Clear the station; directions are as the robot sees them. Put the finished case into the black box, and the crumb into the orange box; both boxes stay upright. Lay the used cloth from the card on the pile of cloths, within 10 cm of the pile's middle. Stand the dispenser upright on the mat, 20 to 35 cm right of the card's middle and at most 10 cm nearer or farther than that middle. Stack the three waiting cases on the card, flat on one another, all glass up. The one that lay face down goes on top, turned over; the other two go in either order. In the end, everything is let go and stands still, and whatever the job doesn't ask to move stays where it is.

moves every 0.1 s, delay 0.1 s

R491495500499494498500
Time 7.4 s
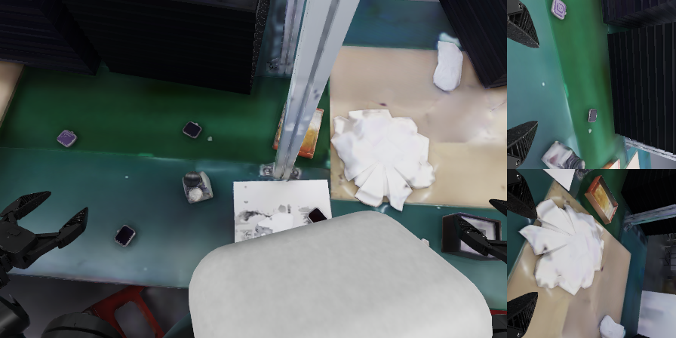C573 R619667280469559574593504536092e585644172 L399666284531557576593498463092e433646174

R483491501499487495500
R470485501499478491500
R461482501497472490500e541476492
R456485501497468488494e550471497
R455491500497467487494
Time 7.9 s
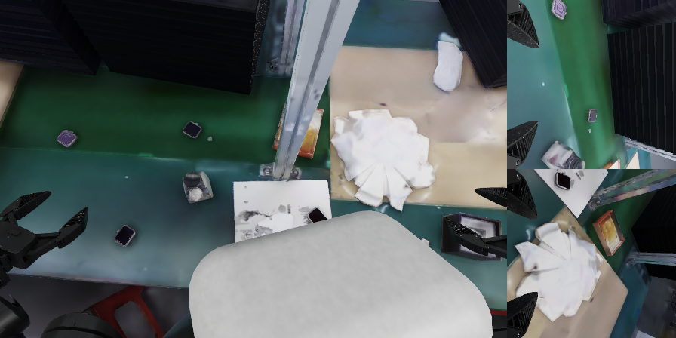C573 R605660281454566559575494566092e597638172 L399666284531557576593498463092e433646174

R453500499496467488492
R454505500496466488495
R453513500496466488494e550471530
R454519501497466488500e550467539
R454529498496465488494
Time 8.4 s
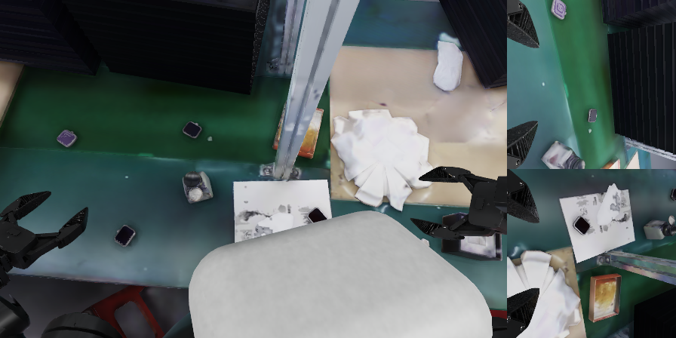C573 R582661281445580524522486597083e620625183 L399666284531557576593498463092e433646174

R455535499496466488500
R456540500497468488494
R475527499498480492500
R482521497498485495500
R482521501499486495500
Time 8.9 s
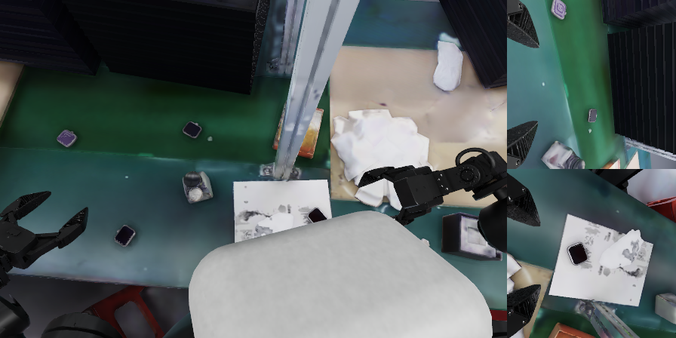C573 R563677281456589495471491595076e636611212 L399666284531557576593498463092e433646174

R478532501498481492500e480540537
R468540503498476492500e465558540
R468532503499481495500
R478521503499488496500
R491510503500494498500
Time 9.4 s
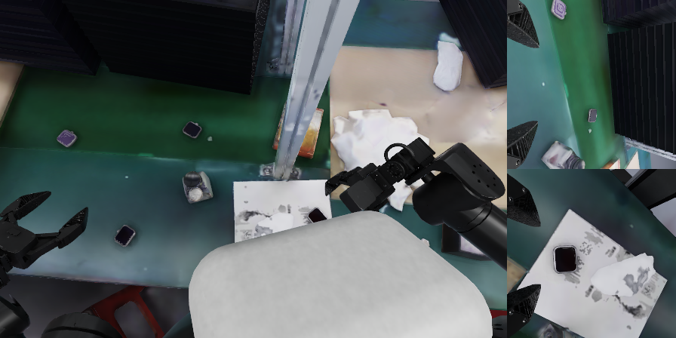C573 R552693280471594480441499581075e627626228 L399666284531557576593498463092e433646174

R496503501
R501500502
hold
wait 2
R493504497
R486509492
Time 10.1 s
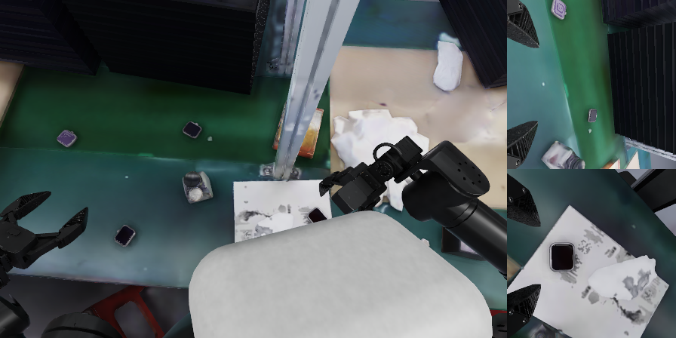C573 R550695281473594479439500579075e624629231 L399666284531557576593498463092e433646174

R482518488
R484527487499499500500e493508502
R489524490e495505503
R494517494
R497508498500500500460
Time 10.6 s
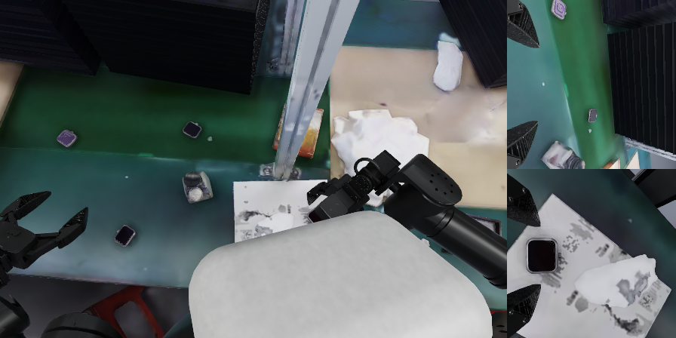C573 R543704277473594479438500578075e622632231 L399666284531557576593498463092e433646174

R498503498499500500460
R499501499499500501460
R499501499500500501460
R500501499500500500460
R500501499500500499460
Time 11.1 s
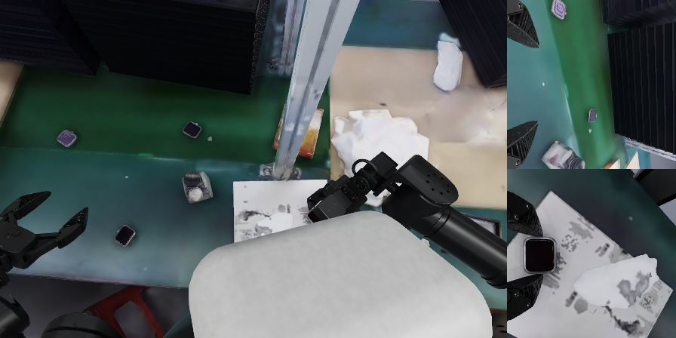C573 R543706277473594479438500578050e621632231 L399666284531557576593498463092e433646174

hold
hold
hold
R501488499
R502477500
R518467508501511501490
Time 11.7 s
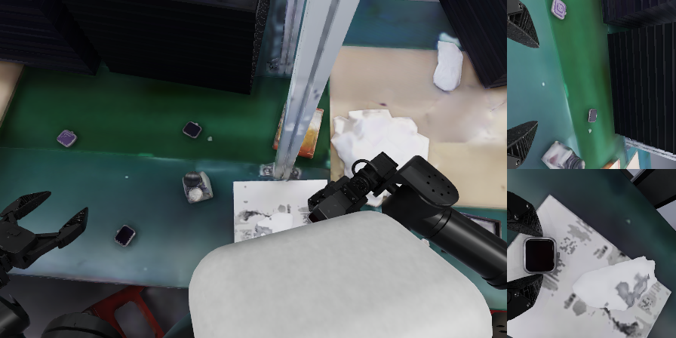C573 R543703275474594478438501578050e622631230 L399666284531557576593498463092e433646174

R534463513501521501490
R552470515501528499490
R558477516501532499490
R563481514501534498490
R556484510501529499490
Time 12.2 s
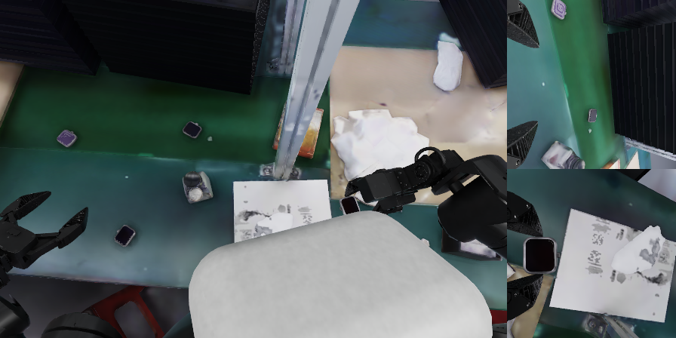C573 R564689282465594493480500598050e635614220 L399666284531557576593498463092e433646174

R538490504500518499490
R541492499499522499490
R529494498500517500490
R538492496500521500490
R551490492500529500490
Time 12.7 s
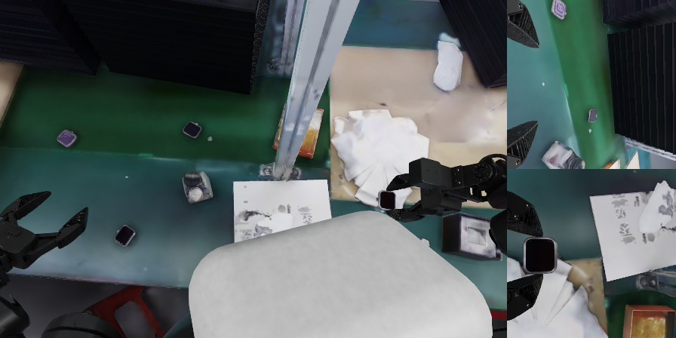C573 R585684284466594506518501598050e637606204 L399666284531557576593498463092e433646174

R561490488501535500490
R560491482501535500490
R561492479501535499490
R560494476501534499490
R558494474501533500490
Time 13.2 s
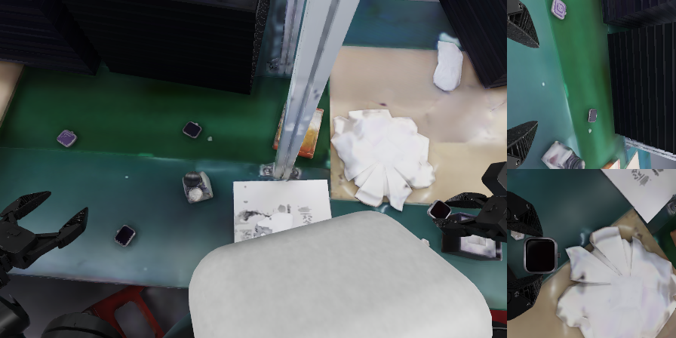C573 R615681276476594524572500570050e626616181 L399666284531557576593498463092e433646174

R554495473501531500490
R551496474501528499490
R537497481500520500490e490503490
R526497488501514500490e495501495
R513497495501507499490
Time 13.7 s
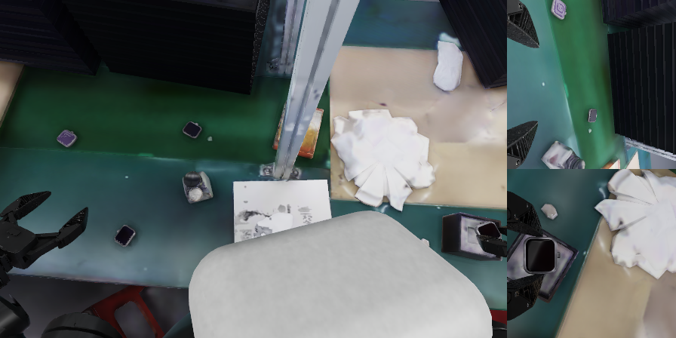C573 R638680264489594532595500530050e617620172 L399666284531557576593498463092e433646174

R505498498
R501498500
hold
R500507500
R500514501
R499521500
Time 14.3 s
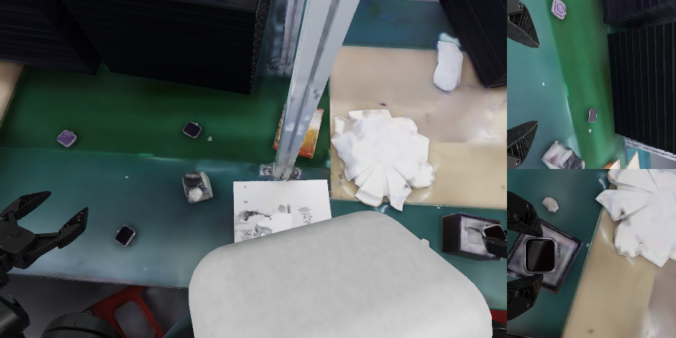C573 R640681263492594533596499526050e616621171 L399666284531557576593498463092e433646174

R500523500
R500519500
R500514500
R501506501
hold
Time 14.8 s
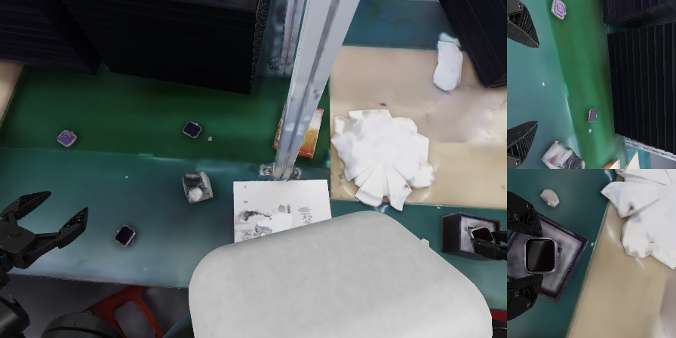C573 R640690263491594533596500526050e614624170 L399666284531557576593498463092e433646174

hold
hold
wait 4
R500500500500500500514
R500500500500500500509
R500500500500500500507
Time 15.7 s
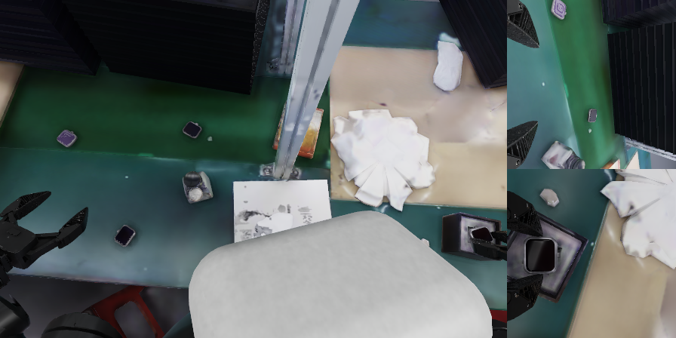C573 R640690263491594533597500526054e614624171 L399666284531557576593498463092e433646174

hold
hold
hold
R499488500
R499476500
R483470508500491499500
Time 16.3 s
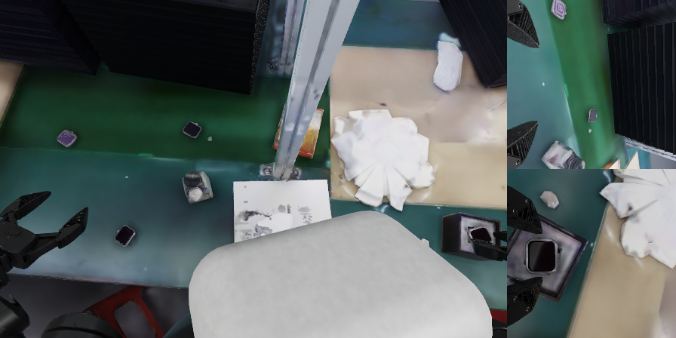C573 R640687263491594533597500526058e615623171 L399666284531557576593498463092e433646174

R466470513499484499500
R449483518499477498506
R441496521499473497506
R436503520498472498508
R437502520499472498506
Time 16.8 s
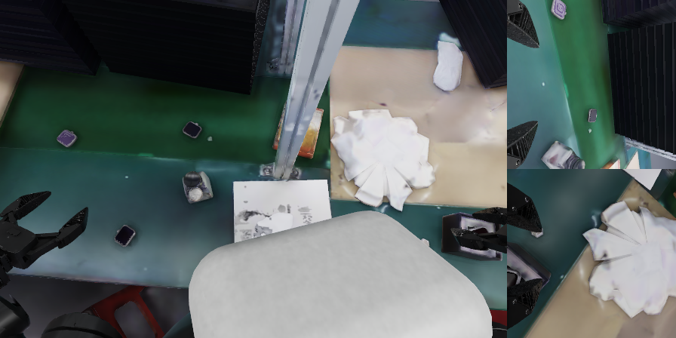C573 R619678272484595528582497557063e623617177 L399666284531557576593498463092e433646174

R435502518499472498507
R434503515499471499505
R434505511499470498507
R434506507499471498505
R433507501498471498507
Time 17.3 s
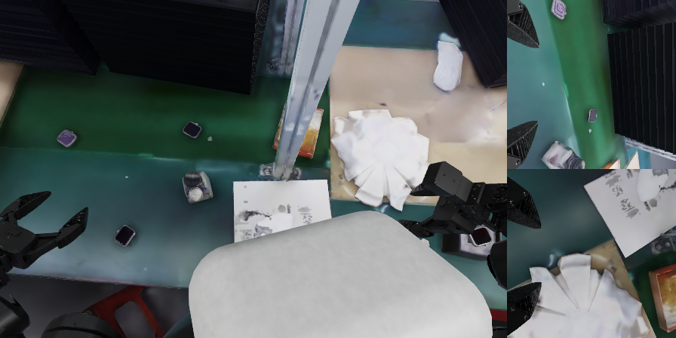C573 R586680280476596517544495590072e634612198 L399666284531557576593498463092e433646174

R436508499498470497505
R438509497499470497507
R431511495499467497505e479532566
R420513490499463497507e467542571
R412514487499459496505e456543577
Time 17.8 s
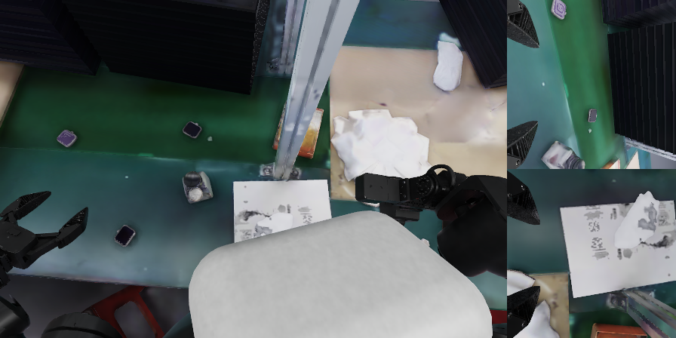C573 R559684279474596504504497600081e634613225 L399666284531557576593498463092e433646174

R410516483500457495506e448538579
R414517481500458495505e442530576
R429516481500465496506e445519561
R445513485500474497500
R464509490500483498500
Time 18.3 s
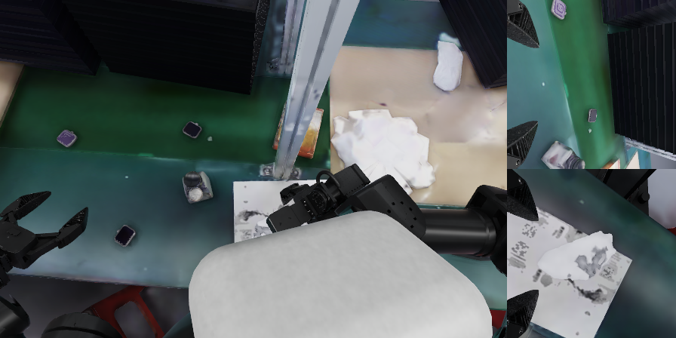C573 R522690271480597489446499584089e612627254 L399666284531557576593498463092e433646174

R474506493500488498500
R489504497499495499500
R496502498
Re501496503
R501501499e500497503
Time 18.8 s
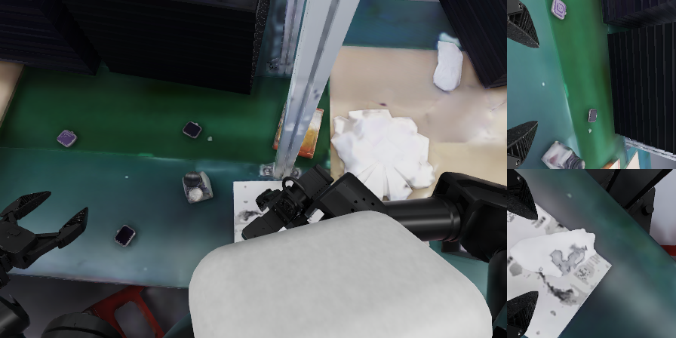C573 R513692269484598486435500576090e602629261 L399666284531557576593498463092e433646174

R502500500
R502501499
R501501498
hold
hold
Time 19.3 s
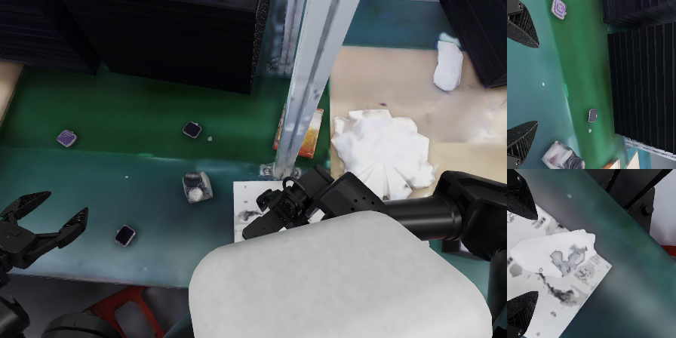C573 R513693269484598486435500576090e602629262 L399666284531557576593498463092e433646174

hold
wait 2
R498509500
R496518499
R494528495
R493533493
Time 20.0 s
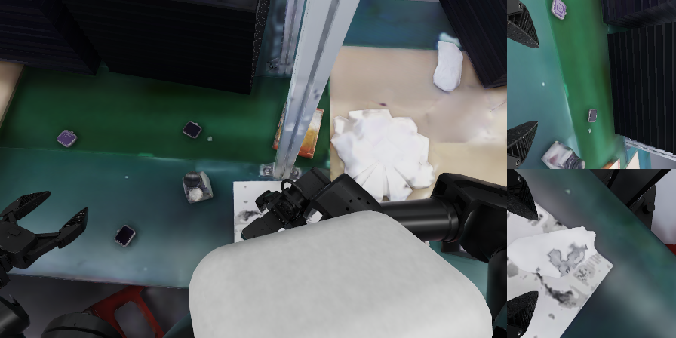C573 R512697269483598487435499576090e602630261 L399666284531557576593498463092e433646174

R495527493
R497519494
R498509498500500500460
R499504498500500500460
R499501499500500500460
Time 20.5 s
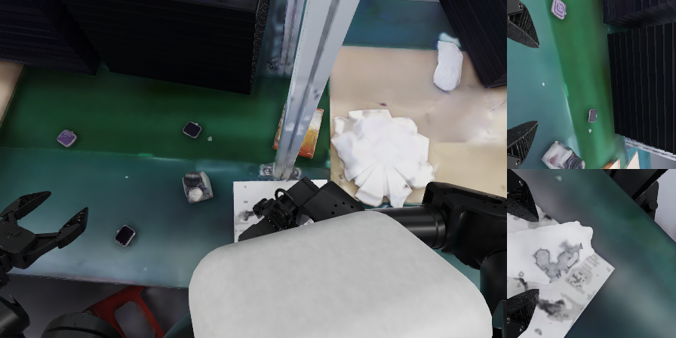C573 R511707267484598486435500576077e600634259 L399666284531557576593498463092e433646174

R499501499500500500460
R499501499500500500460
R499501499500500500460
R499501499500500500460
hold
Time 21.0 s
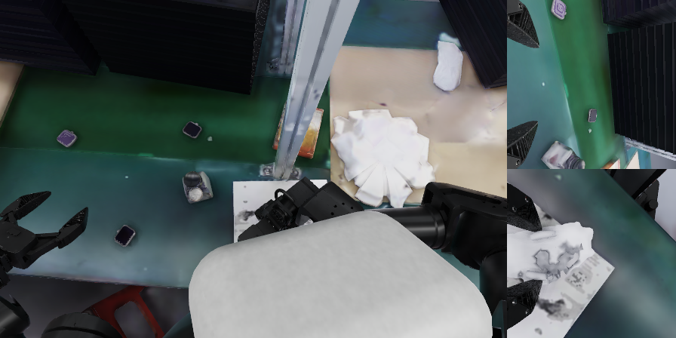C573 R510707267484598487435500576062e600634259 L399666284531557576593498463092e433646174

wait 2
R500489499
R500477499
R499457502
R499444505
R518450509502503501490
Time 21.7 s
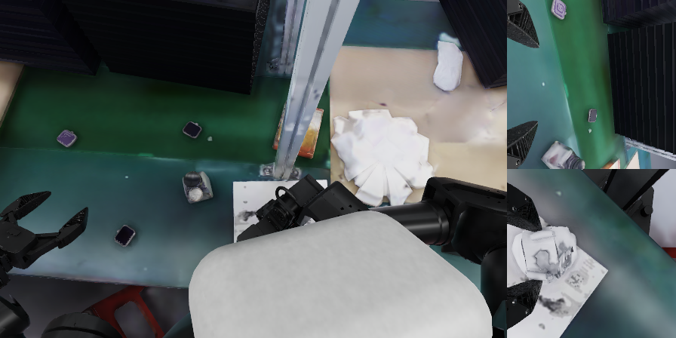C573 R511696265485598485436502577062e601631260 L399666284531557576593498463092e433646174

R537460512502507501490
R555479513501511500490e552471477
R559490515501511500490e556471464
R561495524501511500490
R557496530501511500490
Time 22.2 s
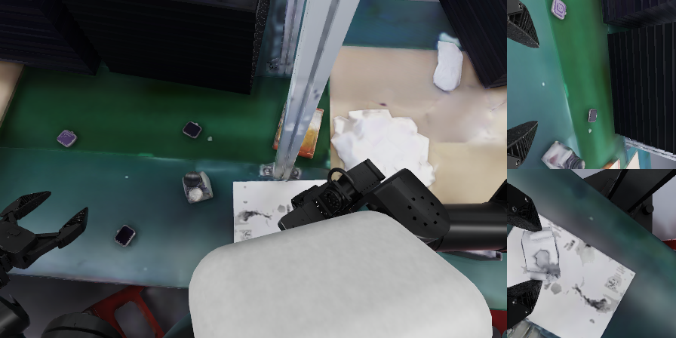C573 R533684271482598488447501585062e619619253 L399666284531557576593498463092e433646174

R555496540501511499490
R551496545501510499490
R547496551502510500490
R545497553502509500490
R543497555501509499490
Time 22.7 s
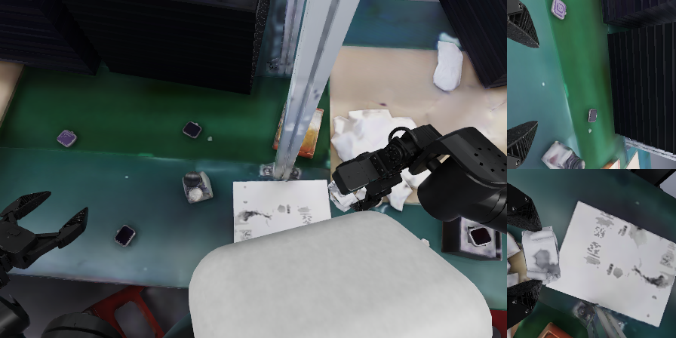C573 R558683291480598491461501592062e632608242 L399666284531557576593498463092e433646174

R542496556501509499490e496503506
R541497553501507500490e495505507
R543499548501507500490
R546504535501505500490
R547506526
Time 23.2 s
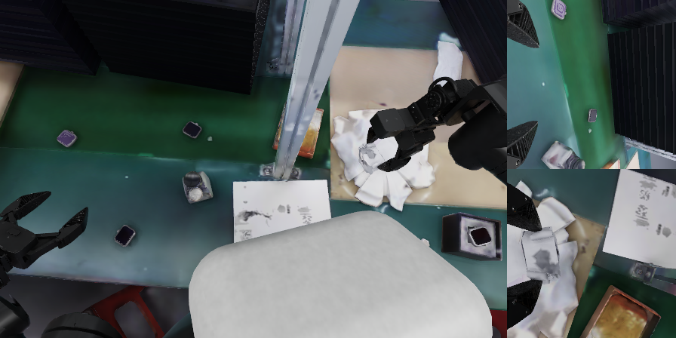C573 R579684315480598493472501596062e631608244 L399666284531557576593498463092e433646174

R547511518
R544513515
R532514510
R520515506
R508509503
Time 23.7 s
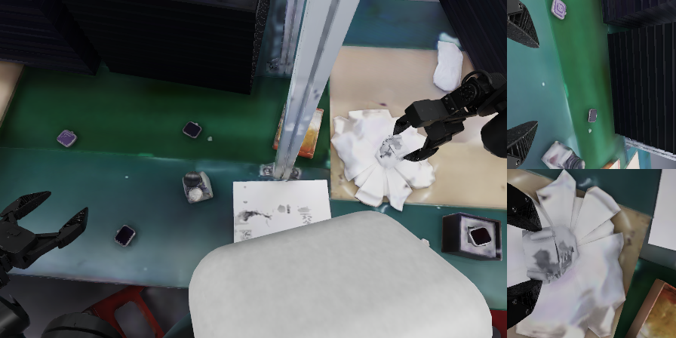C573 R599691323480598494473500596062e630608245 L399666284531557576593498463092e433646174

R503502502
R500498502
R499497502
R499497502
R500497502
R500498502
R500498501
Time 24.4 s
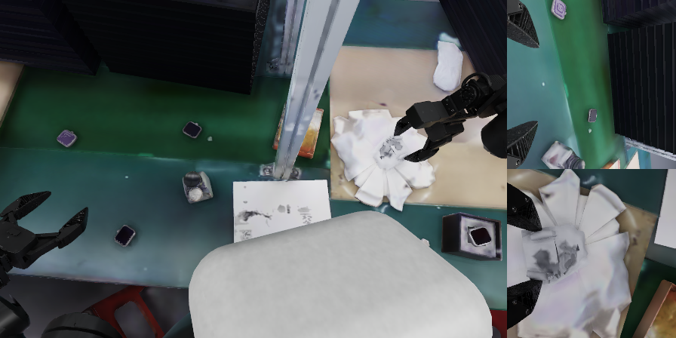C573 R600692323480598494474500596062e630609245 L399666284531557576593498463092e433646174

hold
hold
hold
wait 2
R500500500500500500526
R500500500500500500526
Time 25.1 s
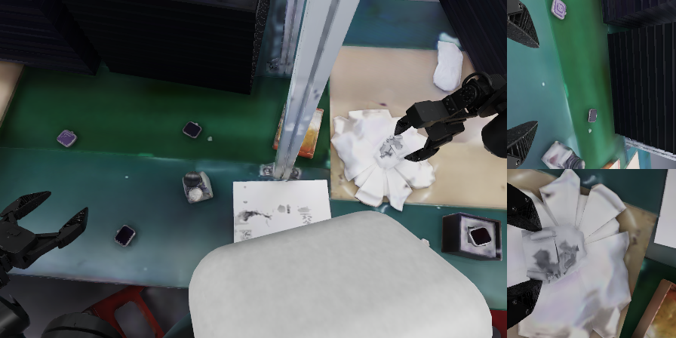C573 R600692323480598494473500596063e630609245 L399666284531557576593498463092e433646174

R500500500500500500523
R500500500500500500512
hold
hold
hold
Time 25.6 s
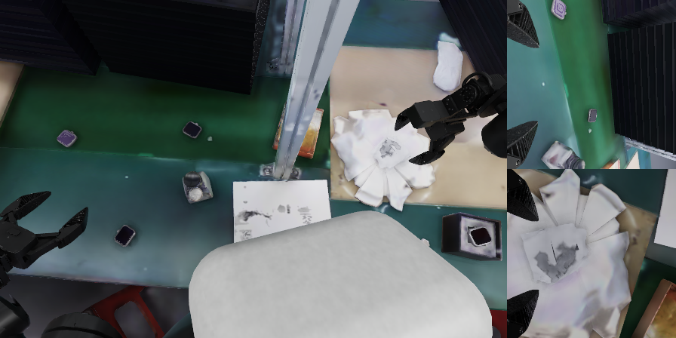C573 R600692323480598494473500596087e630608245 L399666284531557576593498463092e433646174

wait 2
R500487500 L510504502500505500500
R500475499500501501500 L519507504499511501500
R501462492499505512500 L533513506498518502500
R502456483498508523500 L542517508498523502500e471486497
R510464477497511528500 L551521509498528502500e464486503
R509476473496512531500 L553524508497530503500
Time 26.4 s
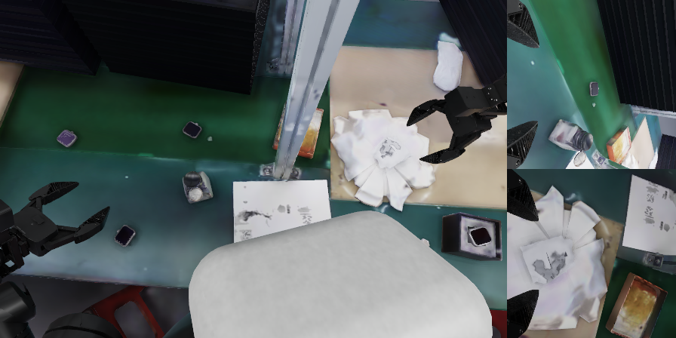C573 R599675318457590494481497598087e634602239 L414670288550558564579501438092e425644175

R509484472495511529500 L556524509497531502500
R509487474495510527500 L555523510498531502500
R506492480496508520500 L549520509498527502500
R506498485496506513500 L544518508498524502500
R502500491498502506500 L532513506499518502500
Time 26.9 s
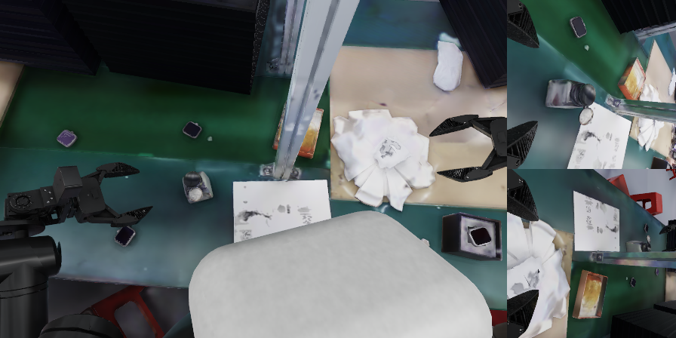C573 R601665307420560500499499600087e638600230 L440681292572563530538500408092e409641187

R502503496 L522509505499513501500
L511505502499506500500
L503502501
hold
hold
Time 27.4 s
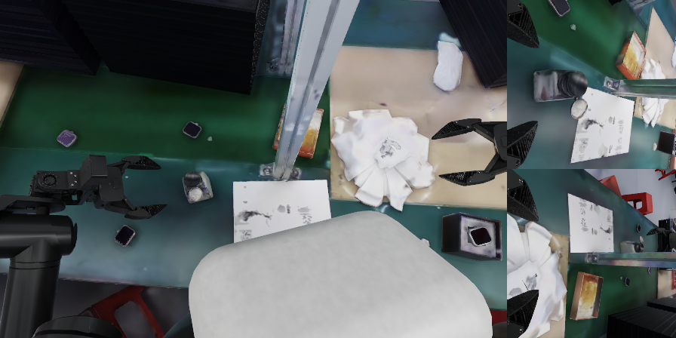C573 R602665306418557500500500600087e638601230 L447684294575564518524500403092e406642195

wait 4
L509508501500497500500
L518516501500493500500
L532524502500494499500
L538529505500496499500
L532523505
L523517504
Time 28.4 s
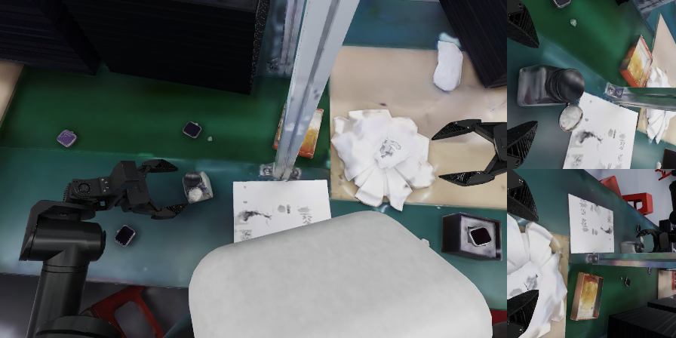C573 R602665306418557500500500600087e638601229 L458695296573564525532500405092e412645194

L511508503500500500460
L505502501500500500460
L501500501500499500460
L501499501500500500460
L501499501500500500460
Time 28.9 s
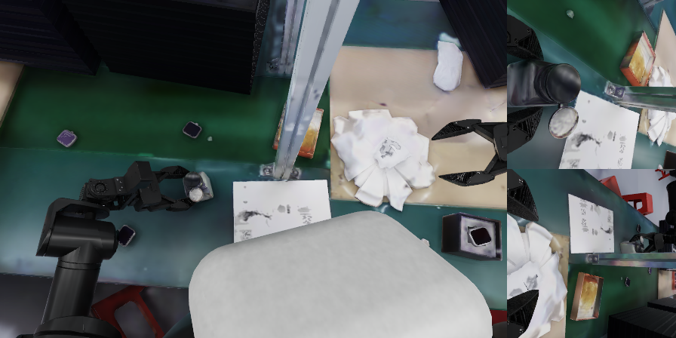C573 R602665306418557500500500600087e638601229 L462698297572564525533500406058e414647195

L501499500501500500460
L501499500501500500460
hold
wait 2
L502489500
L504478499
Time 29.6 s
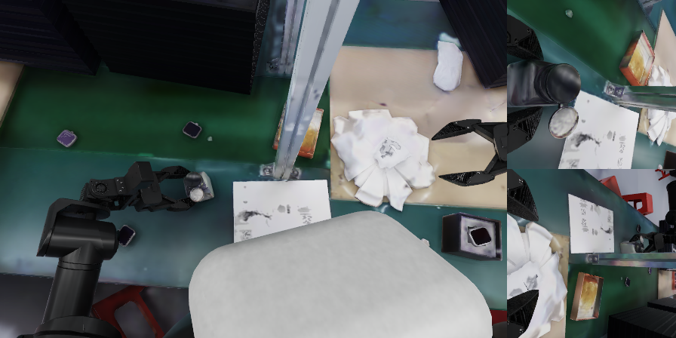C573 R602665306418557500500500600087e638601229 L463697297572564525533500406058e414647195

L525480494500504500490
L545488488500506500490
L561494484500508499490
L565497483500508499490
L566498482500509499490
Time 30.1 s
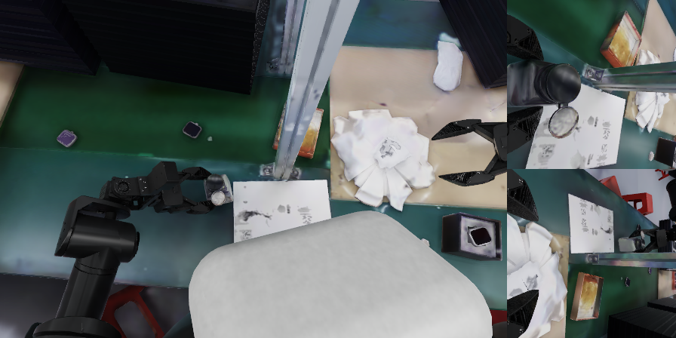C573 R602665306418557500500500600087e638601229 L480692293573565520526500404058e416649197

L567498481501509499490
L567498482501509499490
L568498481500509498490
L567497482500509498490
L566499481499509499490
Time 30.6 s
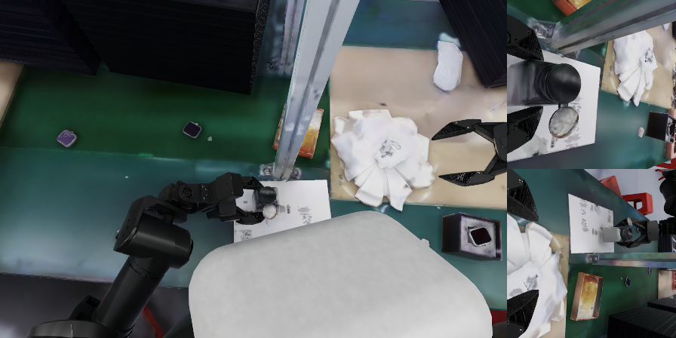C573 R602665306418557500500500600087e638601229 L512692285576564510513500401058e425654204

L566499481500508500490
L566499481500508499490
L567499480500509499490
L565500482500509500490
L566499481500509499490e534502530
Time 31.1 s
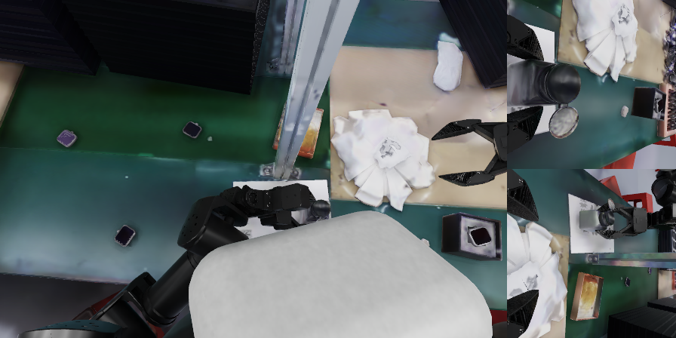C573 R602665306418557500500500600087e638601229 L544692277577564500499500400058e442659215

L565500481500508499490e534499531
L562501482500509501490
L563500481500509500490
L552504485500507500490
L541511487500505500490e512488542
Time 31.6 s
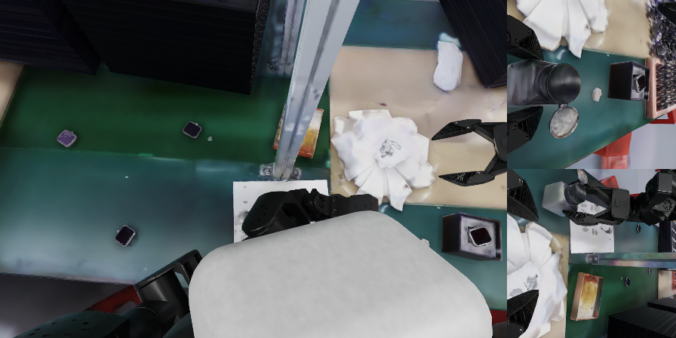C573 R602665306418557500500500600087e638601229 L576692268577563489486499401058e459658227

L518517497501503501490
L502519501502502502490
L498514501
L500505499e498499504
Le498499504
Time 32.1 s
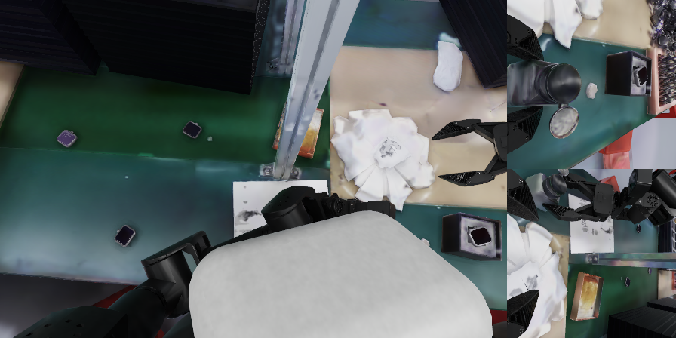C573 R602665306418557500500500600087e638601229 L583697266576564486483500402058e461656236

hold
hold
hold
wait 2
L499500500500500500531
L499500500500500500531
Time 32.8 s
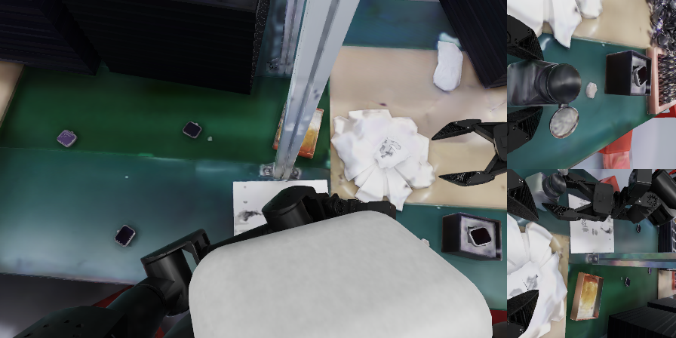C573 R602665306418557500500500600087e638601229 L583698266576564486482500402059e461655237

L500500500500500500528
L500500500500500500513e498499505
Le498499505
L498501501
hold
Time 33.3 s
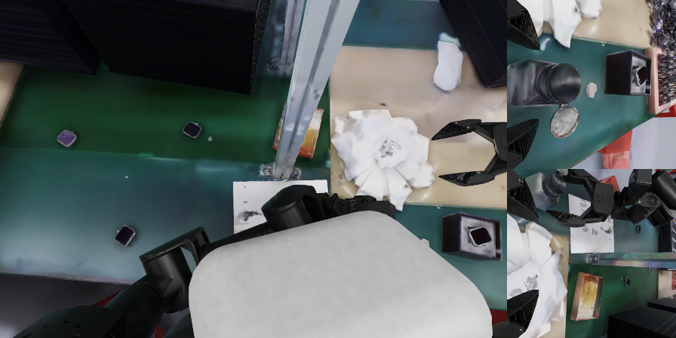C573 R602665306418557500500500600087e638601229 L583698267576564487482500402088e460655238

hold
hold
hold
hold
hold
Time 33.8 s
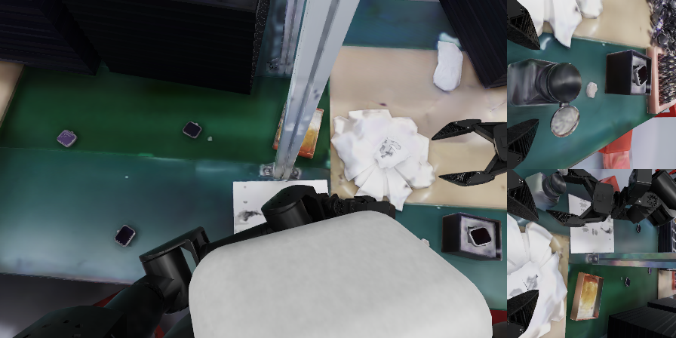C573 R602665306418557500500500600087e638601229 L583698266576564486482500402088e459655239

L492493502
L483485503
L469474507
L460468509
L448474511501500502500e458493514
L441482509502500505500e454490514
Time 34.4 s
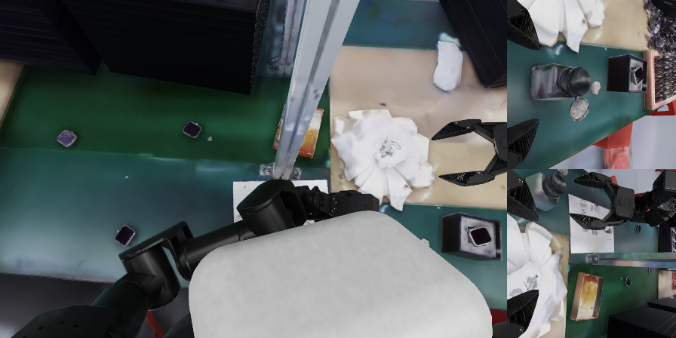C573 R602665306418557500500500600087e638601229 L569688268575564485482499402088e449654240

L436491510503500507500
L437495507503501507500
L436498508502500507493
L436497508502500507493
L435498508502500508492
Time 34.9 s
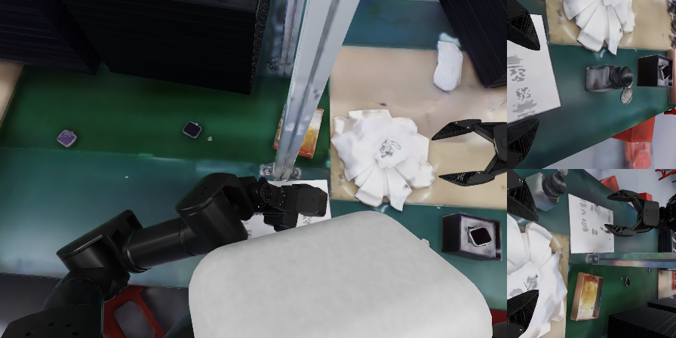C573 R602665306418557500500500600087e638601229 L537684271567573487481500402086e425648243

L435498507502501508495
L435498510503501508495
L435499512503500508500
L437501516503500509494
L438502521503500511500
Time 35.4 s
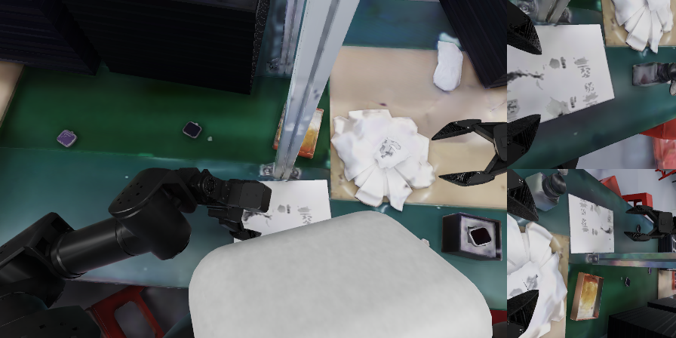C573 R602665306418557500500500600087e638601229 L505684274555583489479501402077e402635239

L441503529503500512494
L444504537503500512495e485479502
L451506547503501513494e497488512
L458508552503501514495
L469509557504500514494
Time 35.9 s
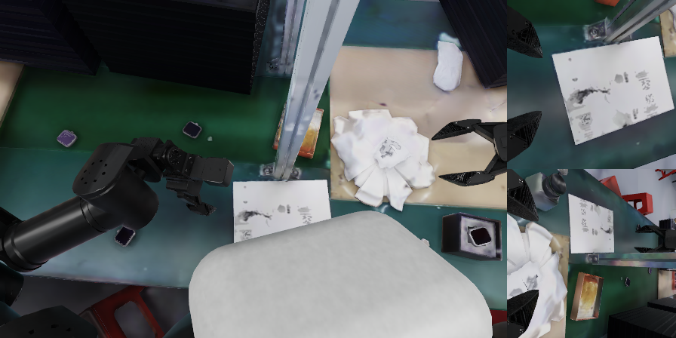C573 R602665306418557500500500600087e638601229 L477686291535593492477500403069e394624241

L477510559504501514495
L487511561503501513494
L491511562502501513500
L497510557502501511500
L499509554502501510500
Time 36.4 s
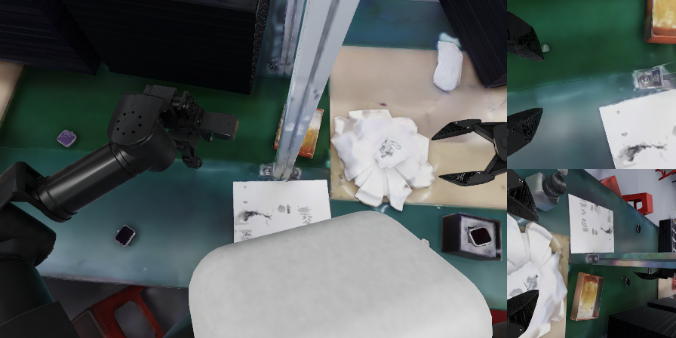C573 R602665306418557500500500600087e638601229 L467692321512599497475500403062e405623258

L500508539501501508500
L501505527501500506500
L500503512
L500501503
L500501500
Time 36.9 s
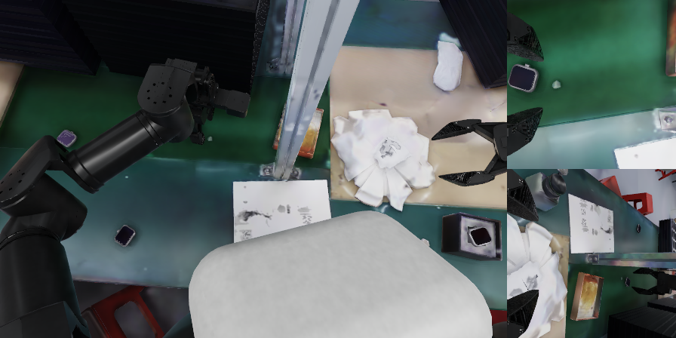C573 R602665306418557500500500600087e638601229 L467694336502600499474500403062e416622269

hold
L501509499
L502517499
L503527497
L503532497
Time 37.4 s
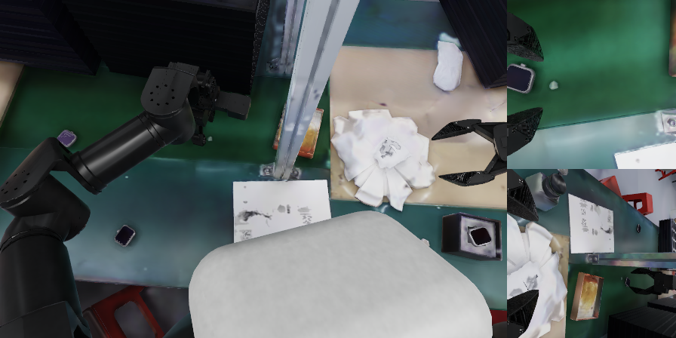C573 R602665306418557500500500600087e638601229 L467698336502600500474500403062e417623268

L501526497
L500518497
L501509499500500500460
L501504499500500500460
L501502500500500499460
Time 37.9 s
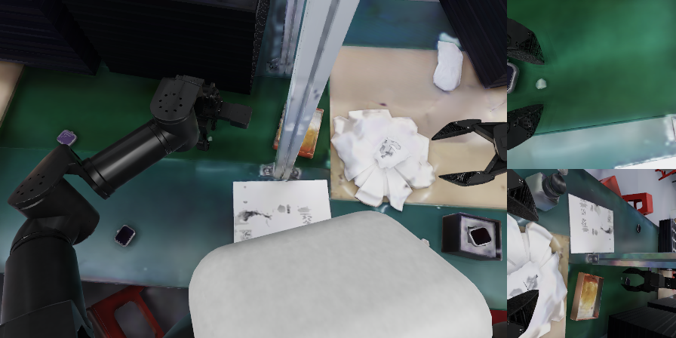C573 R602665306418557500500500600087e638601229 L468707336501600499474500403044e420626268

L500502500500500499466
L499502499500500500478
L499502499500500500488
L499502499500500500488
L499502498500500500488
L499502498
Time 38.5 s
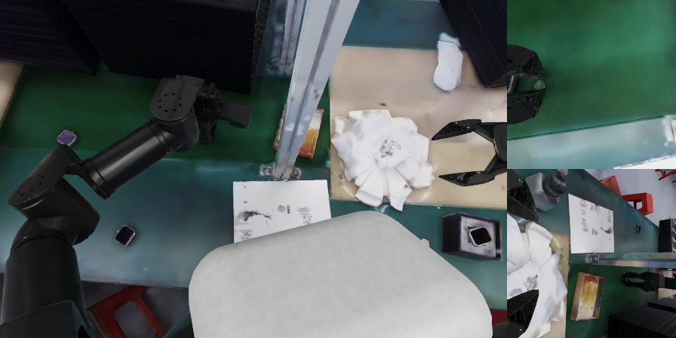C573 R602665306418557500500500600087e638601229 L468707336502600500474500404013e420626268

L499502499
L499502499
L499502499
L499502499
L499502499
L499502499
L499502499
L499502499
L499502499
L499502499
L500489499
L501477499
L524468505499497492490
L544467508499495484490
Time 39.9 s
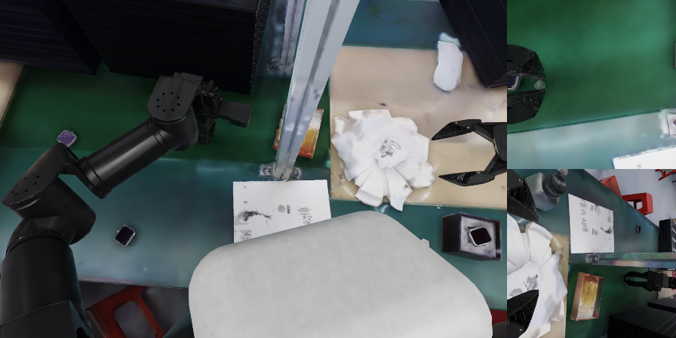C573 R602665306418557500500500600087e638601229 L469703335504600498475499403013e419625268

L561477510498494479490
L568487510498493476490
L571493508497492475490
L569493508496491475490
L570492509496492475490
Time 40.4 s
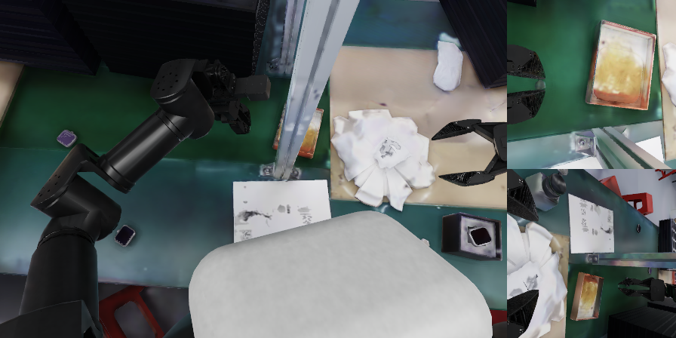C573 R602665306418557500500500600087e638601229 L500695339541591497488502401013e429630269

L570492509497492475490
L560505507497493480490
L549518504497495485490
L529524501498497492490
L513523500499499497490
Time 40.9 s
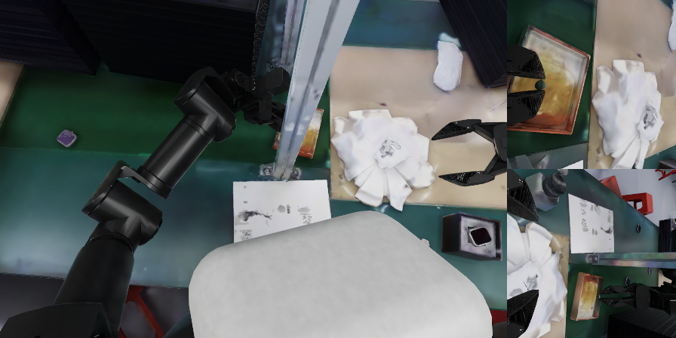C573 R602665306418558500500500600087e638601229 L530698343570572500499500400013e445636268

L504512501
L502503501
L503497502
L502497502
L501497502
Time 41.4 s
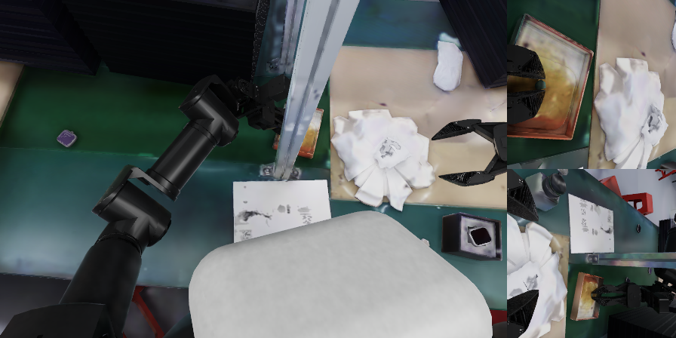C573 R602665306418558500500500600087e638601229 L532703342571571499500499400013e448637268

L501497501
L501498501
L501498501
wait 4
L500500500500500500518
L500500500500500500518
L500500500500500500515
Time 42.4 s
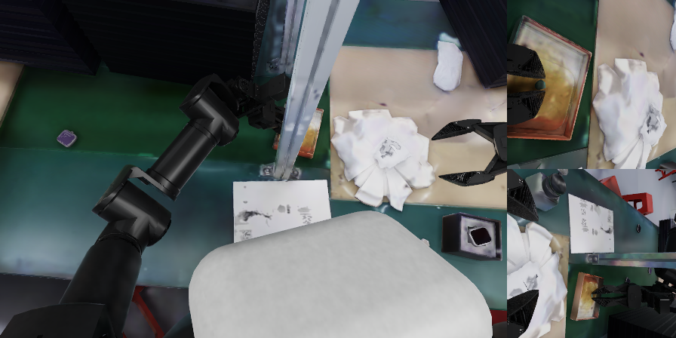C573 R602665306418558500500500600087e638601229 L532702343571570500500500400019e448637268

L500500500500500500506
hold
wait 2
L497488500
L493477500
L475471499500494501505
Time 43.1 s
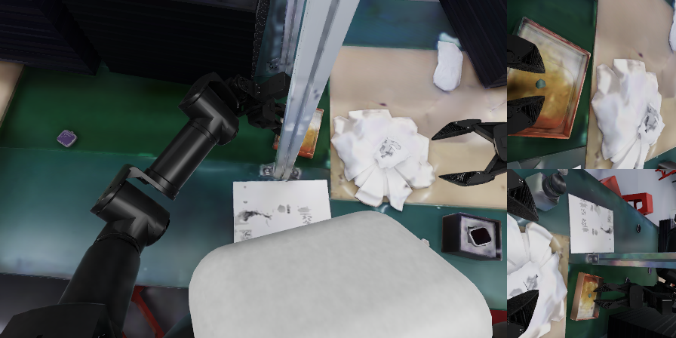C573 R602665306418558500500500600087e638601229 L531699343571570499500499400029e446637267

L459472498499487502505
L444485495499481502512
L438497493500478502509
L433505490499477503514
L434504491498477503510
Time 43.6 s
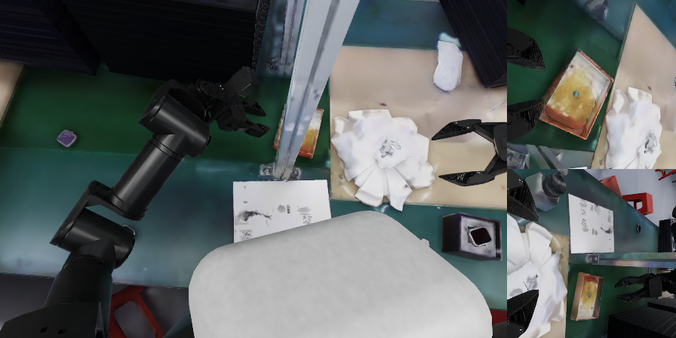C573 R602665306418558500500500600087e638601229 L507692341565573519530498405041e429643255

L435503492498477503514
L435503492499476503510
L434504492499476503513
L434504492498476503510
L438504493498478502512
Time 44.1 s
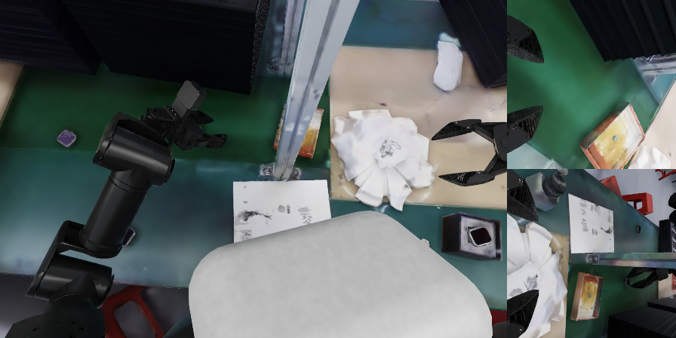C573 R602665306418558500500500600087e638601229 L473694338547578541567499426059e420648238

L444503494499480502509
L459503495499485502508
L472501496500489501505
L487500498500495500500
L496501498
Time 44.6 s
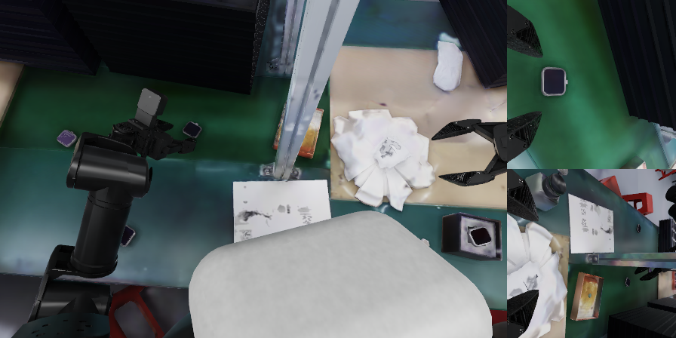C573 R602665306418558500500500600087e638601229 L451695336531580551585500448072e420651229

hold
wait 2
L502508504
L504515510
L508523514
L510526516
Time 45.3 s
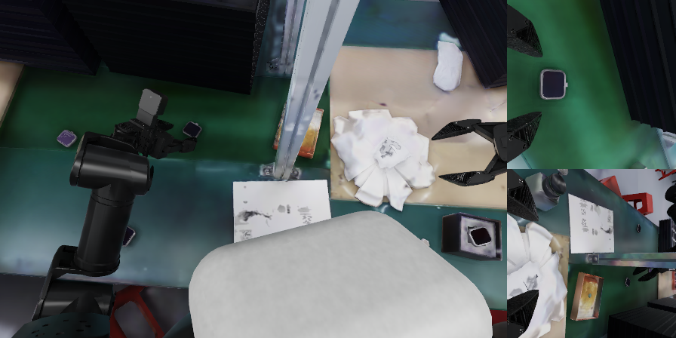C573 R602665306418558500500500600087e638601229 L451699338531580552585500448072e422652230

L509522512
L507516509
L504508505500499500460
L502504501500499500460
L501501500500500500460
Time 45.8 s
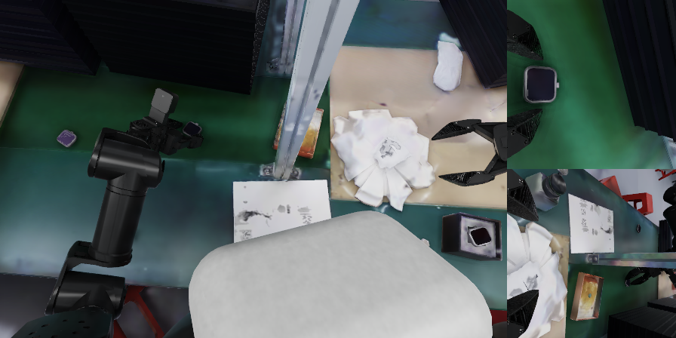C573 R602665306418558500500500600087e638601229 L454706343531580552586500449058e426653232

L500501500500500500460
L500501500500500500460
L500501500500500500460
L500490499
L501479499
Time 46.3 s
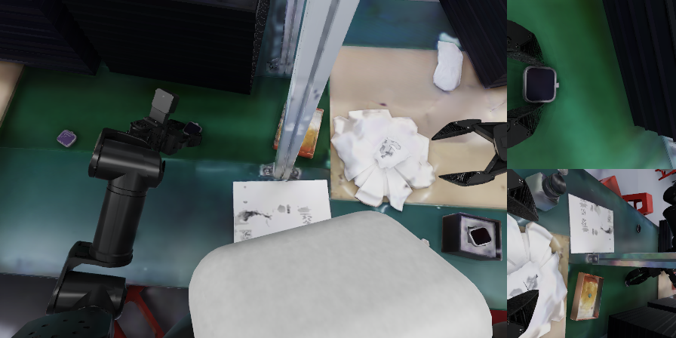C573 R602665306418558500500500600087e638601229 L455706343531580551586499449051e426653232

L513471488501507501490
L525471475501513501490
L535485461500517500490
L540496454500519500490
L542502449500520500490
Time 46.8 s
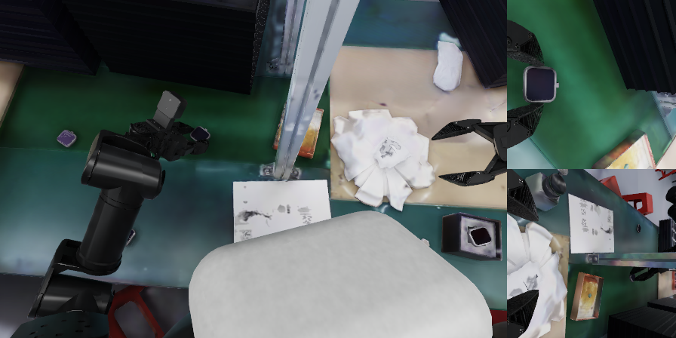C573 R602665306418558500500500600087e638601229 L465696331540580545575500434051e420651230

L543501450500520500490
L542501449500520500490
L543501449500520500490
L542501449499520500490
L542500449500521500490
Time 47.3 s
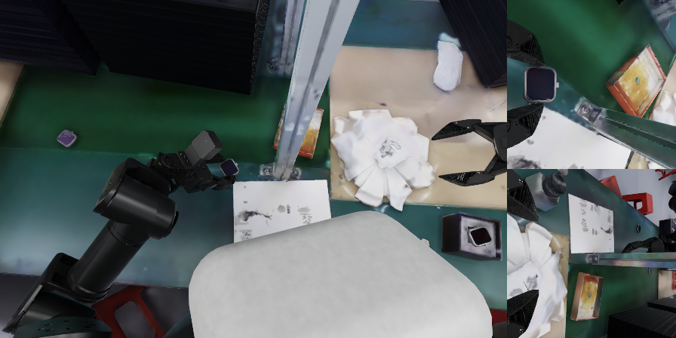C573 R602665306418558500500500600087e638601229 L486696307553580529549500413051e413649222

L542500450500521500490
L542501449500520500490
L542500450500520500490
L542501449500521500490
L531510463500515500490
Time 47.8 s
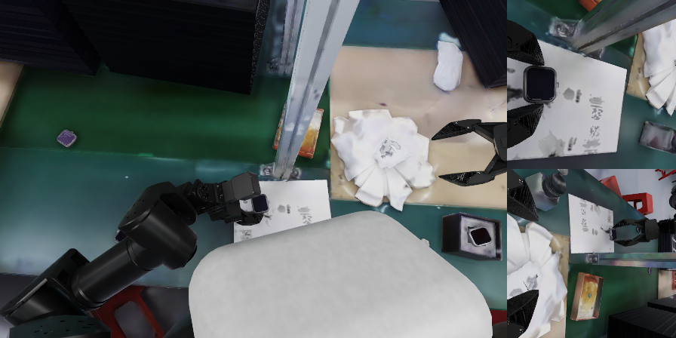C573 R602665306418558500500500600087e638601229 L507697282560580509515500401051e411647223

L520520474500510500490e507505497
L509522488500505501490e506505493
L504519492
L501510498
L500504499
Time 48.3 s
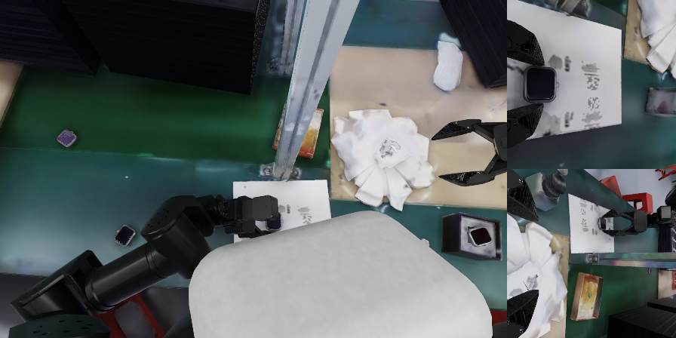C573 R602665306418558500500500600087e638601229 L514704274560580502503500400051e413648223

hold
hold
L501500499500500499517
L501500499500500499517
L499500500500499500515
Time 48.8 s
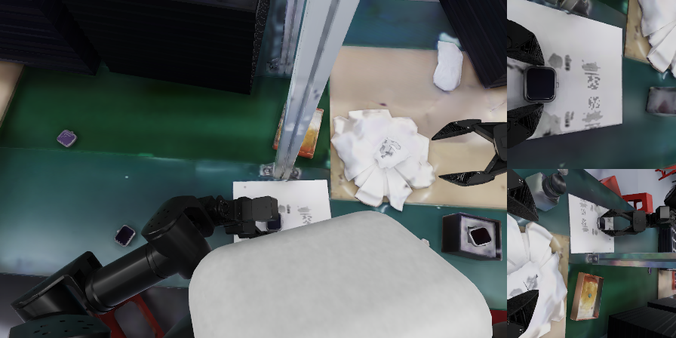C573 R602665306418558500500500600087e638601229 L515705273560580501503500400055e413648223

L499500501500500500507
hold
hold
hold
hold
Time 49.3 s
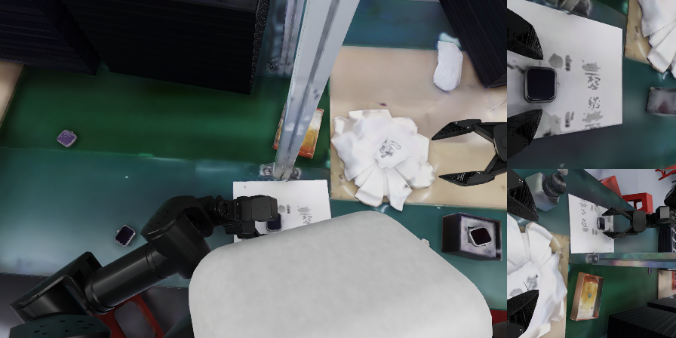C573 R602665306418558500500500600087e638601229 L514705274560580502503500400066e412648223

hold
L499488499
L499476499
L489460501501502500500
L477452501501504501500
L460455503502506501500
L449460502502508501500
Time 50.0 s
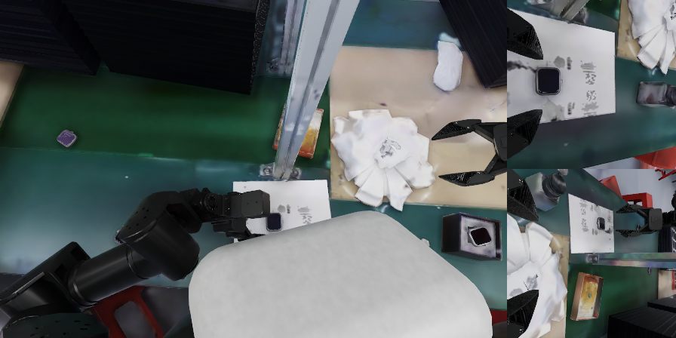C573 R602665306418558500500500600087e638601229 L507689272560580497498498400066e406643226

L441465503502507502500
L441465503503507502500
L438472503503508503500
L435478503502508504500e471457466
L431490502501508504500e482467461
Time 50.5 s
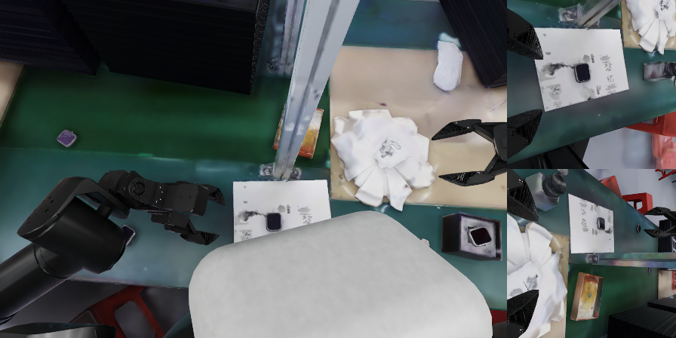C573 R602665306418558500500500600087e638601229 L479672271557581489481500402066e387623216

L431498501501508503500
L430508500500507503500
L432514501501506503500
L435521500500506502505
L437525499500507502505e495486497
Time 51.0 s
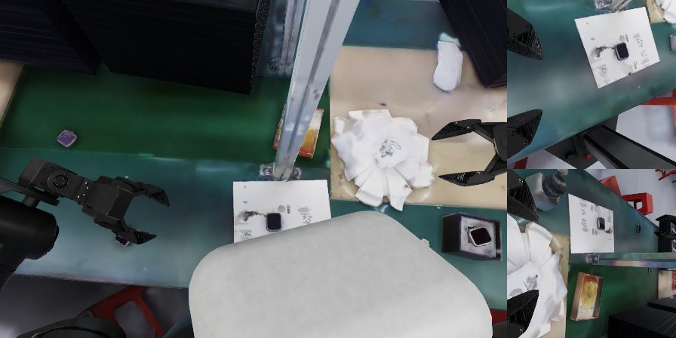C573 R602665306418558500500500600087e638601229 L446674270550584481464501407067e383614201

L438529499500507502500e491481506
L439531498500507503500
L445532497499506502500
L450532497499506502500e492483526
L463524498499505502500e493483524
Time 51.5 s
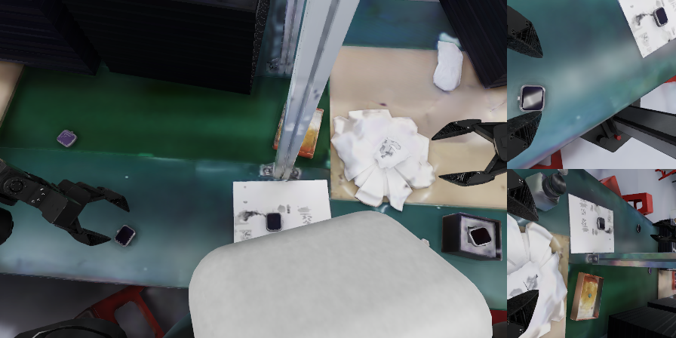C573 R602665306418558500500500600087e638601229 L417688269545586476451501413071e381609205

L473516497498503502500
L488508498
L496503499
hold
hold
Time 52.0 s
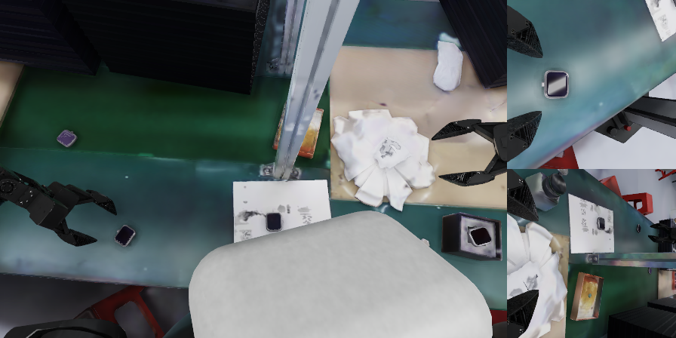C573 R602665306418558500500500600087e638601229 L407693268542586473447499415071e379605211

hold
L505509496
L509517493
L514524490
L516527490500500499500
L514522491
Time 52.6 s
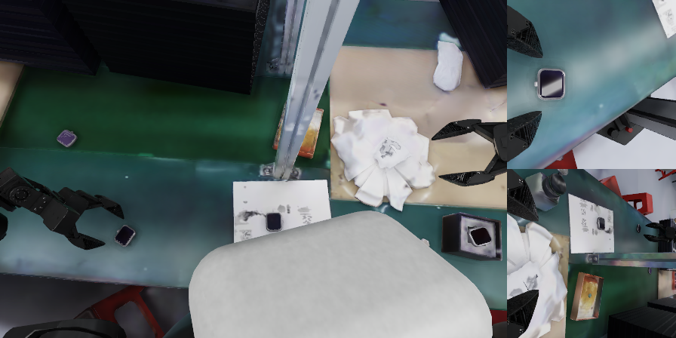C573 R602665306418558500500500600087e638601229 L411701266542587473448499415071e380607211

L510516493
L505508498500499500460
L503503499500499500460
L502501499500500500460
L501501499500500500460
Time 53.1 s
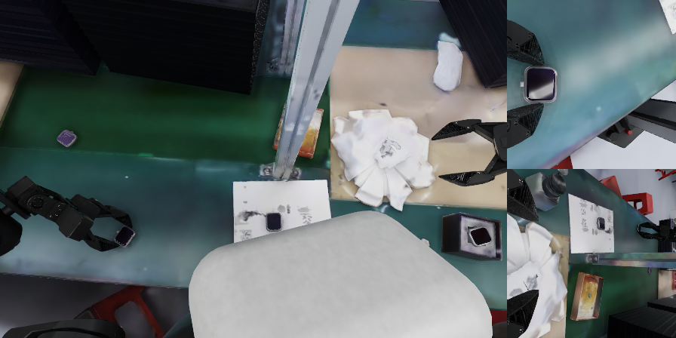C573 R602665306418558500500500600087e638601229 L414706264543586474448499414050e381610210

L501500500500500500460
L501500500500500500460
L502489499
L502478499
L518473495501498500490
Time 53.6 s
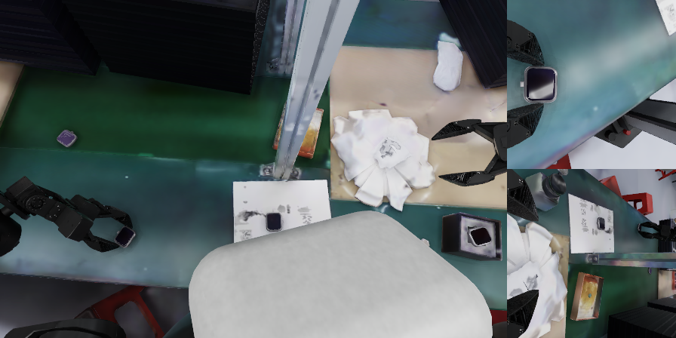C573 R602665306418558500500500600087e638601229 L415704263543586474449499414050e381609208

L534474489501495500490
L551483482500493499490
L559492482501491499490
L564496481501491499490
L565496481500491499490
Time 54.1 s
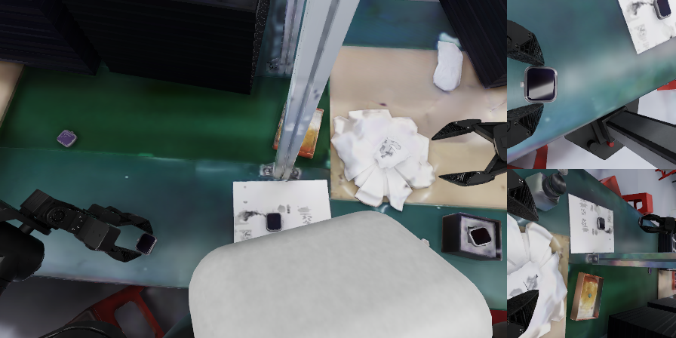C573 R602665306418558500500500600087e638601229 L435696258545587480460500408051e384611194

L566496485500492499490
L568496490500492498490
L568495498500492498490
L568495502500492498490e512537526
L567495510500493498490e523551533
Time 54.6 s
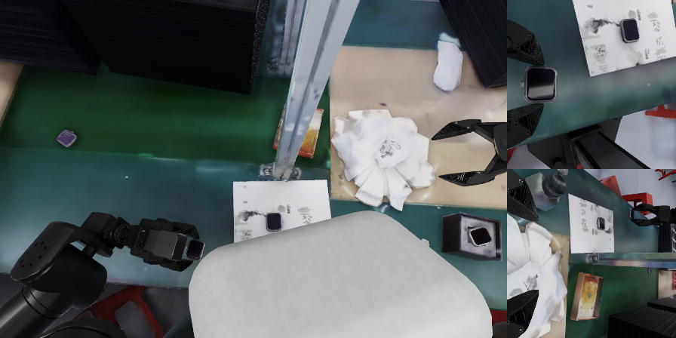C573 R602665306418558500500500600087e638601229 L466695255548587489479500402051e389620194

L569494514499493497490
L568494520500493498490
L568495522500493498490
L566496523500493498490
L563497524500494498490
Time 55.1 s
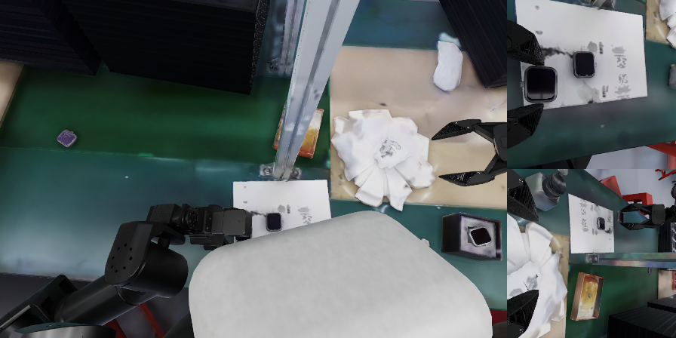C573 R602665306418558500500500600087e638601229 L497694266549587498496500400051e407645213

L548508517500496499490
L533519512500497500490e536516503
L514522505e520510489
L505520498
L499512500
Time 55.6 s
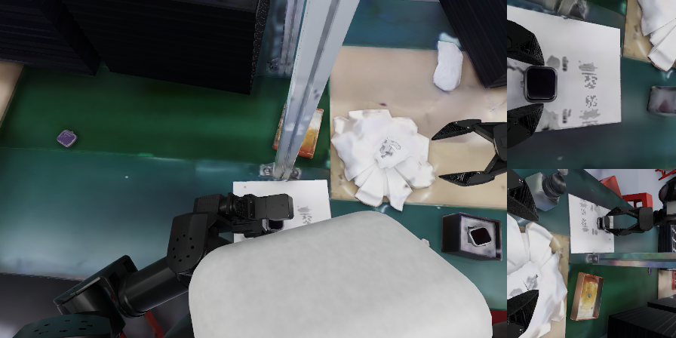C573 R602665306418558500500500600087e638601229 L515700273550586502502500400051e426655222

L499504499
hold
hold
hold
L499500500500500500517
L499500500500500500517
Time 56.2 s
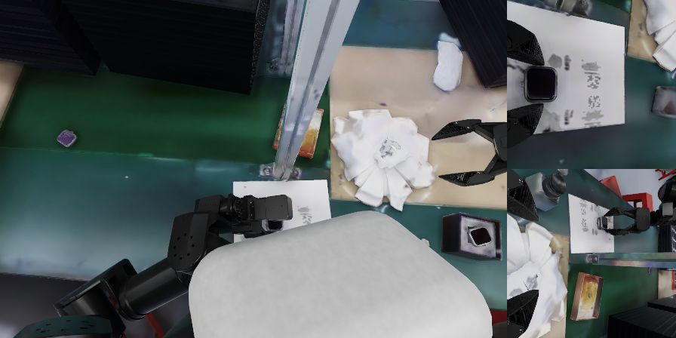C573 R602665306418558500500500600087e638601229 L515701273550586501503500400051e426655220

L500500500500500500515
L500500500500500500507
hold
hold
hold
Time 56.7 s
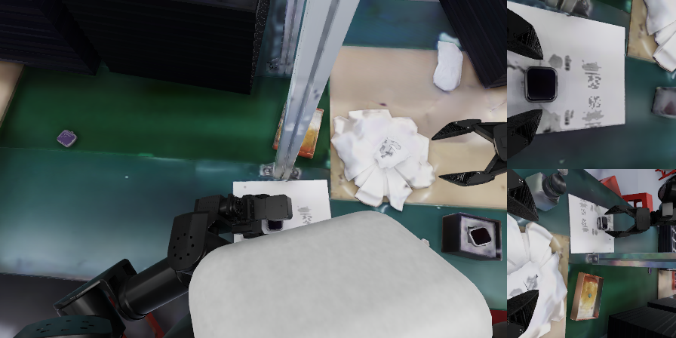C573 R602665306418558500500500600087e638601229 L514701273550586501503500400066e425655221

L499488500
L499475500
L482469509501497500500
L464471516500494501500
L445485524500491502500
L439495528501489502500e470487479
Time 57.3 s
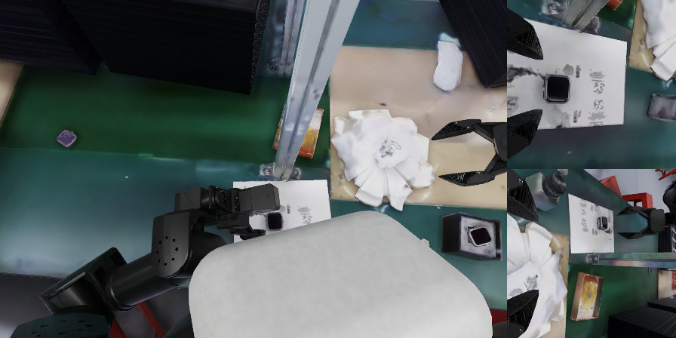C573 R602665306418558500500500600087e638601229 L505691276550587503508498400066e420652224

L433502527500488503500
L433501527499488502500
L432501528500487502500
L431502528500487503500
L431503526499488503500
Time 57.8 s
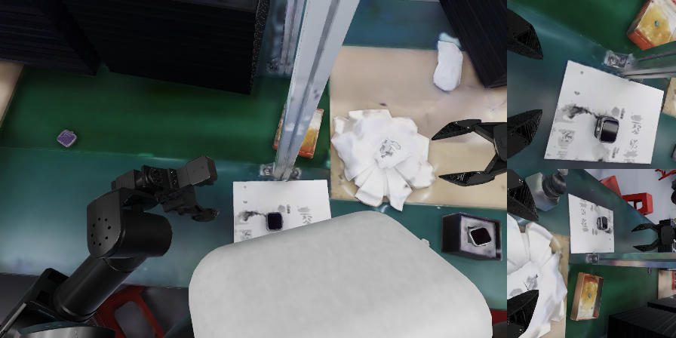C573 R602665306418558500500500600087e638601229 L473690289546588511527498404066e407646214

L431503527499488503500
L432503526499487503500e484487497
L432502526499487502500e485487500
L431501526499488503500
L431502526499488503500
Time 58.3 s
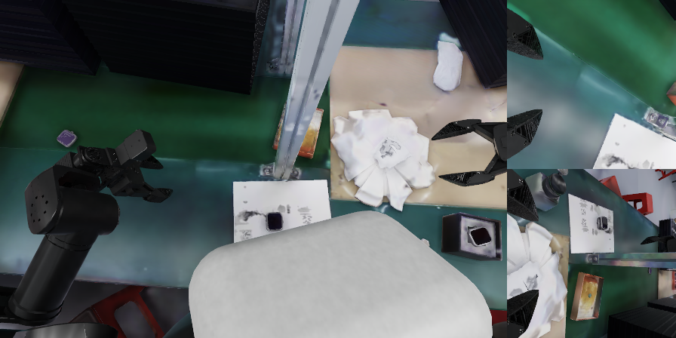C573 R602665306418558500500500600087e638601229 L440692301540590518546497411066e401640211

L433501526499488502500
L433501526499488502500
L433501526499488502505
L434501525499488502505
L434500525499488502500
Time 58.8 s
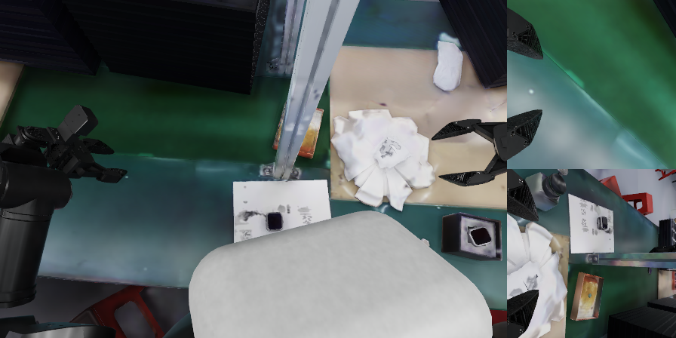C573 R602665306418558500500500600087e638601229 L407693313532592523562497422068e396636218

L434500526499488502500e490483526
L434501526499489502500e491482530
L434501524499489503500
L440501522499489502500
L446501520499490501500
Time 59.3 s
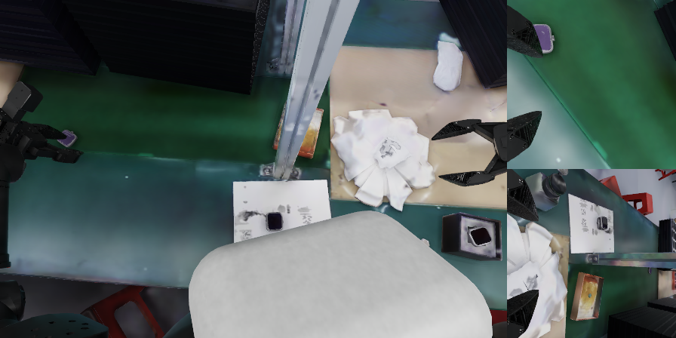C573 R602665306418558500500500600087e638601229 L374693326524593527576499435071e393628231

L459501516499492501500
L469500512499494501500
L485500507
L496501502
L501502500
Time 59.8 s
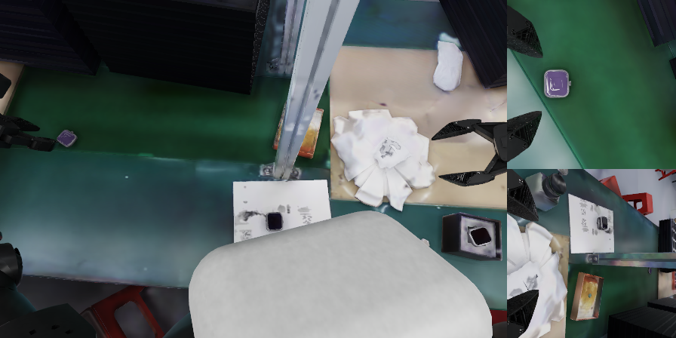C573 R602665306418558500500500600087e638601229 L358693332520594528582500443071e394622244

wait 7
L502509503500499500500
L503517507500498500500
L507525509
L507528511501498500500
L506524508
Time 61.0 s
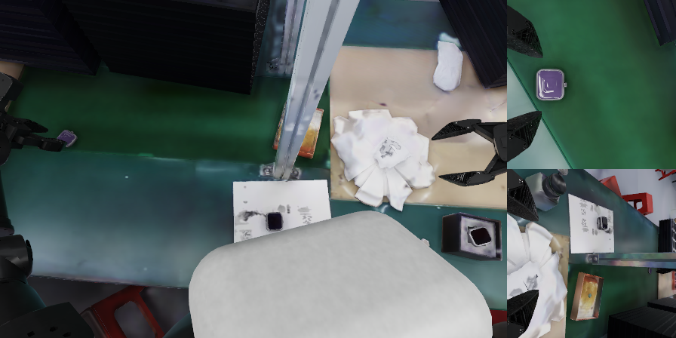C573 R602665306418558500500500600087e638601229 L359702334519594529584500445071e397623248

L505516506
L502506504500500499460
L501501502500500499460
L500499501500500500460
L500499501500500500460
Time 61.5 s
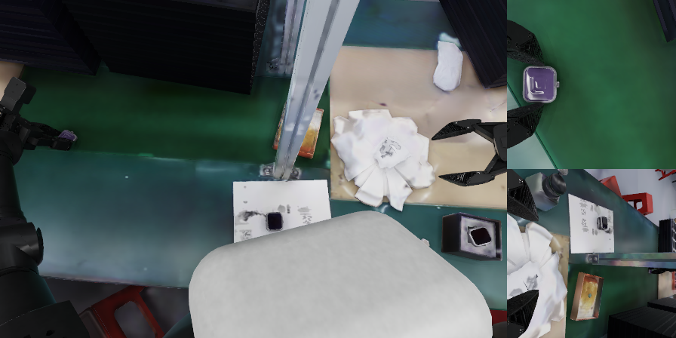C573 R602665306418558500500500600087e638601229 L361708336519594529584500446051e400623253

L501499501500500500460
L500498501500500500460
hold
hold
hold
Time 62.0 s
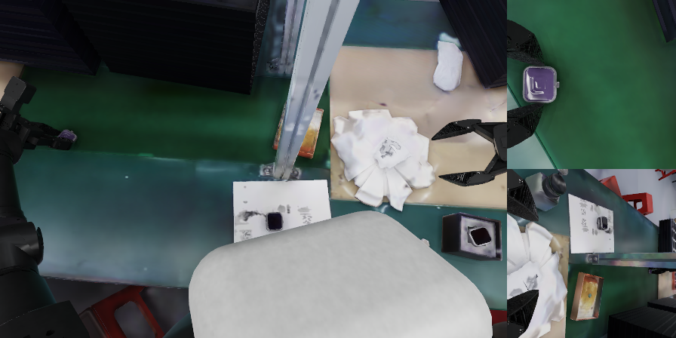C573 R602665306418558500500500600087e638600229 L361707336519594529584500446051e400623251

hold
R493498497499500502500 L501488499
R487496495498500503500 L502475499
R480495491496500504500 L515464493508505498490
R476493489495500506500 L530460485513509496490
R469491485495499507500 L542467472516512495490
R464491484494499508500 L549471470520514494490
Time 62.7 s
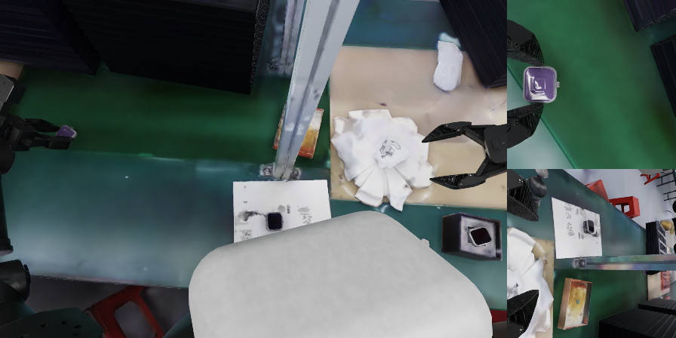C573 R593662303414551497500505600087e639598227 L371693333527589538579502439051e395629234

R461489482493498509495 L551475467521514494490
R461489482493498509495 L551475467520513493490
R461489482493499509494 L552474467520512493490
R461489482493499509500 L552474468520512492490
R461489481493499509500 L552474468520513492490
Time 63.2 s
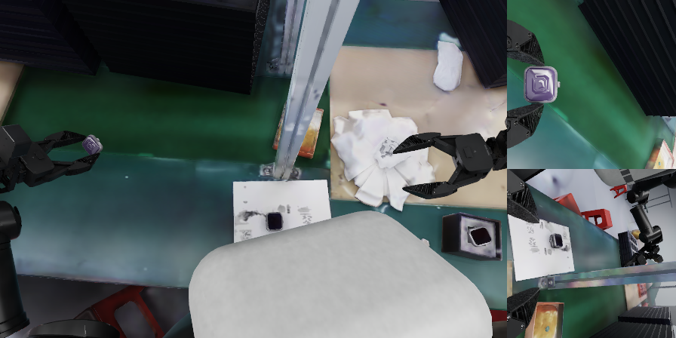C573 R573656295407536491497516599082e640596225 L399679318549565557563519424051e403641203

R460488482493499509500 L551475469520513493490
R461489482493499509500 L552475469520513493490
R461488482493499509500 L553476469520513492490
R460489482493498509495 L553476469520513492490
R459488482494498509495 L554476469520513492490
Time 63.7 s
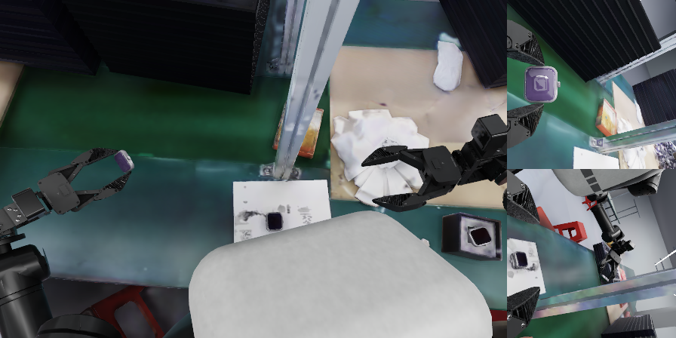C573 R553649286403519487492527596081e640596224 L428665303571534561546542422051e419647187

R459488482493499510495 L555475470520513492490
R460488482493499510500 L555476470519513492490e512499488
R460488482493499509500e495520498 L555475470519514492490e505497490
R460487482493499509500e494523497 L555478468519515492490
R461486483494499510500 L556477469519514492490
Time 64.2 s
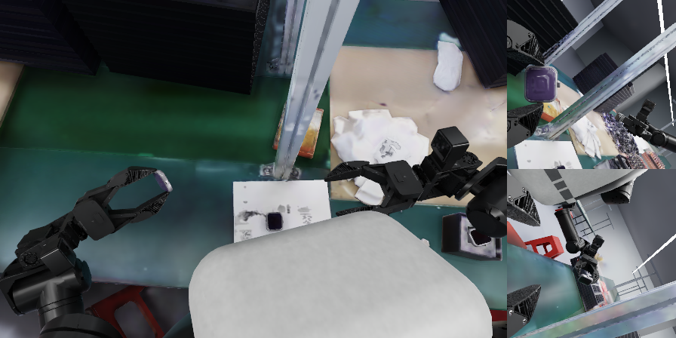C573 R533643278401502484486537592076e638603224 L456651288588503548535565432051e428649182

R461487483493499510500 L556475471519514491490e505504504
R462487484493499510495 L556473471520514491490e500503508
R464488484494499509495 L555476469519515492490
R471490487495499507495 L551477472518514493490
R476492489496499506500 L546477476517512493490
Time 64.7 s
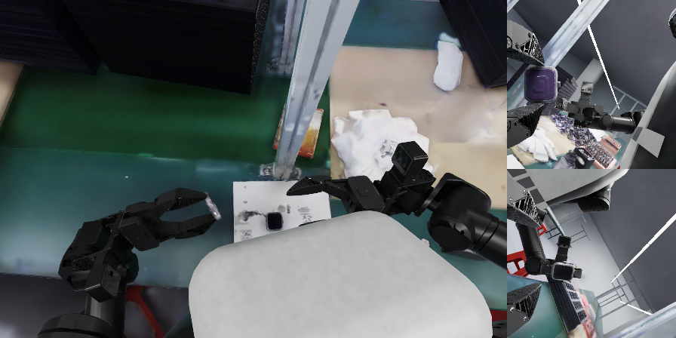C573 R514637270403484484479544587072e634615225 L484638272595478521530582451051e432652185

R482494492497499505500 L535482482513509494490e503506515
R485495492497499504500 L526487486509507495490e497503512
R492498496 L512495492504504498490
R497499498 L504498498
hold
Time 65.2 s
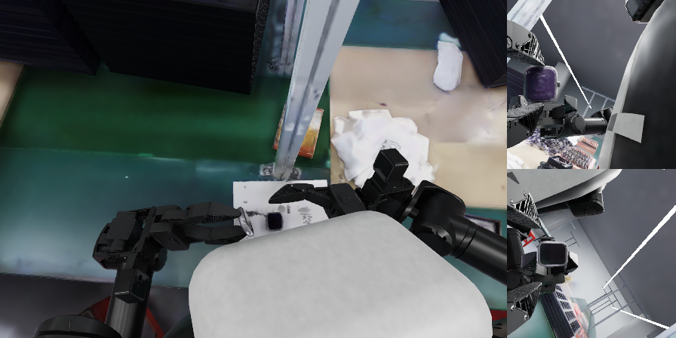C573 R507634267404477484475546585071e631621225 L497632265595469504530587462051e435655191

hold
R492498498
R484496496
R477493494
R474492494
R479493495
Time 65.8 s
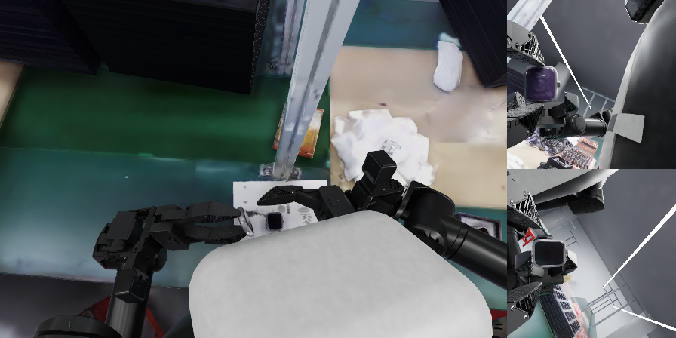C573 R500633266404478484475547585071e629624226 L497632265595469504531587462051e435655191

R485495497
R492497499500500500460
R497498499500500500460
R499499500500500500460
R499500500500500500460
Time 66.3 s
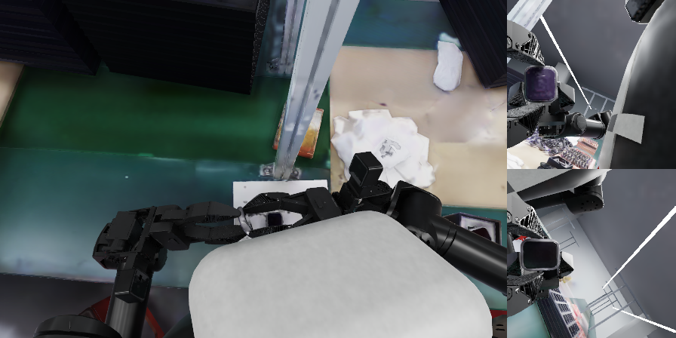C573 R495632265404477484475546585044e627627227 L497632265595469505531587462051e435655191

R499500500500500500460
R500500500500500500460
R500500500500500500460
hold
L500500500500500500523
L500500500500500500523
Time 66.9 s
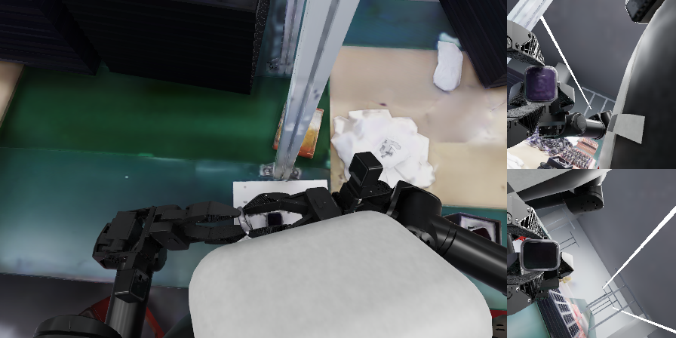C573 R495632265404477484475546585043e626627227 L497632265595469505531587462051e435655191

L500500500500500500520
L500500500500500500509
hold
hold
hold
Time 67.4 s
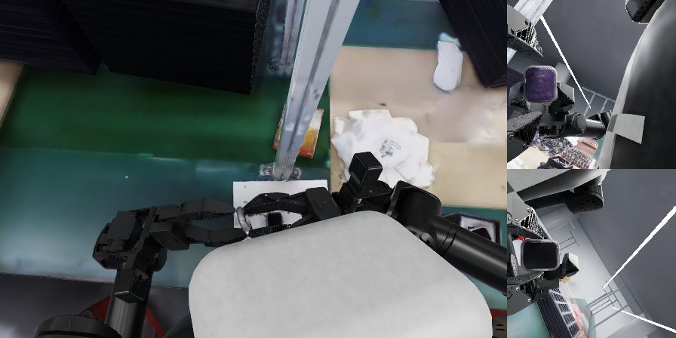C573 R495632265404477484475547585043e627626227 L497632265595469505531587462072e433654191

R509507502502499496490 L488504499
R519514504504499493490 L476508499
R524529507509499482490 L460515504497499502500
R524541507513498473490 L448518508494499503500
R526543509515498470490 L446517525484497506500
R527544510516497469490 L451515539474495509500
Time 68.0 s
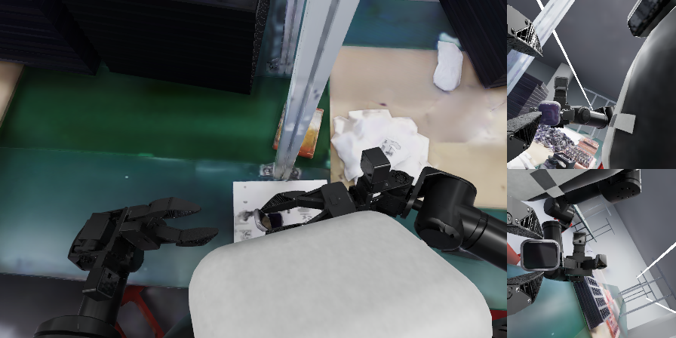C573 R504646266402509480485541590043e632616229 L480636268595470508530584456072e420650193

R527545509516497468490 L450511543471493510500e465476491
R526544510516497469490 L450511541470493510500e464471492
R526543508516496469490e496503510 L450514528469493510500
R525543508516496469490e490514515 L449519517468493511500
R520536508515496473490 L449525504467493511500
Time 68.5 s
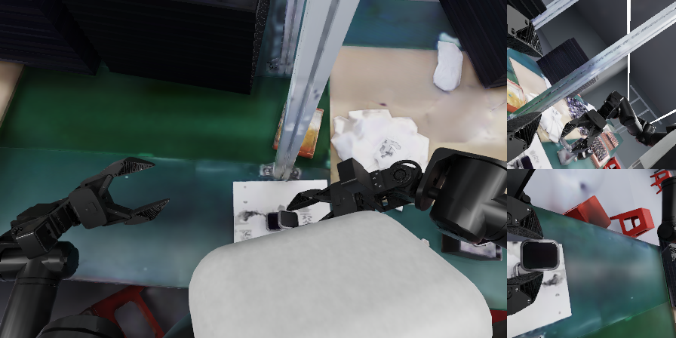C573 R520673271428568486498518598043e634610234 L454644287595496529527553420072e401635189

R518535505513496475490 L449527496467493511500
R512526502510497481490 L452527489469494510500
R505517500507497488490 L455525485472495509500e488467489
R502508500503498494490 L467519487479496507500e494480492
R500502498 L477512492486497504500
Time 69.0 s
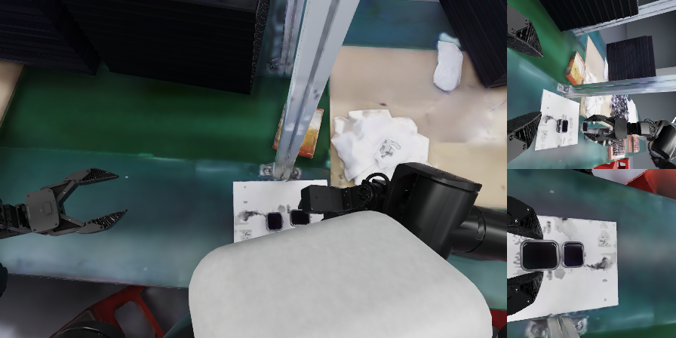C573 R528688274457590499497500600043e627617243 L430658283590529533532507406072e389614182

L490505495494499502500
L496501499
hold
hold
hold
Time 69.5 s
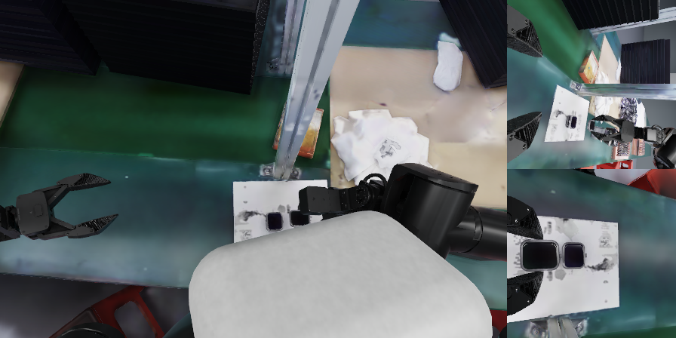C573 R528688274458591499497500600043e625619245 L426660282588534532534500406072e388611182

R487504500
R474507500500501500490
R462513500
R460519499
R475521497
R492520497
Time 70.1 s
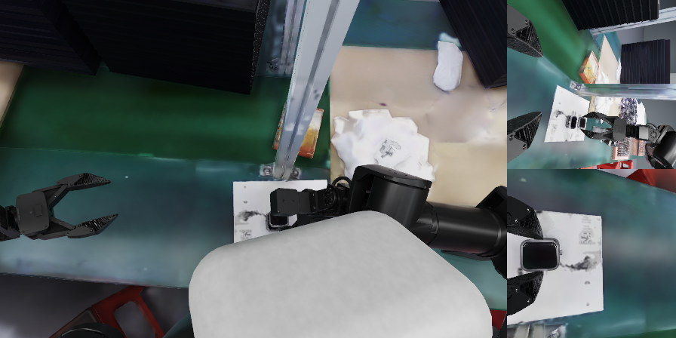C573 R514694274457590499497499600043e614628251 L426660282588534532534500406072e388611182

R501513499
R502506499
hold
hold
hold
R500501500500501501517
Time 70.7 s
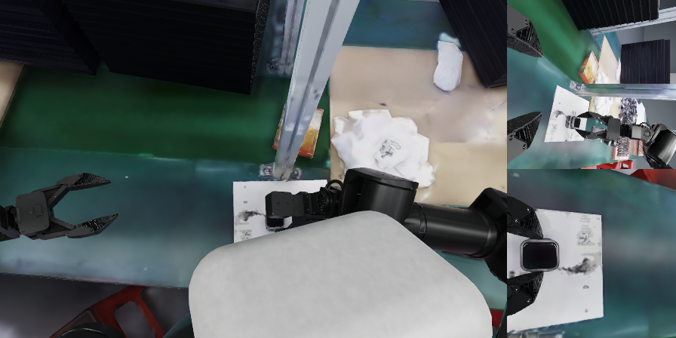C573 R513698274457591499497500600043e613630251 L426660282588534532534500406072e388611182

R500501500500501501517
R501500500500500500515
R500499500500500500507
hold
hold
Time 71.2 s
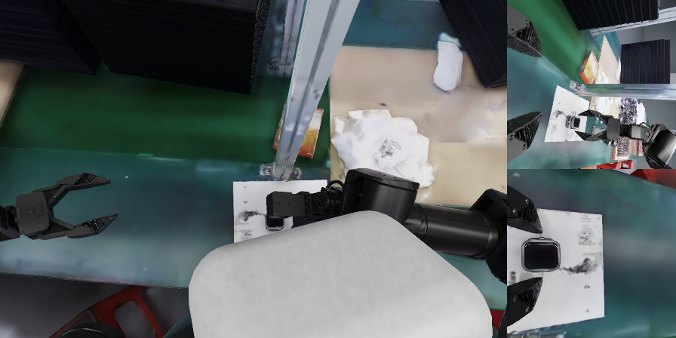C573 R514698274457590499498500600059e613630250 L426660282588534532534500406072e388611182

hold
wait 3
R500488500
R501476500
R514465508502505502500
R529460514503511504500
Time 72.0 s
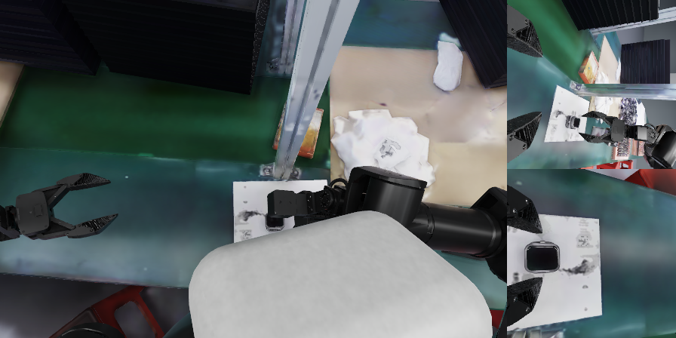C573 R515692273457590499499501600059e615628249 L426660282588534532534500406072e388611182

R548469519503517505500
R556478521503520507500
R564485521502521506500
R566486520502521505500e542434440
R567486520502522505500e530437440
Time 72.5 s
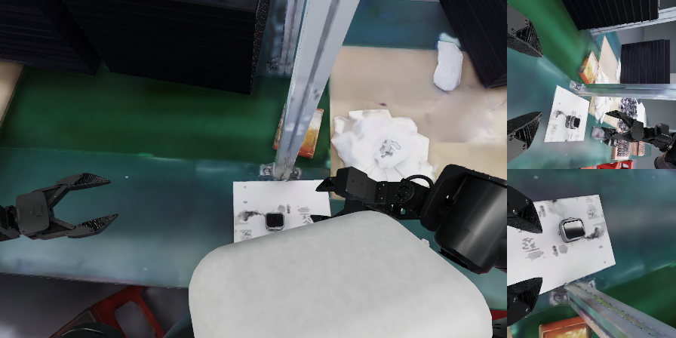C573 R538677283448583518529498596059e632618224 L426660282588534532534500406072e388611182

R569488519501522504500
R567486517501522506500e490511427
R573485520502524506500e484516430
R558490514501518504500e486511454
R534494508501511503500
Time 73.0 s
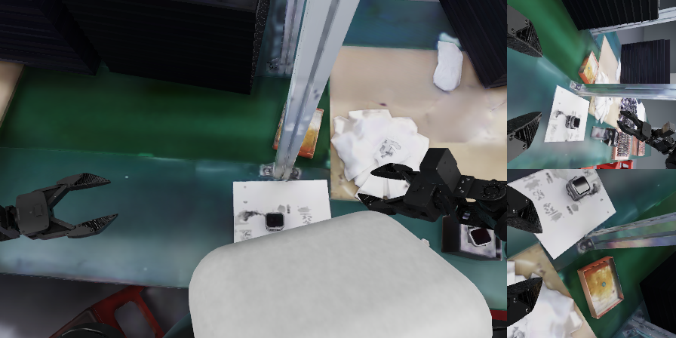C573 R566670293449577538559499581059e635610197 L426660282588534532534500406072e388611182

R514497504501505501500
R505500501
hold
hold
hold
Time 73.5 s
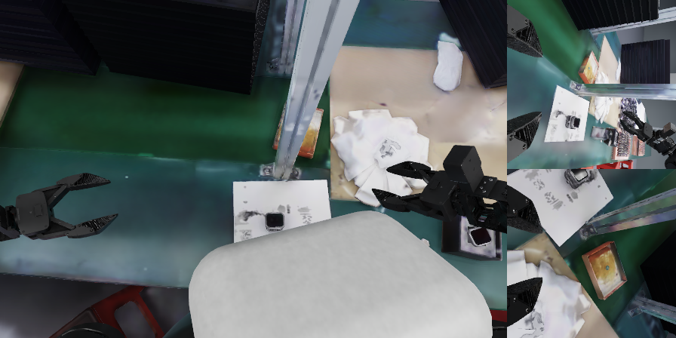C573 R572668294451576542564499577059e633612191 L426660282588534532534500406072e388611182

hold
hold
hold
hold
hold
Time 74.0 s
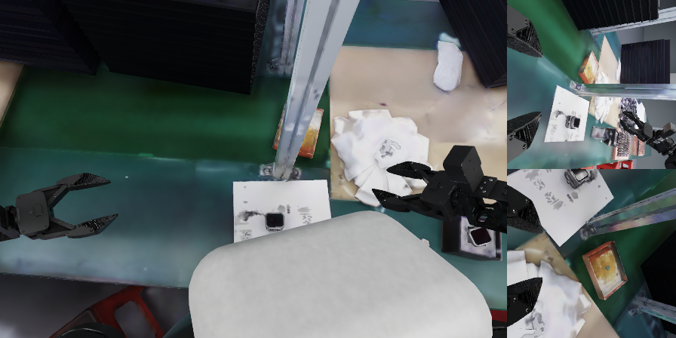C573 R572669294451576542564500576059e633612191 L426660282588534532534500406072e388611182

hold
hold
hold
hold
hold
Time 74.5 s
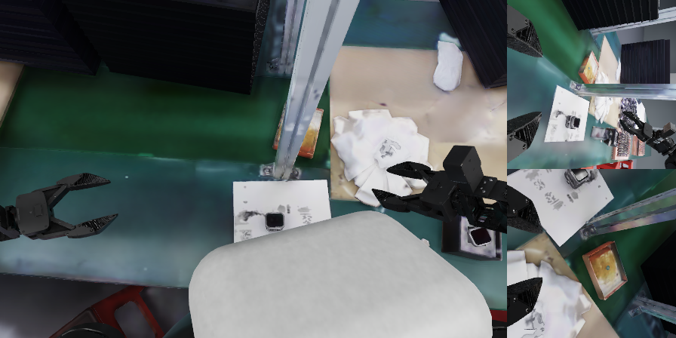C573 R572669294451576542564500576059e633612191 L426660282588534532534500406072e388611182

done
